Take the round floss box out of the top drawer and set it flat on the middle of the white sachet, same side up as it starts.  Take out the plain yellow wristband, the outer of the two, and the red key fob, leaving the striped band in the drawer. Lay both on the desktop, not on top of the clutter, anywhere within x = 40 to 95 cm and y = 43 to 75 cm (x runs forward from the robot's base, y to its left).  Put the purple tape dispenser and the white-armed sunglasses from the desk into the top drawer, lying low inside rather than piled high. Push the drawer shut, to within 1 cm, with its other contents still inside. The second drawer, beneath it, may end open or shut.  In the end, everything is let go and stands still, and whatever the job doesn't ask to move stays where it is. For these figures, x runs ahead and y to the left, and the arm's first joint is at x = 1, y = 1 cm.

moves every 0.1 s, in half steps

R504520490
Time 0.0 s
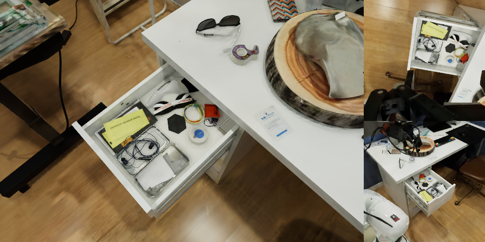C563 R430540353512598484561505579084e309479406

R507540478502502502500
R515578459504504502500
R522608441504506502500
R527634425506506504500
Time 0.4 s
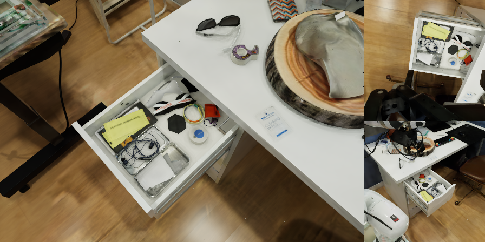C563 R431550348511598485563504577084e313477404

R529648419508506504500
R529654415508504506500
R531654415508504506500
R533652415506504506500
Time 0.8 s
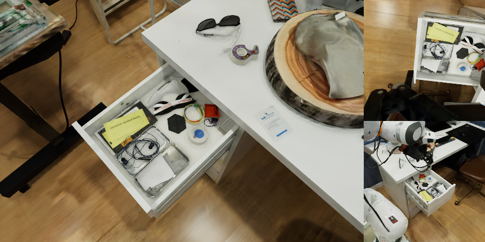C563 R434570338508599488566503575084e325472397

R535652415506504504500
R535652415508504504500
R537654417508504504500
R539654417508504504500
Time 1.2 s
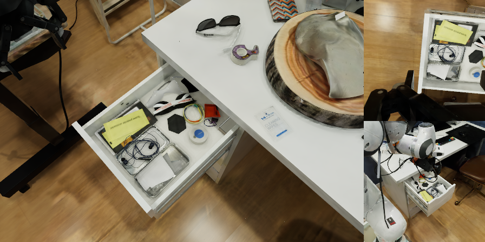C563 R437595325505600491568503574084e345469380

R545654416508506504500
R549654416510508504500
R551656414510510504500
R551658412510510504500
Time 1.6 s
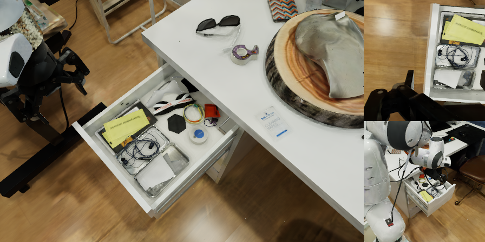C563 R440614316502600495569502572084e360472362

R549660410508510502500
R547662412508510502500
R545662414506510502500
R541654429504508502500
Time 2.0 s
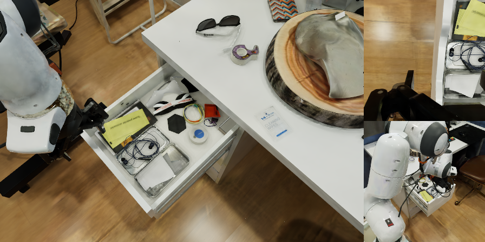C563 R444636304500600500572500569084e375486342

R536646443
R529630461
R523614473
R517600479
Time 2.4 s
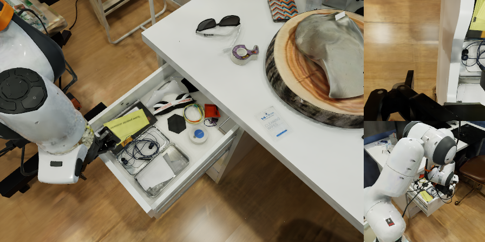C563 R446659299499600502573499568084e385502331

R513592480
R499570472
R487550462
R478526453
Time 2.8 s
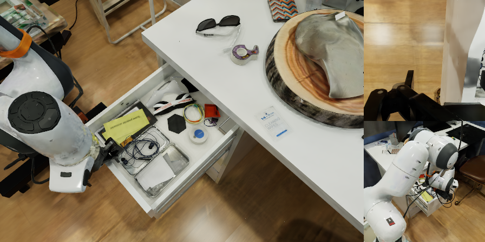C563 R445670297499600502574499568084e389510327

R472508449
R468498449
R462496445
R456496440
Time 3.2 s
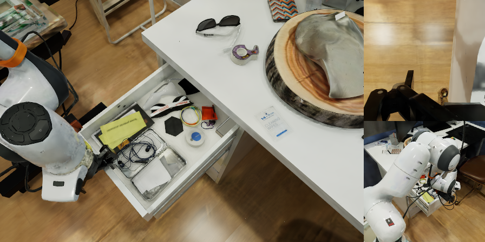C563 R442671293499600502574499567084e388511325

R454496440
R466496451
R477496463
R487494476
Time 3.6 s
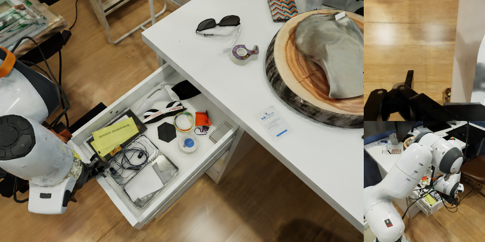C563 R437671288499600502574500567084e385511323

R495494484
R496494486
R496496488
R494496488
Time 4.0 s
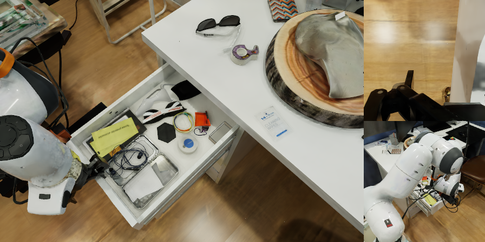C563 R437671287500600501574500568084e385511323

R494496490
R494496490
R496496494
R498496496
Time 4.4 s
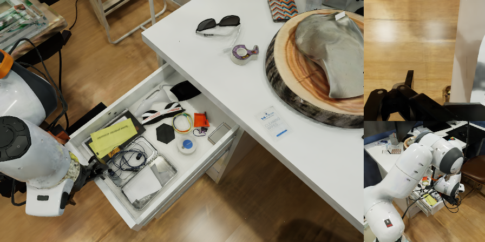C563 R436670286500600500573500568084e385511323

R498496498
R498496498
R498496498
R498496498
R498496498
R498496498
R498496498
R498496498
R498496498
R504474502
R510452508496500498500
R535422525490498492500
R500500500500500500500
R500500500500500500500
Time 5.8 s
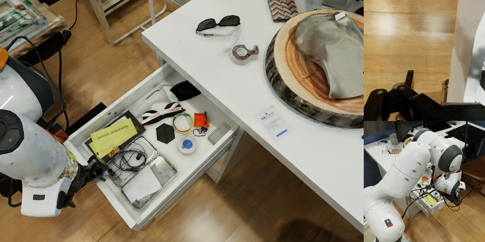C563 R438666284502600497573500568084e384508324

R492522510
R492526512
R492526512
R497506516504500502489
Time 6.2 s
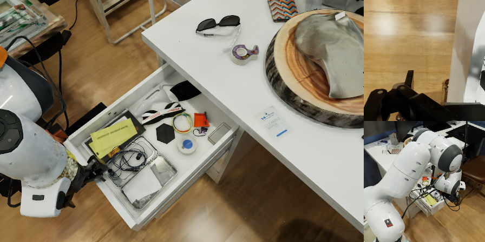C563 R438666284502600497573500568084e384508324

R503484520504500502489
R521464531502502500491
R533448537500502500500
R568456558492502494500
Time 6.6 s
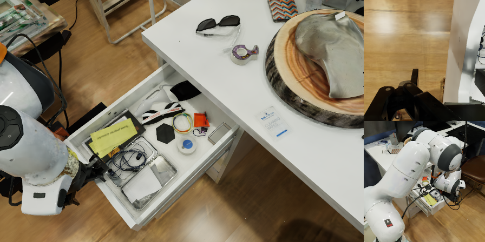C563 R440664284503600497573500569072e384507325

R601470584488502488500
R626492603483502483500
R636510611481502481500
R636520607481502479500
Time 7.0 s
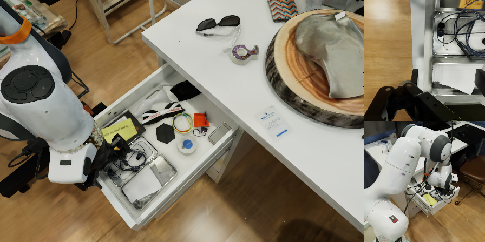C563 R457660295511599488573501569072e394506337

R635528601481502479500
R635534591481502479500
R639536585479504477500
R643538583479502477500
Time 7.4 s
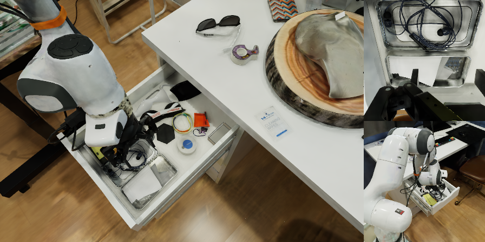C563 R474662306520595478573501568072e407512354

R645540585479502477500
R635542583481502477500
R625540576481502479500
R604538564485500481500
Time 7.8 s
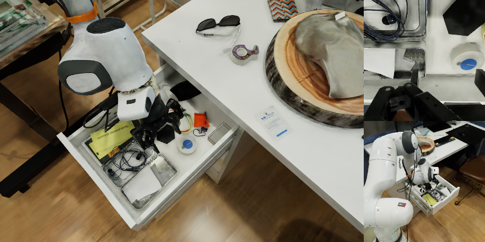C563 R489665315527591469574501568072e415521371

R584534553489500486500
R557530538492500488500
R535524525496500492500
R521520521500502494500
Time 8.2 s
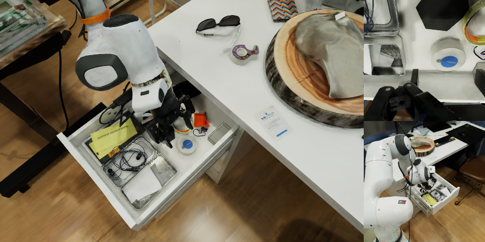C563 R498667319532588464573502568072e417529380

R515518521
R513516524
R511518528
R509518528
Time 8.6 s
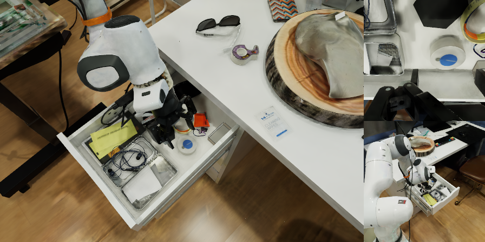C563 R499667319532587463574501567072e418530380

R505516524
R503510516
R502504506
hold
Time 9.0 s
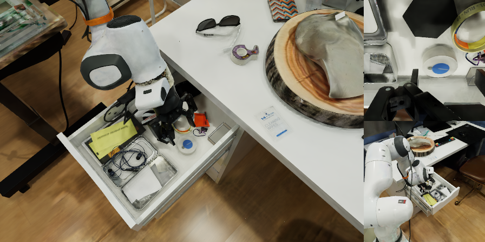C563 R500670322533587464574500567072e418532382

R500496496
R498496496
R498496496
R498496496
R498496498
hold
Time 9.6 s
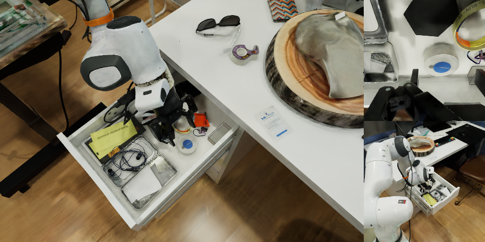C563 R500669322533587464574499567072e418532381

hold
R498498502
R498498502
R502510496498498500500
R506522490
R510536486
R513550480496496500500
R515554483
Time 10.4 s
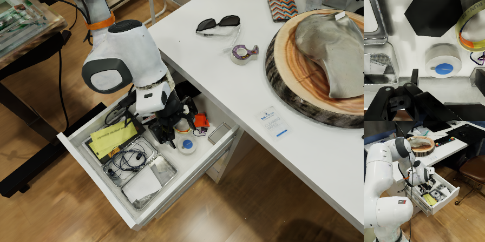C563 R500671321533587464574500567072e418534381

R515554485
R514542491
R512530494
R510520496
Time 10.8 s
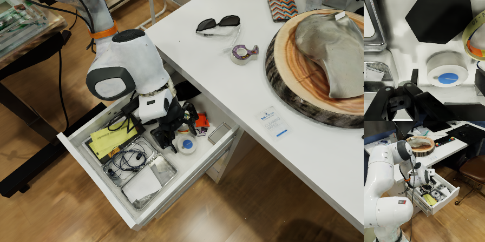C563 R501676319533587463574501568072e419539379

R508514498
R506512498
R506512498
R504512498500500498460
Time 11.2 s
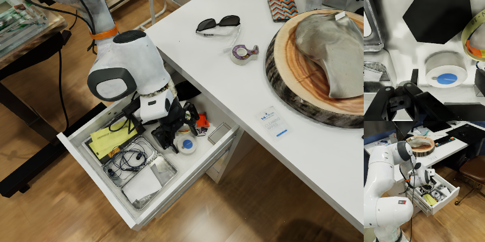C563 R502677319533587463573501568071e420540379

R502510498500500498460
R502506500500500498460
R500502500500500500460
R500498500500500500460
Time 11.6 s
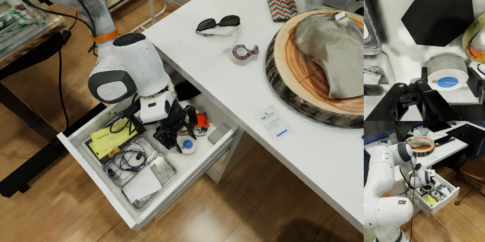C563 R502678319534586463573500568051e420542379

R500498500500500502460
R498498500500500502460
R498498500500500502460
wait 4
R498474500
R500450498
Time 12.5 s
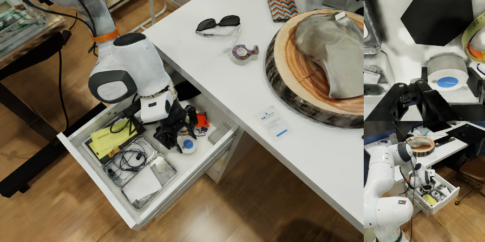C563 R503678319534586463573500568051e420542379

R502404496500498500490
R500364494500494502490
R494330494500490504490
R488312496502486506490
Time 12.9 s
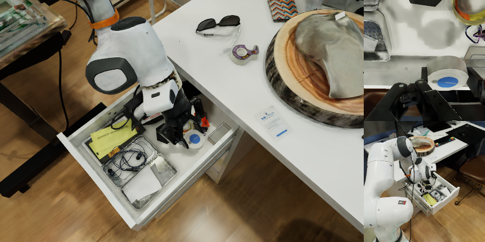C563 R508661317538585464570499571051e417530377

R502314510502480506490
R515324529504474506490
R552366562504468506490
R581406585504464504490
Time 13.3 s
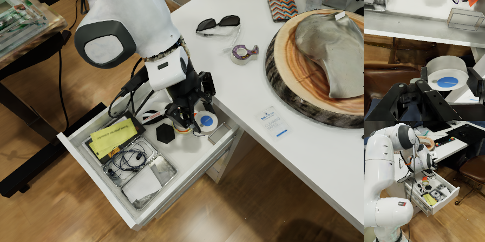C563 R515637319541586469561500579051e411513372

R611446582502462504490
R636474565500462502490
R643496519500466502490
R647510479498472500490
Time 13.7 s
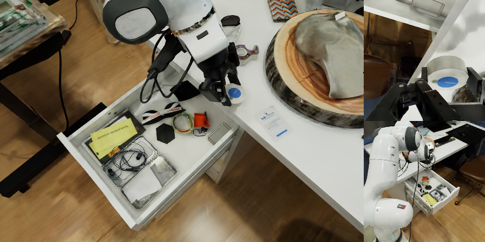C563 R530630331544587478547499588051e410512368

R644524447496476498490
R640532433496480498490
R624542442496484496490
R610546454498486496490
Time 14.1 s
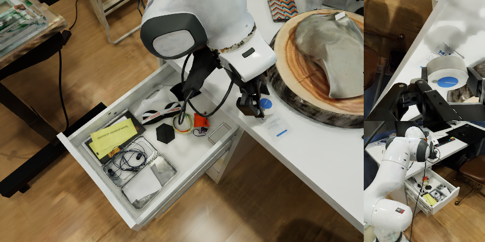C563 R547630324545588483536500593051e414527357

R579554473498492496490
R554560488498496496490
R534554497
R522546503
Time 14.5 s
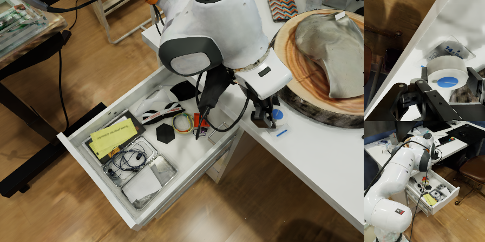C563 R555637320546587485533499594051e417544354

R516530503
R512518504
R510510504
R508508506
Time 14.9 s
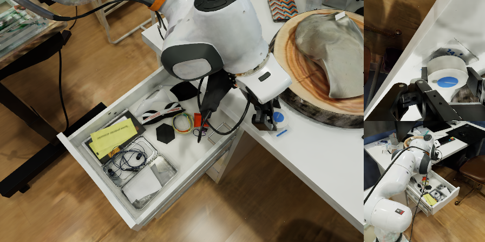C563 R556639319547587484533499594051e417549354

R506510506
R504512508
R504512508
R502508506
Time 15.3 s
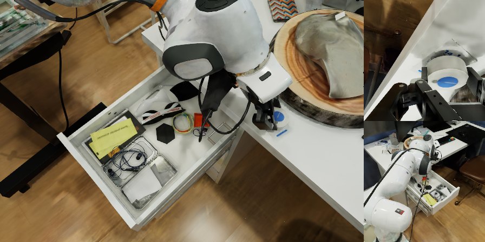C563 R556640320547587485533499594051e417550355

hold
hold
R498496494
R498498494
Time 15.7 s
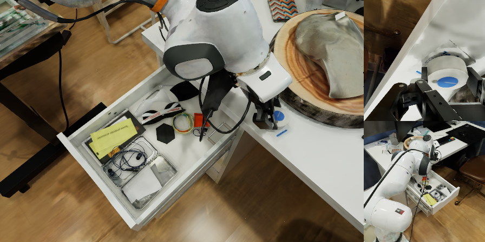C563 R557641321547587485533499595051e417551355

R498498496
hold
hold
hold
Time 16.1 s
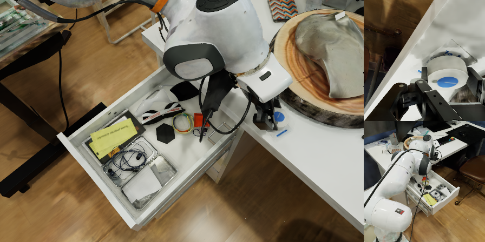C563 R557641320547587484533500595051e417551355

R498500500500500500520
R498498500500500500520
R498498500500500500520
R498498500500500500513
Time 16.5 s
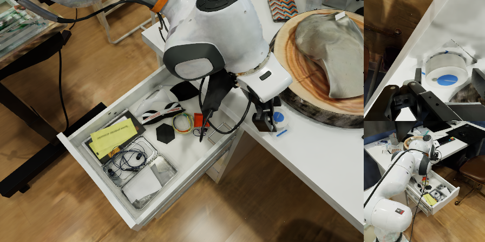C563 R557641320547587484533500595065e417551355

R490478502500500500506
R480458505
R456432510500492502500
R429410518500482504500
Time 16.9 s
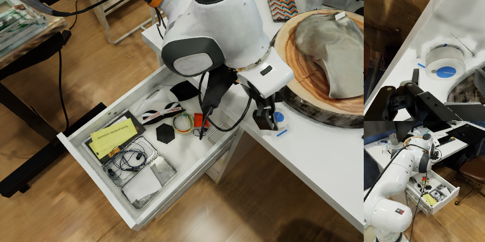C563 R557637320548586484532500595071e417547355

R393432520500458510500
R365458525499434516500
R349488531499418520500
R345504535497410518500
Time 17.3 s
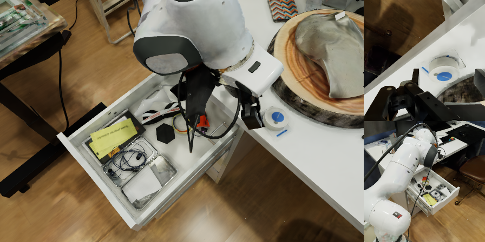C563 R542631320544590495505503600071e410527345

R349510539497406518500
R352510543497404518500
R360508541497404516500
R371506537498406514500
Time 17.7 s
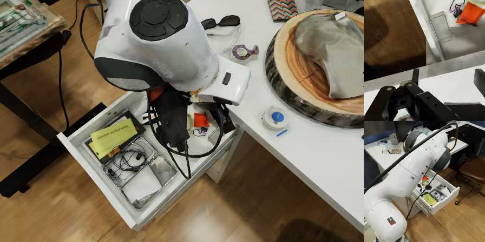C563 R521636322532594512461501592071e399520331

R385520534496406512500
R399534532494408512500
R425556533492410508500
R449574534492414506500
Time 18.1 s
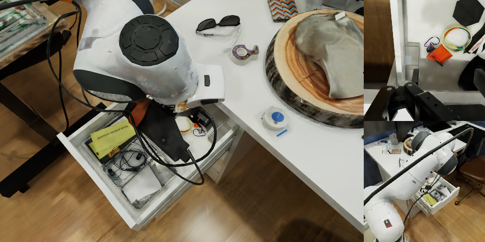C563 R506642324517597519429499570071e393519325

R473596535492418502500
R491610532494422500500
R505608524494430498513
R513602516494438498513
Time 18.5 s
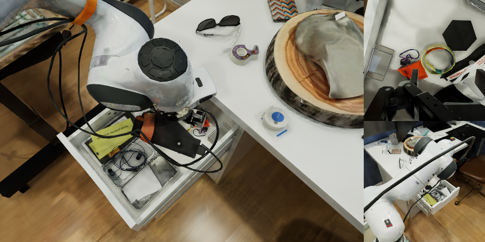C563 R497659329504598519406497535077e397528324

R520582511494450496511
R524562507494458496500
R528534501496472496500
R528512497498482494500
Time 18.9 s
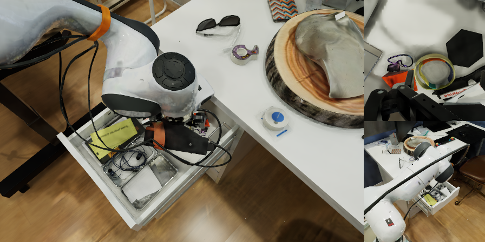C563 R497670331500599517402496518083e400536325

R528498497500490494500
R524492497500492494500
R522492499500494494500
R522494501500494494500
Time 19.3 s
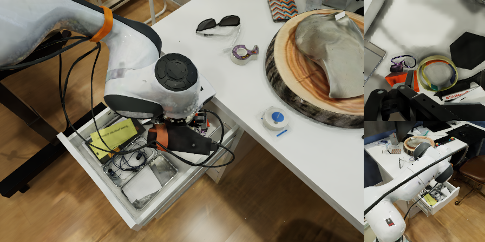C563 R498670330500599516401497515083e401537326

R520494503502496496500
R516498505
R510500504
R504500506
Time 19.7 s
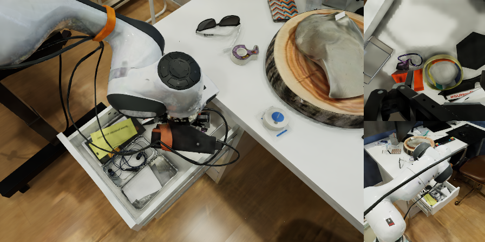C563 R500669330501599516401499514083e401538326

R500500504
R498498504
R498496502
R498496502
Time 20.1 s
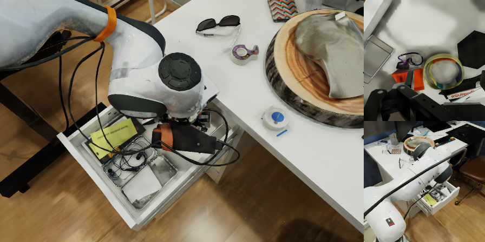C563 R500670331501599517401499514083e401538326

R498496500
hold
hold
hold
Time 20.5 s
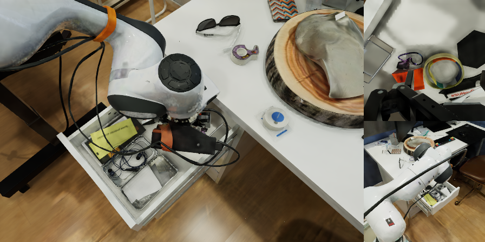C563 R500669330501598517401499514083e401538326

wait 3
R496516502
R496534502
R494550504
R496562502
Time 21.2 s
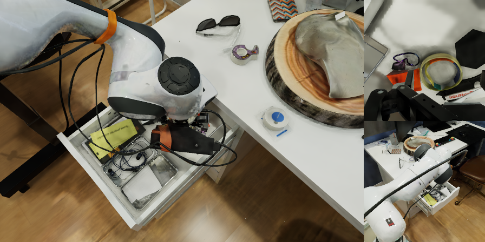C563 R499672332500598519401497514083e401540326

R504560506
R514552512494500496500
R519538523494500496500
R521524527492500496500
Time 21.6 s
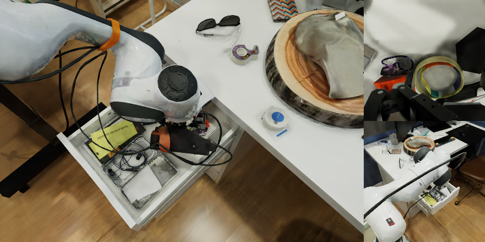C563 R498679336499598521401497513083e402544326

R521514515492500496500
R518508503492502496500
R514508491492504496500
R510508486492504496500
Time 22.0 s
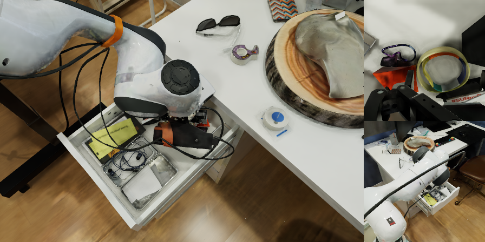C563 R499679338500598520401497512083e403545328

R510508486492504496500
R510508488492504498500
R508508492492504498460
R506506494494502500460
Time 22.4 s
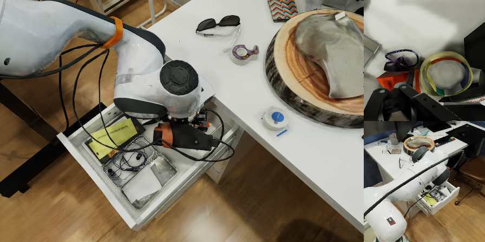C563 R500680337501598518401499514076e404545328

R504502498496502500460
R500500498498500500460
R498502498500500500460
R498502498500500500460
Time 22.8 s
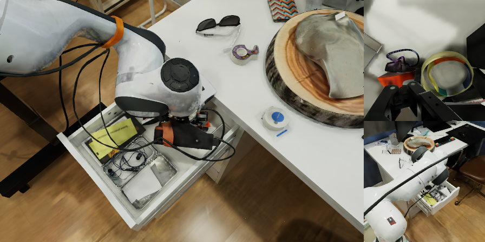C563 R501680337501599517401499514065e404545329

R498502498500500500460
R498502498500500500460
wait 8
R498478500
R498456500
R498422498
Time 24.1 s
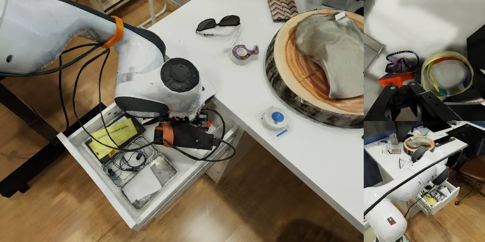C563 R501679336502599517401500514065e404544329

R498388500500502500490
R496346504502508502490
R490314510504512504490
R483296515504514506490
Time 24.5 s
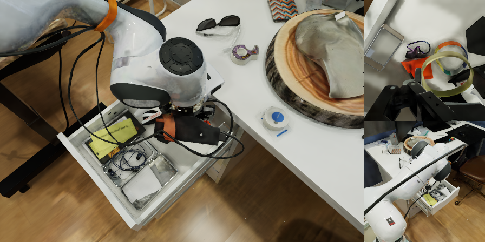C563 R505662334505599515402503519065e402534328

R479288517504514508490
R501316542504518508490
R524346567504524508490
R551408592504526508490
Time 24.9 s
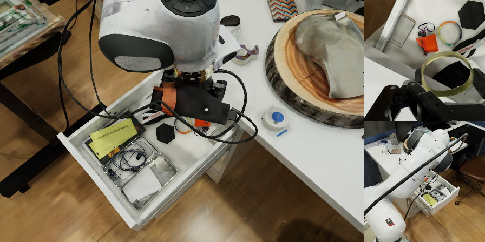C563 R509637336507599515404502529065e399519331

R568456606504526506490
R584490607504524506490
R593508599506524506490
R587522581506522506490
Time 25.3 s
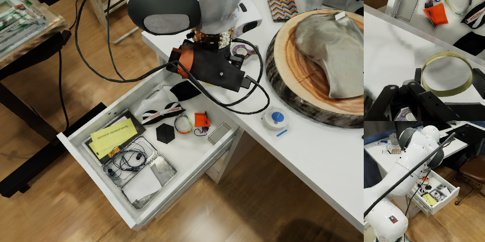C563 R521634351508599513409502541065e405521340

R580528567506518504490
R553536542506512504490
R531540523508508504490
R514534510508506504490
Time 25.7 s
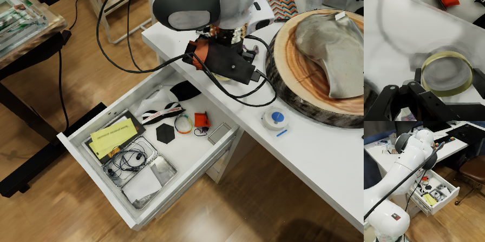C563 R528640357509599512411502546065e411530346

R506526504508504504490
R504512506506502504490
R506500510506500502490
R504492512
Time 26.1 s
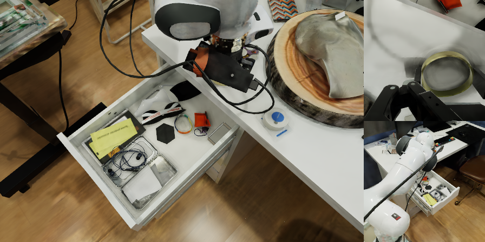C563 R529644356508599513412501547065e412533346

R504492512
R502492514
R502494514506500504490
R500494514504500504490
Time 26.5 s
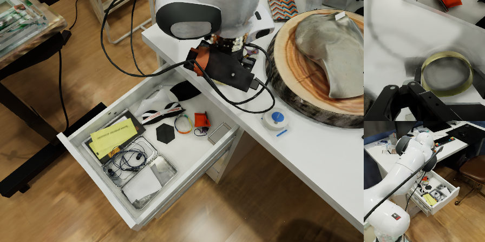C563 R529643356508599514412500548065e412533346

R500494510
R500496506
hold
hold
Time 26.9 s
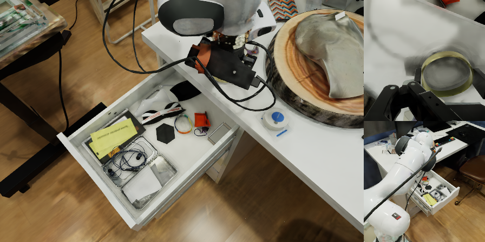C563 R529642358507599514412499548065e413534347

hold
hold
hold
hold
hold
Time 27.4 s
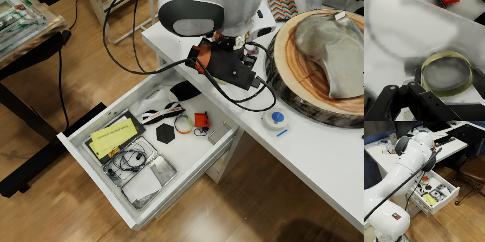C563 R529643357507599515412499547065e413534347

R498498500502500500519
R498498500502500500519
R498498500502500500519
R498498500500500500512
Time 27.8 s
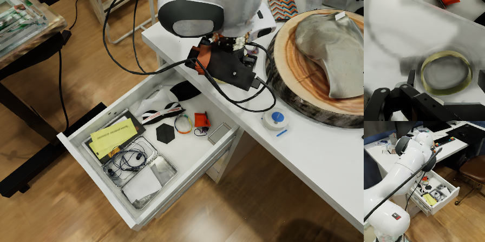C563 R529643357507599515412499547082e413534347

R496476496500500500505
R494456494
R473438469504514494500
R452426444508528490500
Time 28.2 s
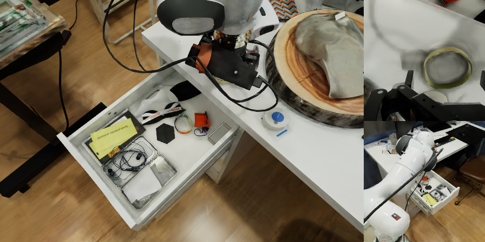C563 R530638356509598517413499550084e411531345

R421446419515550483500
R395474402519566479500
R375504404521576479500
R365522411523580479500
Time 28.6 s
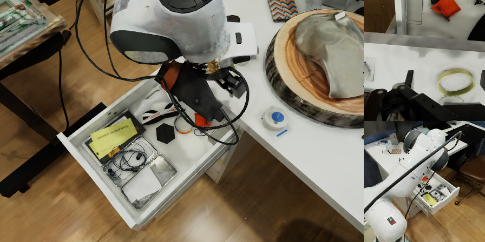C563 R522635339527594522432502573084e400521333

R376548434523580475500
R392566450521582473500
R421598477517576473500
R446622494513570474500
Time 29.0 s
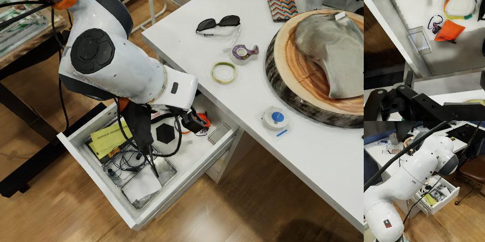C563 R508647329548586517466501594084e393520325

R483630519509558478500
R513632534507550480500
R536608547505536484488
R554584548500524486488
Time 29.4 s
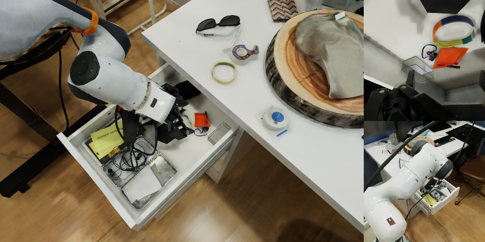C563 R506666335557582509487499599077e401533328

R559552538500516490491
R555532526498510492500
R540514509498508494500
R524504497498506496500
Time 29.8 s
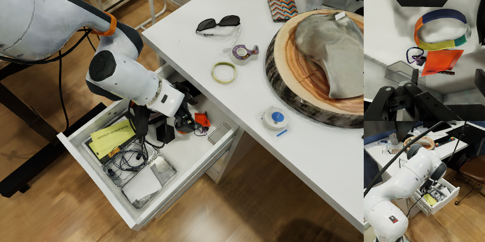C563 R513672340559581507490499599072e407541334

R512500492498506496500
R504498492498506498500
R502498496
hold
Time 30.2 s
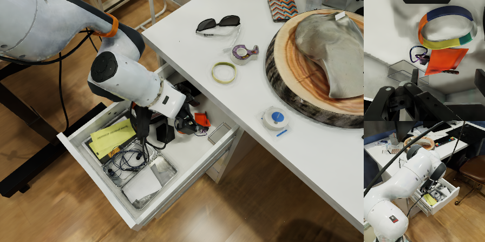C563 R513672339559580506491499600072e407542334

hold
R502498502
hold
hold
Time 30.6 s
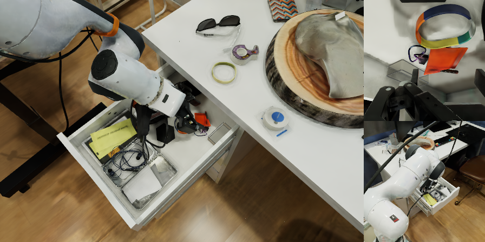C563 R514672339560580505493499600072e408542336

hold
hold
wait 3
R508510502500502500500
R518524503500506500500
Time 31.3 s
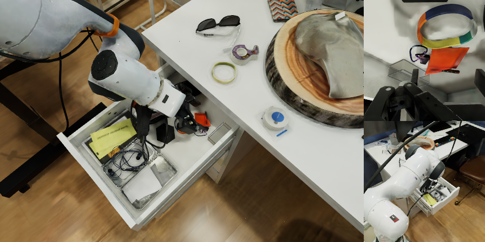C563 R514672339560580504493500600072e408542336

R526534503500508500500
R532544505500508500500
R526540507
R518532505
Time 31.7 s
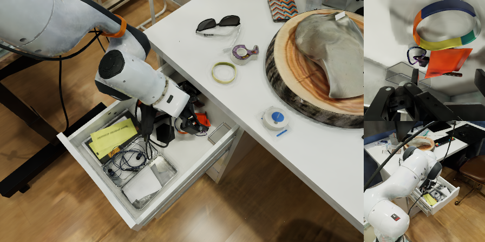C563 R517675339560580502496500600072e411546339

R510524500
R506518496
R504514496
R502510500
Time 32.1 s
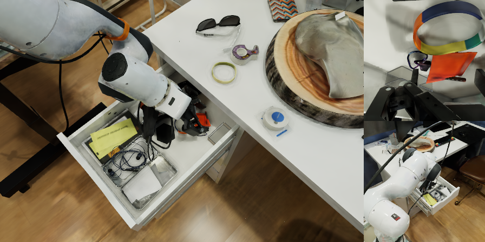C563 R518678339561579501498500600072e411549340

R500506504502498502460
R500500504502498500460
R498498504500498500460
R498496504500498500460
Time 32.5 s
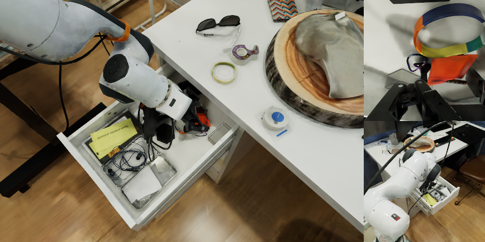C563 R518678339560580502498500600052e411549340

R498496504500498500460
R498498504500498500460
R498498504500498500460
R498498504500498500460
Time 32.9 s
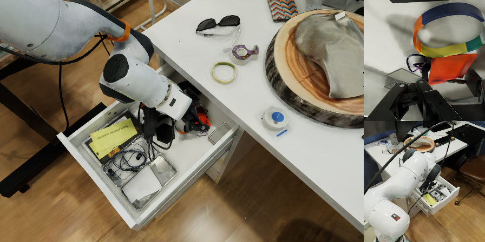C563 R518678339560580502498500600049e411549340

R498498504
R498498502
R496498502
R496498500
R484480499
R472464499
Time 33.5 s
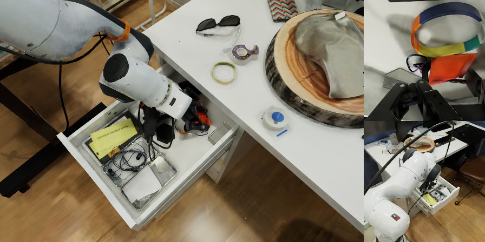C563 R518678340560580502497500600049e411548340

R456442494
R446422490
R435396476500498500490
R423376465500496500490
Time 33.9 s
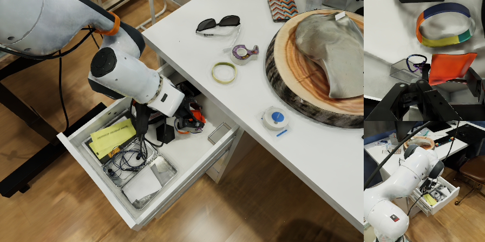C563 R514672339561580503496499600049e409542337

R429348477500490500490
R436326494500484502490
R453328536500476502490
R468336569500470504490
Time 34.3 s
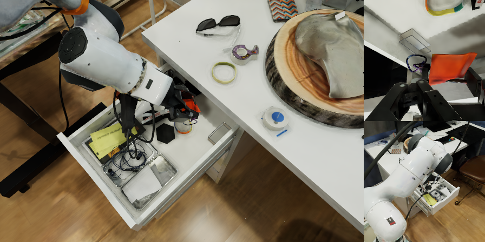C563 R508648338562578509487499599049e399522330

R486380600500468506490
R502420616498470506490
R516458621498474504490
R526478621498476502490
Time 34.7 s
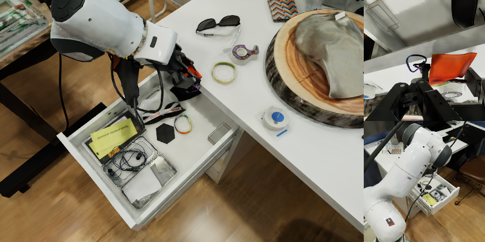C563 R509635355558579519471499596049e396511334

R536488615498478502490
R542488610498478500490
R545496586498482500490
R546504568498486498490
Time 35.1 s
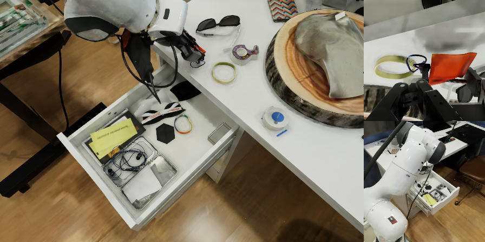C563 R512634373554580525460498592049e400511339

R537520535498492498490
R530536513
R524540497
R522540489
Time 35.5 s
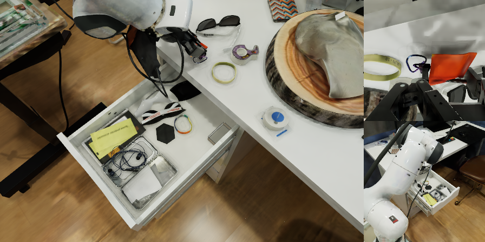C563 R513638378553580527457498590049e402514341

R524526487
R526512489
R526504491498504494490
R524500491498504494490
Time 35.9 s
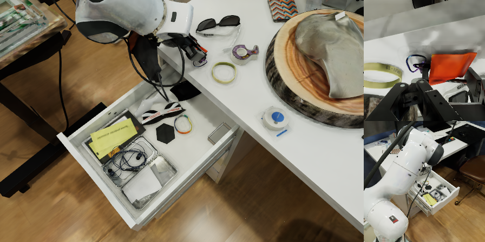C563 R513640377552581527457498590048e403516340

R522500491498504494490
R522500491498504494490
R520500493
R514502496
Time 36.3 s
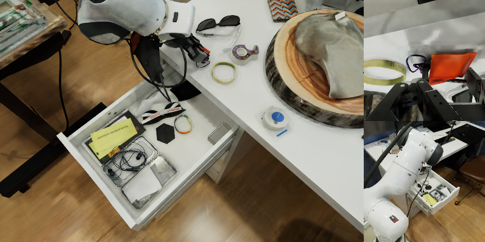C563 R515640376554580526457499590048e404517341

R508502498
hold
hold
hold
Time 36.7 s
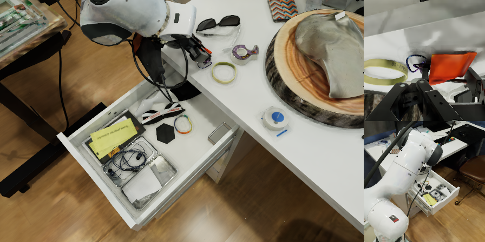C563 R516641376555579526458500591048e404518341

R498496500
R498496500
R498496500
R498498502
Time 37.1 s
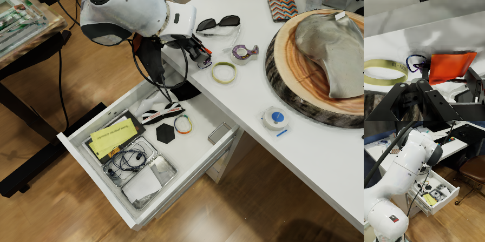C563 R516641376555579526458499591048e404518341

R498498502
R498498500
R498498500
R498496500500498502518
R498496500500498502518
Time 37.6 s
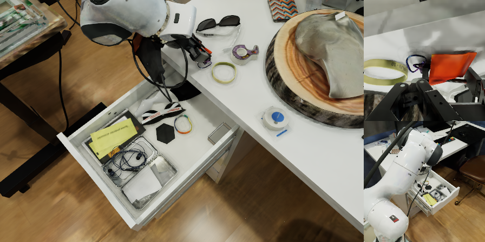C563 R516641376555579526458500591051e404518341

R496496500500500502518
R496496500500500502512
R490478498
R482460493
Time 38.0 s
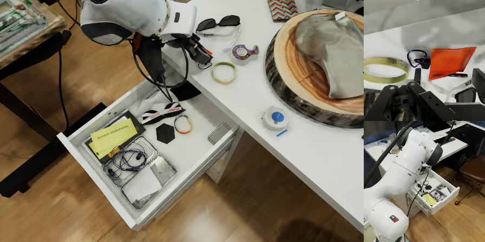C563 R517640376556579526458500591066e404517341

R498442508496500514500
R511430524491502526500
R540440547485504539500
R570450563480506545500
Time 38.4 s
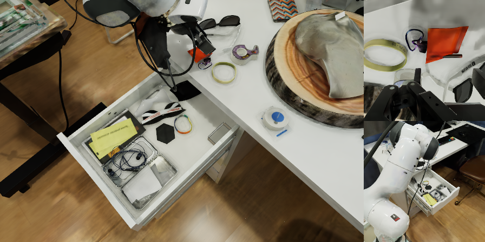C563 R518633377548585524458498591066e403510347

R593462575478508547500
R605474578478510545500
R600492566481508541518
R594510553485508537518
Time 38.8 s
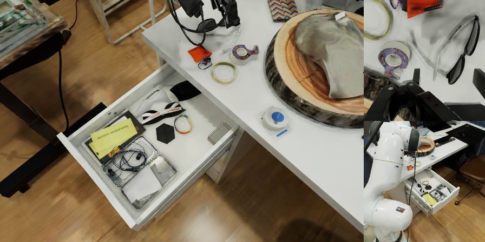C563 R530623390524597510463500593073e409509369

R583528537489506530515
R573540527491504524507
R556546514496502514500
R540544507498500508500
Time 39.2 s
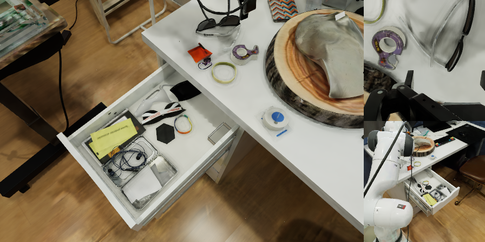C563 R538622394513599505465500594084e415521376

R524540501
R514534498
R508528500
R504526502
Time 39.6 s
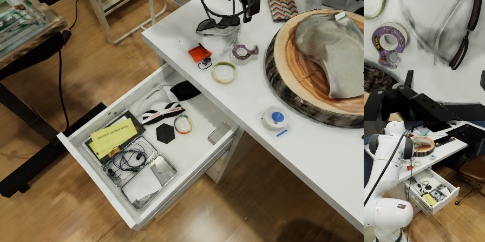C563 R540624394512599505466499594084e417527377

R504522504
R502516504
R502508502
hold
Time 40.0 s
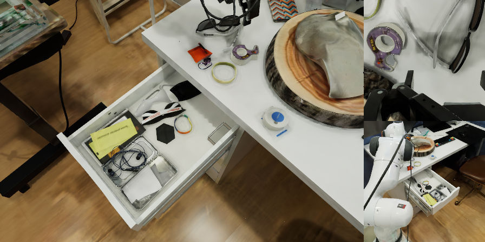C563 R540627395511599505465499594084e418530378

R498496498
R498496498
R496496498
R496498500
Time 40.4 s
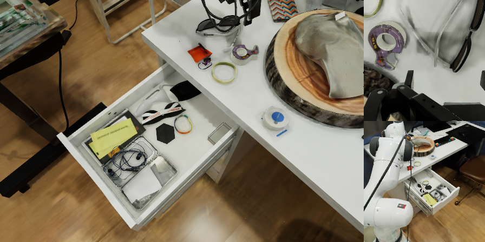C563 R541627395512599505465500594084e418530378

R496498500
R496498500
R496498500
R496498500
R496498500
R496514500502502500500
R496530502
R496548504502504500500
R498564506502506498500
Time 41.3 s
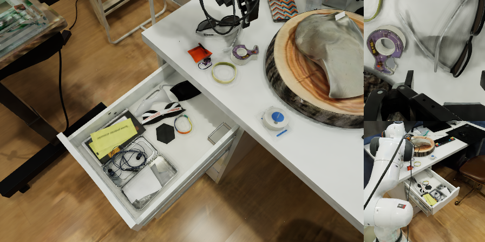C563 R540629394510599504464499593084e418530377

R504570508502506498500
R510572508500508496500
R516562509500508494500
R524552511500508494500
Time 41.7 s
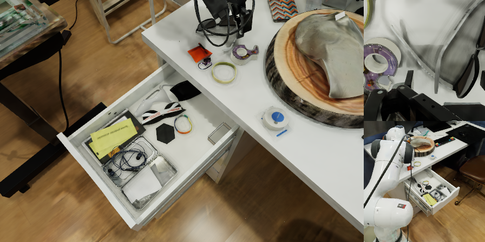C563 R538638394509600505465499594084e419534378

R526534511500506494500
R526520509500506492500
R524512509500506494500
R520508507500506494500
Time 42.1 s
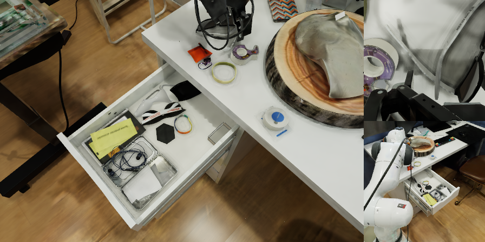C563 R539642395509599505465499594084e419538378

R520506507500506494460
R518508507500506494460
R514508506500506496460
R510508504500504496460
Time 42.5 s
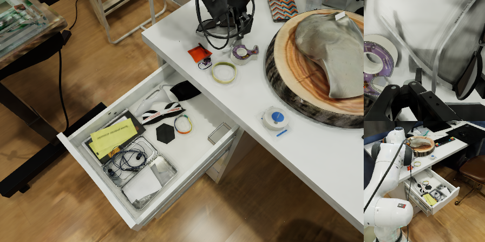C563 R540642395511599505467499594060e419539379

R508506502500502498460
R502506500500500500460
R498508500500500500460
R494508500500500502462
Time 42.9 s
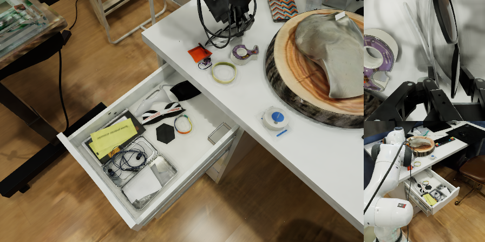C563 R542641396512599504468500595035e419540379

R492508498500500502466
R492508498500500502466
R492508498500500502466
R492508498
R492508498
R492508498
R492508498
R490484498
R488462498
R484416495
R482370493
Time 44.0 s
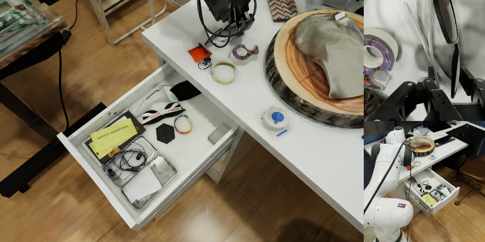C563 R542639396513599504468500595035e419538379

R473332477500504502490
R461312461500506504490
R431354418502516506490
R408406385502524506490
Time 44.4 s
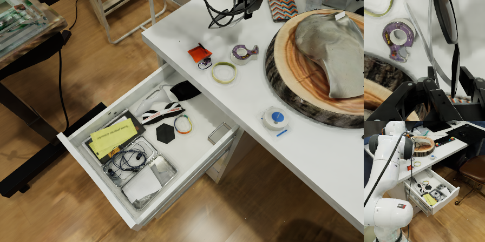C563 R542620389515599503473501596035e416525376

R387456358502530508490
R381484348502534506490
R381492348502534504490
R383486356500534502490
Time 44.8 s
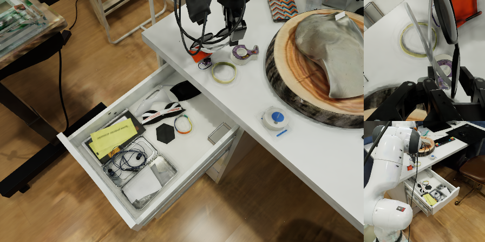C563 R530621364512599501490500600035e410512366

R385480362500534500490
R389474366500534498490
R391474368500534498490
R393474368502534498490
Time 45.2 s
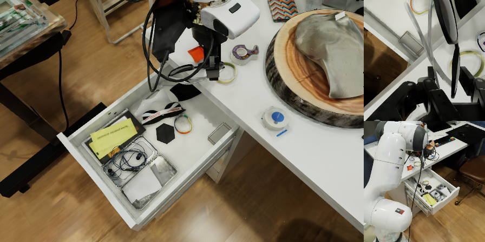C563 R517623341512599499509500600035e404505359

R397478368502534498490
R401480368502534498490
R414510385500536498490
R427536401500538498490
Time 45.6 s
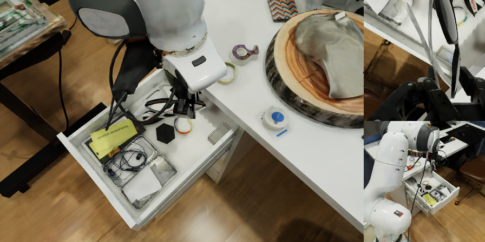C563 R504626318511599496528501596035e400502353

R456568440500536498490
R481592471502532498490
R504608494502528496490
R518614503500526496490
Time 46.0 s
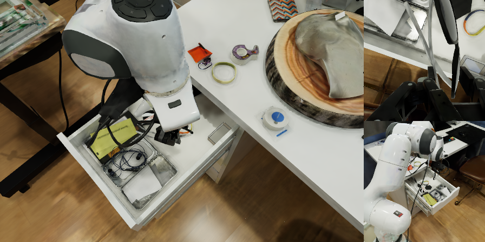C563 R497641311510599495545500589035e403508350

R528614501500524496490
R532610497498524498490
R536608493498524496490
R538606489498524496490
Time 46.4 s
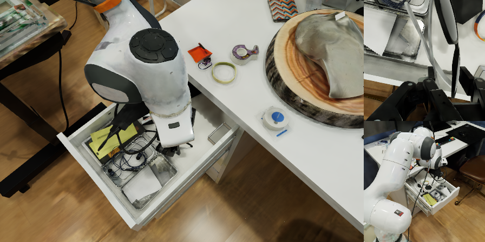C563 R498658311508599494555501584035e409519350

R536594491498520496490
R534582493500516496490
R532560495500510496490
R530542497500506496490
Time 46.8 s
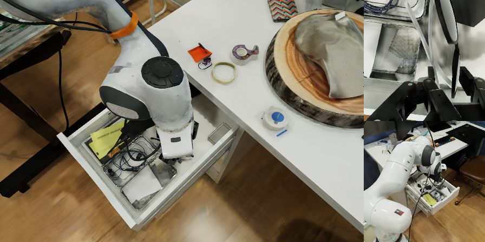C563 R499675310508599493563501578035e413533349

R528524497
R526514499
R522502501
R516502505
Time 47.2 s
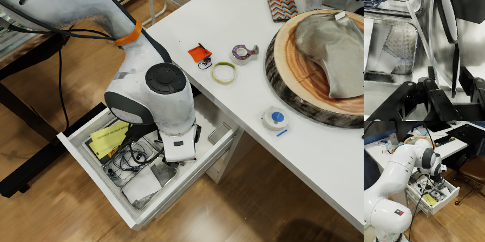C563 R501677309509599492563501577034e414537349

R512502504
R510502506
R510502506
R508502506
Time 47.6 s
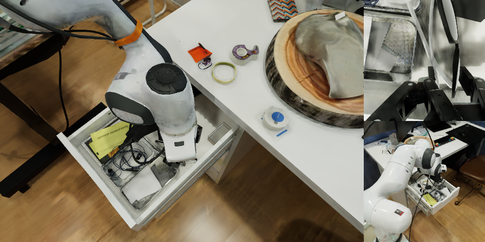C563 R502677309509599492563500577034e414538349

R508502506
R506502506
R504502506
R502502506
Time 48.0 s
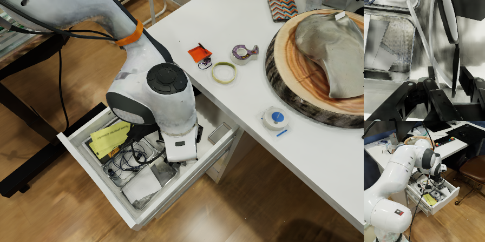C563 R502677309510599492563500577034e414538349

R502502506
R502502506
R502502506
R500502506
R500502506
R500502506
R500502506
R498502506
R498502504
R498502504
R498502504
R498502504500498500519
R498502504500498500519
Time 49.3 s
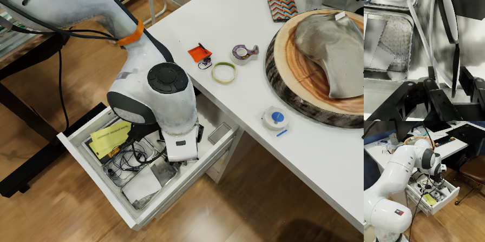C563 R503677309510599492563500577034e414538350

R498500504500498500519
R500496502500500500512
R506460494
R508430488
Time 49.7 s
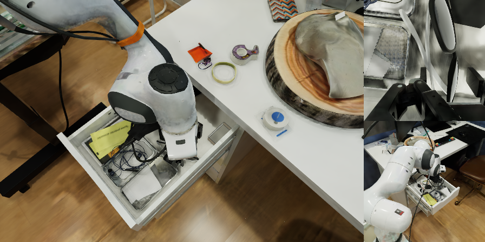C563 R503679311509599492563500578053e415538350

R502394490498498498500
R494364494
R478334503498480496500
R462314513494462494500
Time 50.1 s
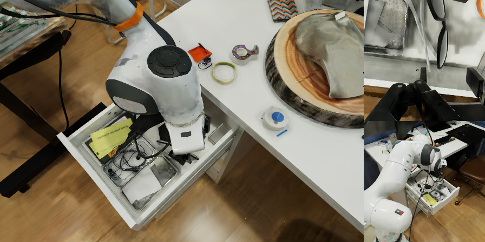C563 R507667309513599491562499578053e413531350

R459310537492442488500
R462312559491430482500
R483354593493430482523
R502394616495436482523
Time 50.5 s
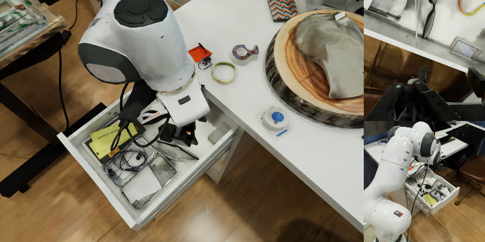C563 R509642313524597492538498592056e405512350

R521436629495442484521
R537462631497448484513
R548474626497452484505
R556476616497454484500
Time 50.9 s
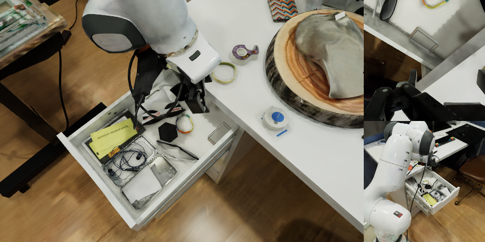C563 R516635336534594500512496599077e404508352

R564478610495456482500
R572480609495456482500
R578480609495456482500
R584480609495456482500
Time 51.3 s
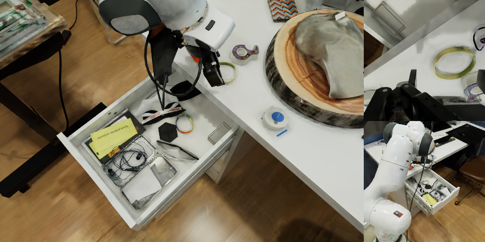C563 R524634352539592506494496600077e406510354

R580482601497460482500
R577482591497462482500
R564484568497468484500
R554486550494474486500
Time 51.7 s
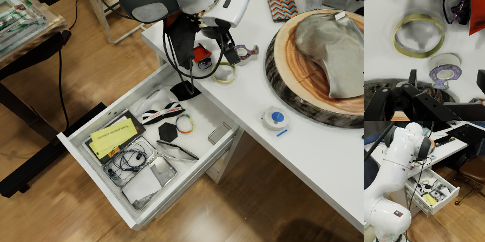C563 R535633369544589514476496597077e409516355

R537486525494482490500
R526486511494488492500
R516486501496490494500
R512484496496492494500
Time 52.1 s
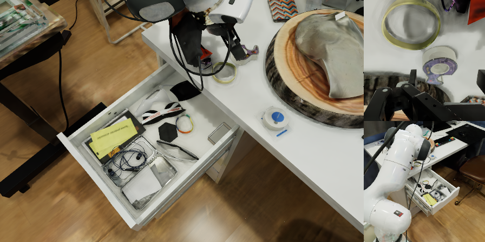C563 R538633371545588516472497596077e411519355

R508484496496492496500
R508484496496494496500
R504484496498494496500
R502490498
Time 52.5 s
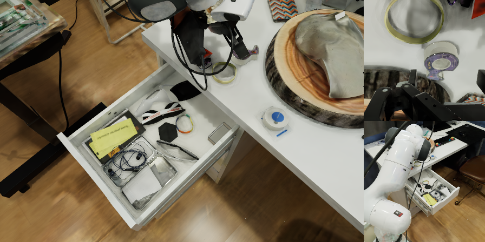C563 R539632371546587516470499595077e411519355

R498494498
hold
R496500502
R496502504
R496502504
R496502502
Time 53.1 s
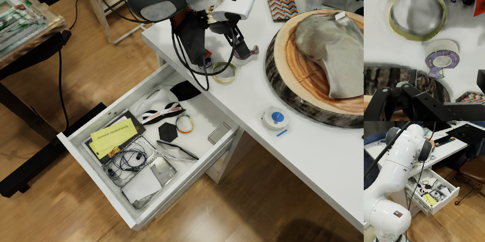C563 R539631371546587516469499595077e410519354

R496502500
hold
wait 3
R504514500498498500500
R510530500498492500500
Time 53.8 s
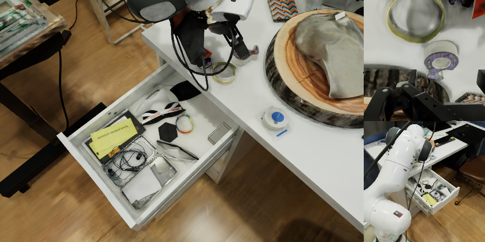C563 R539631371546587516469499595077e410519354

R516546503498488500500
R524556503500486500500
R528554503502490500500
R528550501502494500500
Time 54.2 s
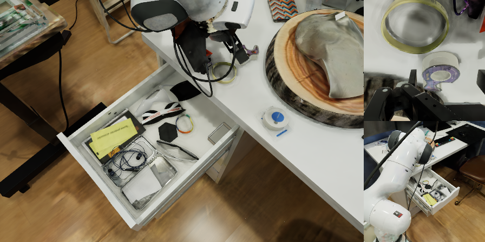C563 R539638372545587518463500593077e412524353

R524534499
R522518499
R518506501
R516500501
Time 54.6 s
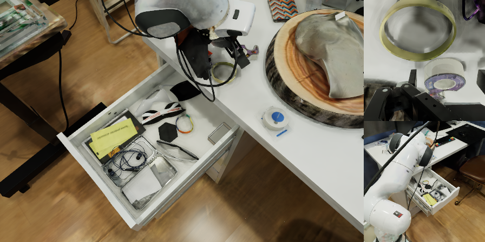C563 R541641372545587519463499593077e413528353

R512500500
R510502500
R508504500500498502460
R506506500500498500460
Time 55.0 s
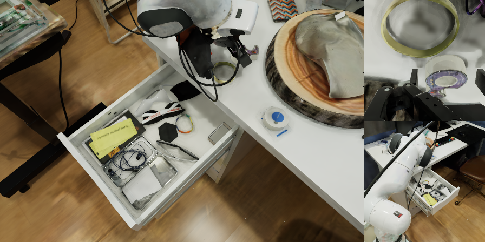C563 R542641372545587519462499593070e413529353

R504504500500500500460
R502504500500500500460
R500500502500500500460
R500498502500500500460
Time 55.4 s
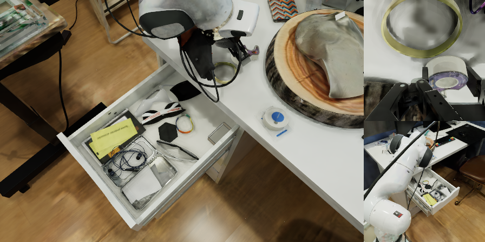C563 R542642372545587519462499593049e414530353

R498498502500500500460
R498498502500500500460
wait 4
R498476498
R498454498
R477428473500496500490
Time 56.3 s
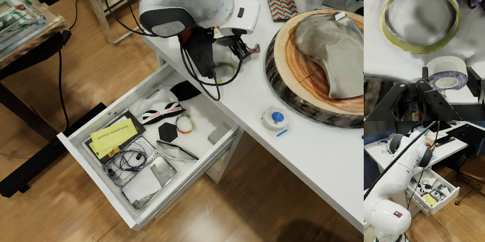C563 R543640372546587520462499592049e413529352

R452412448500494502490
R413422411500488504490
R382442384498484504490
R362460371498480504490
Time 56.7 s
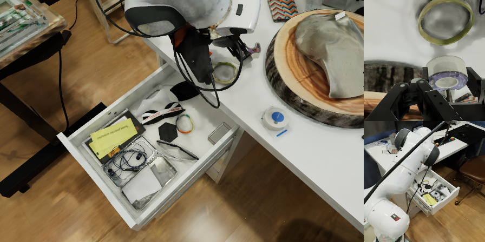C563 R539630363546586522458499591049e408521345

R352472373498478504490
R352474381498478504490
R356472389498478504490
R366498397498476504490
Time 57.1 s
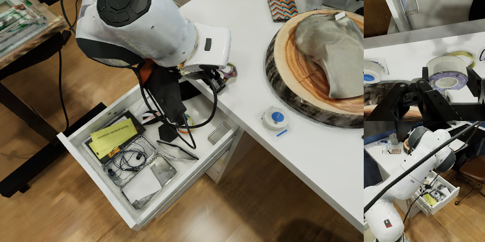C563 R519627339542587527449499586049e392515327

R375524404498474502490
R410576437498476502490
R443618468500478500490
R478650499502480498490
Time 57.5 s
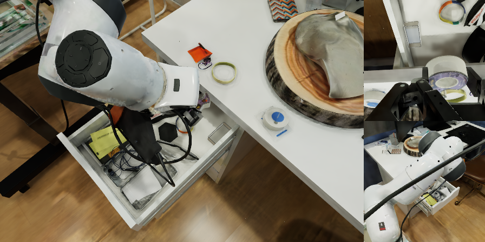C563 R504637327537588530439499579049e383517317

R500670512502482496490
R529668521500486496490
R553658528500490494490
R578620545498494494490
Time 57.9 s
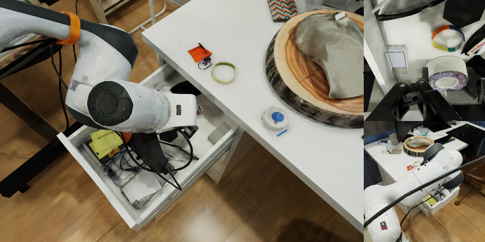C563 R503658331533588535433496574049e388532315

R594584559496498494490
R590560551494500494490
R579548541494502494490
R554544514496504496490
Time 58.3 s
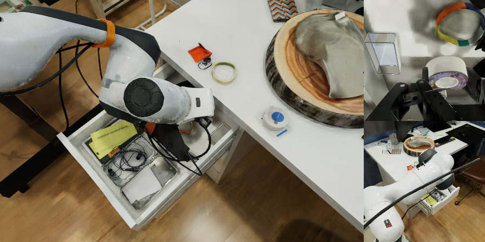C563 R514670343533587536429497571049e398546322

R532546495496508498490
R519544483498508498490
R511538480498508498490
R511526484498506498490
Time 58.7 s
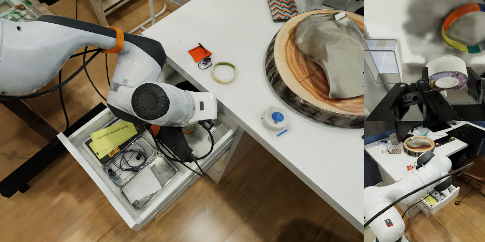C563 R516675343534587536431497572049e400551324

R510516488
R512508490
R510504492
R510502492
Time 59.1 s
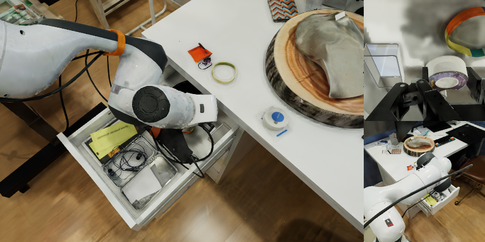C563 R516676342534587536431497573049e400552324

R506504492
R504504494
R502504496
hold
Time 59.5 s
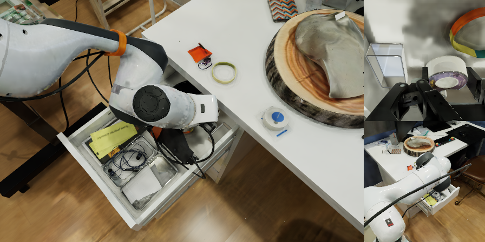C563 R517677341535587534432499573049e401553324

hold
hold
hold
hold
R500498502500500500515
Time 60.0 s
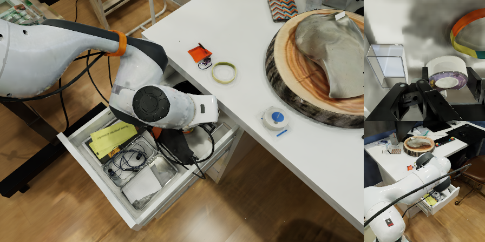C563 R517677341535587534432499573049e401553325

R500498502500500500515
R500496502500500500515
R498496502500500500509
R488478492
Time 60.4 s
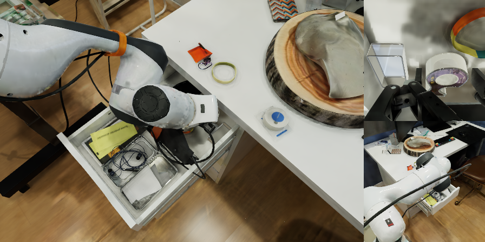C563 R517677341536587534432499573064e400552324

R477458479
R448430454
R418404435504500500500
R389392416506498498500
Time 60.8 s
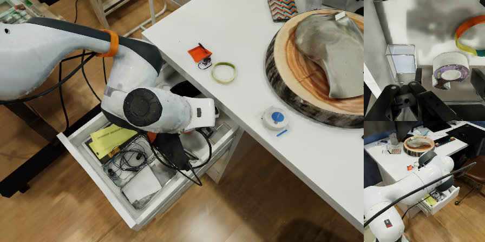C563 R514670334538587533433500575064e396547320

R367388407508496496500
R347402405508494494520
R339418410510492496520
R335438416510492496518
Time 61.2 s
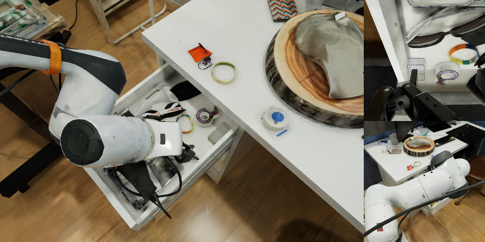C563 R497659315541584535435501576079e377537307

R337450418510492496509
R343458420508492494500
R349460421508492494500
R353458419508490494500
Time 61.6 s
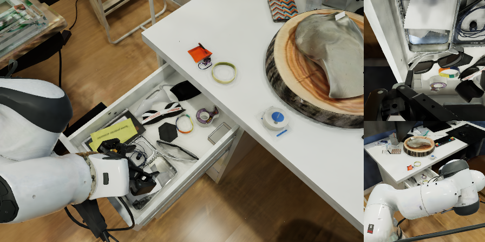C563 R475656298544581538435499576084e356533299

R357456417508490494500
R359456413508492492500
R361454413508492492500
R371478419508492490500
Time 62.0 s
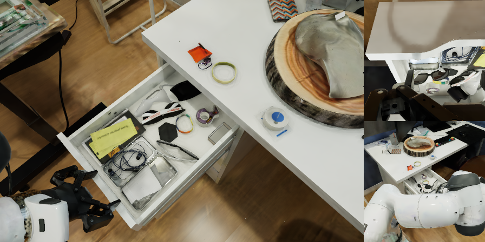C563 R456653284545579541434499575084e339533297

R382500428508492488500
R433544462508494488500
R482580495508494488500
R525600525508494490500
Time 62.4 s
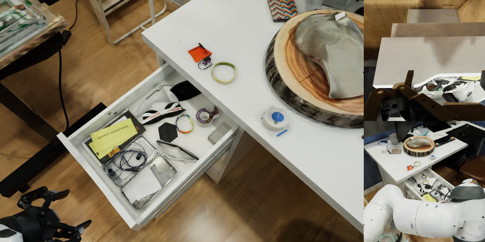C563 R439657274547577543434499575084e329536297

R549604540508494490500
R555582536504496492500
R551558526502498492500
R536528511500498494500
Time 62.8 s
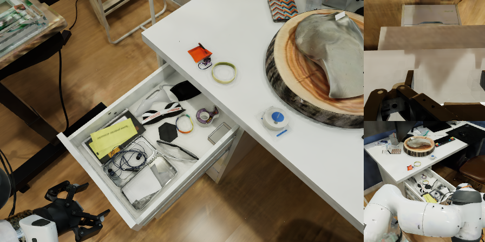C563 R445672281548574547433497574084e334548296

R520508497
R508496490
R504492488
R502492494
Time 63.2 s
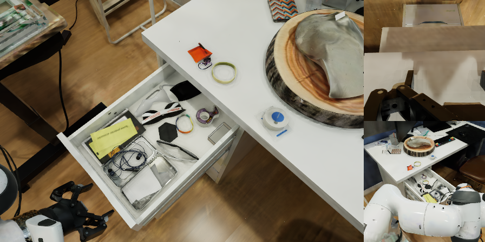C563 R447674281549574546433497574084e336550296

R504492498
R504492500
R504492500
R504492500
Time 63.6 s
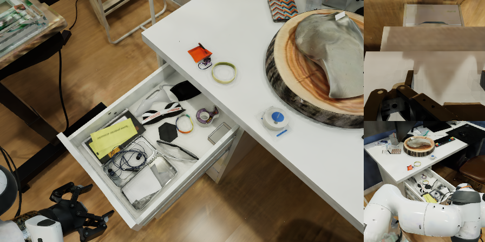C563 R447674281549574546432499573084e336550296

R502492500
R502494502
R500496502
R498498502
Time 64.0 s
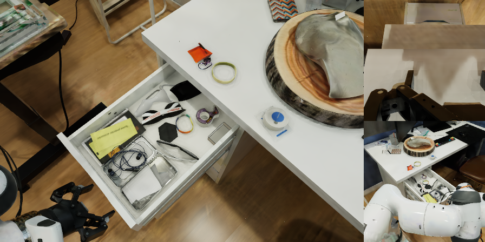C563 R448673281549574546432499573084e336550296

R496498502
R496498502
hold
hold
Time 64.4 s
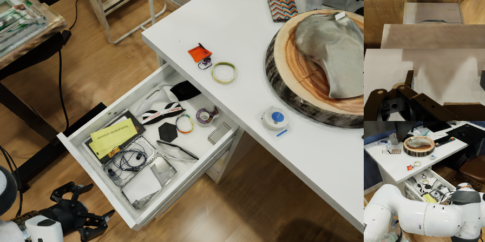C563 R448673281549573547432499573084e336550296

hold
R506498506
R513498514
R521498521
R525500527
R539504539
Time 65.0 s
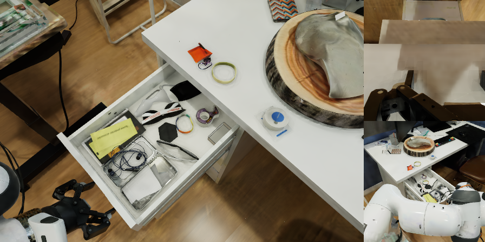C563 R450673283549573548431499572084e337550296

R548504548
R575504573
R599504594
R618504612
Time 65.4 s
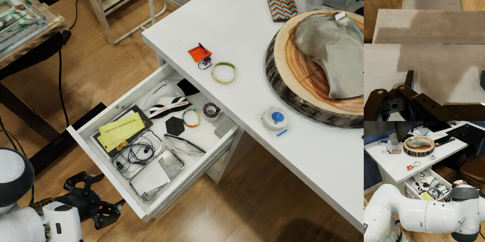C563 R457673289549573548431499572084e342550296

R628504621
R630506623
R626506621
R622506616e605510524
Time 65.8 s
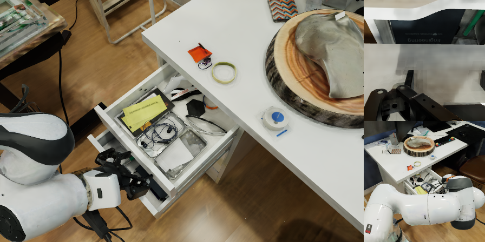C563 R474672305548574548431499572084e355551297

R618506612e605510530
R616508610
R616510608
R616510608
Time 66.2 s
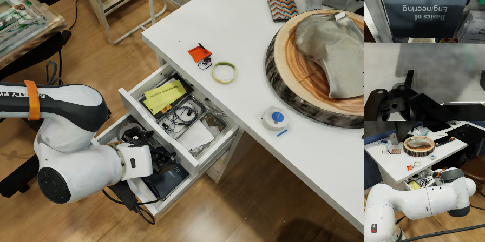C563 R487672318548573548431499572084e367552301

R618512610
R616512608
R616514608
R605514598
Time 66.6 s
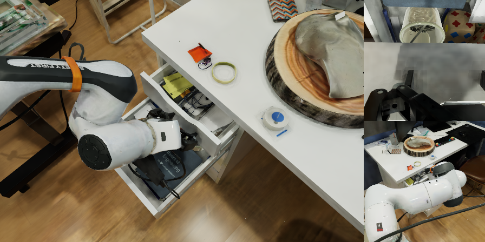C563 R503672333548574548430499572084e381554307

R593514587
R576514569
R560516552
R549516542
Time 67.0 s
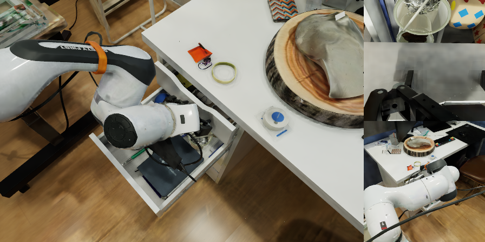C563 R513671343548574548430499571084e390556314

R547516540e543516540
R537516531e535514533
R529516525
R523514521
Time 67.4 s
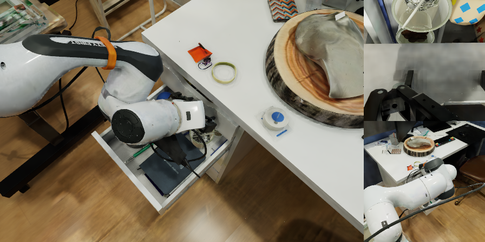C563 R517672346548573548431497573084e393556317

R517514517
R514514512
R512514512
R510514510
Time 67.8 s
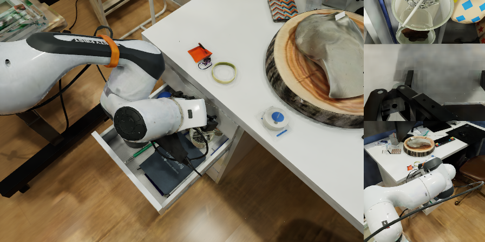C563 R518672347548574547432498573084e394557318

R508512508
R506508508
R504506506
R502504506
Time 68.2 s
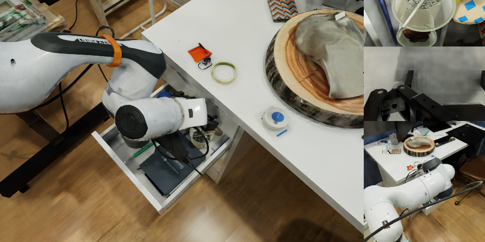C563 R519673347549574547432499573084e395558319

R502502504
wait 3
R484492487
R469484475
R450474456
R430466439
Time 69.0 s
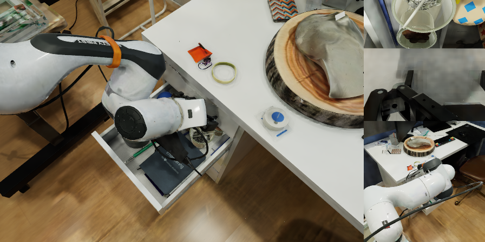C563 R518673346549573547432499573084e394557318

R426460433
R426458437
R439464458
R455470478
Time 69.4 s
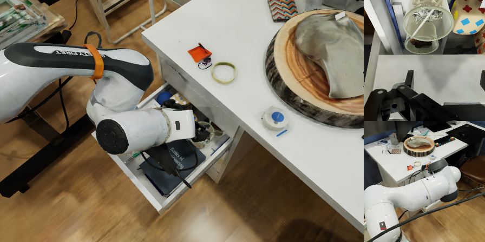C563 R512671338551573546433499574084e388555313

R464476491
R472480493
R474482491
R475484485
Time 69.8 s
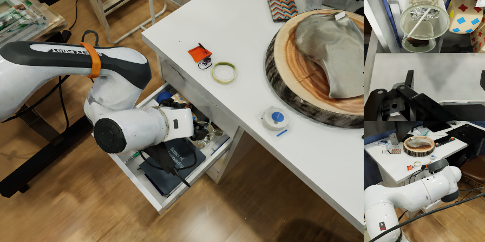C563 R511670339550573547433499574084e387554312

R475484485
R478490487
R484496493
R492500500
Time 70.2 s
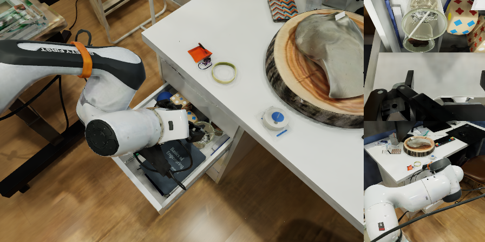C563 R508667337550573547432499574084e385551310

R498504504
R502506504
R504506502
R504504500
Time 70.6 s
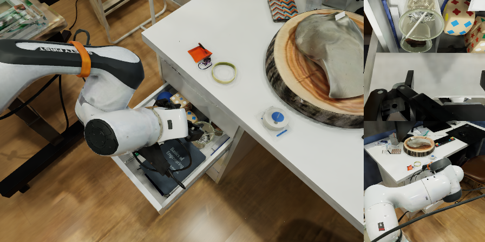C563 R507667338549573547432499573084e385550310

R506504498
R506504498
R506502496
R506502496
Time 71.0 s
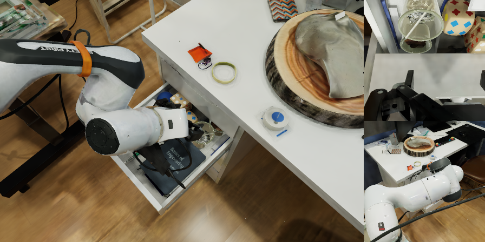C563 R507668338549574547432499573084e385550310

R504502496
R502502498
hold
hold
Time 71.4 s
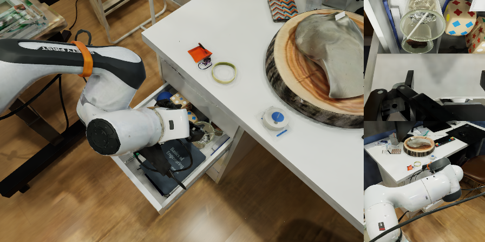C563 R508668337549574547432499573084e385550310

hold
hold
hold
hold
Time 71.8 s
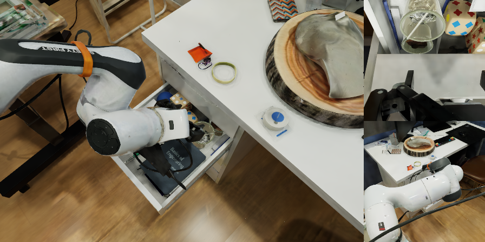C563 R508668337549574547432499573084e385550310

hold
hold
hold
hold
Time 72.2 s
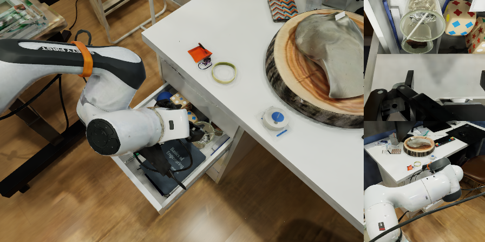C563 R508668337549574547432499573084e385550310

hold
hold
hold
hold
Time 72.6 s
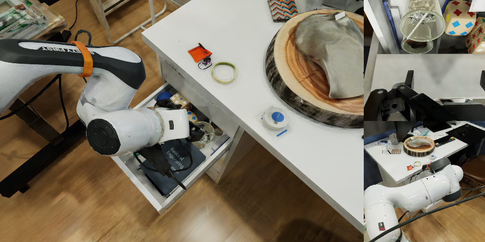C563 R508668337549574547432499573084e385550310

done
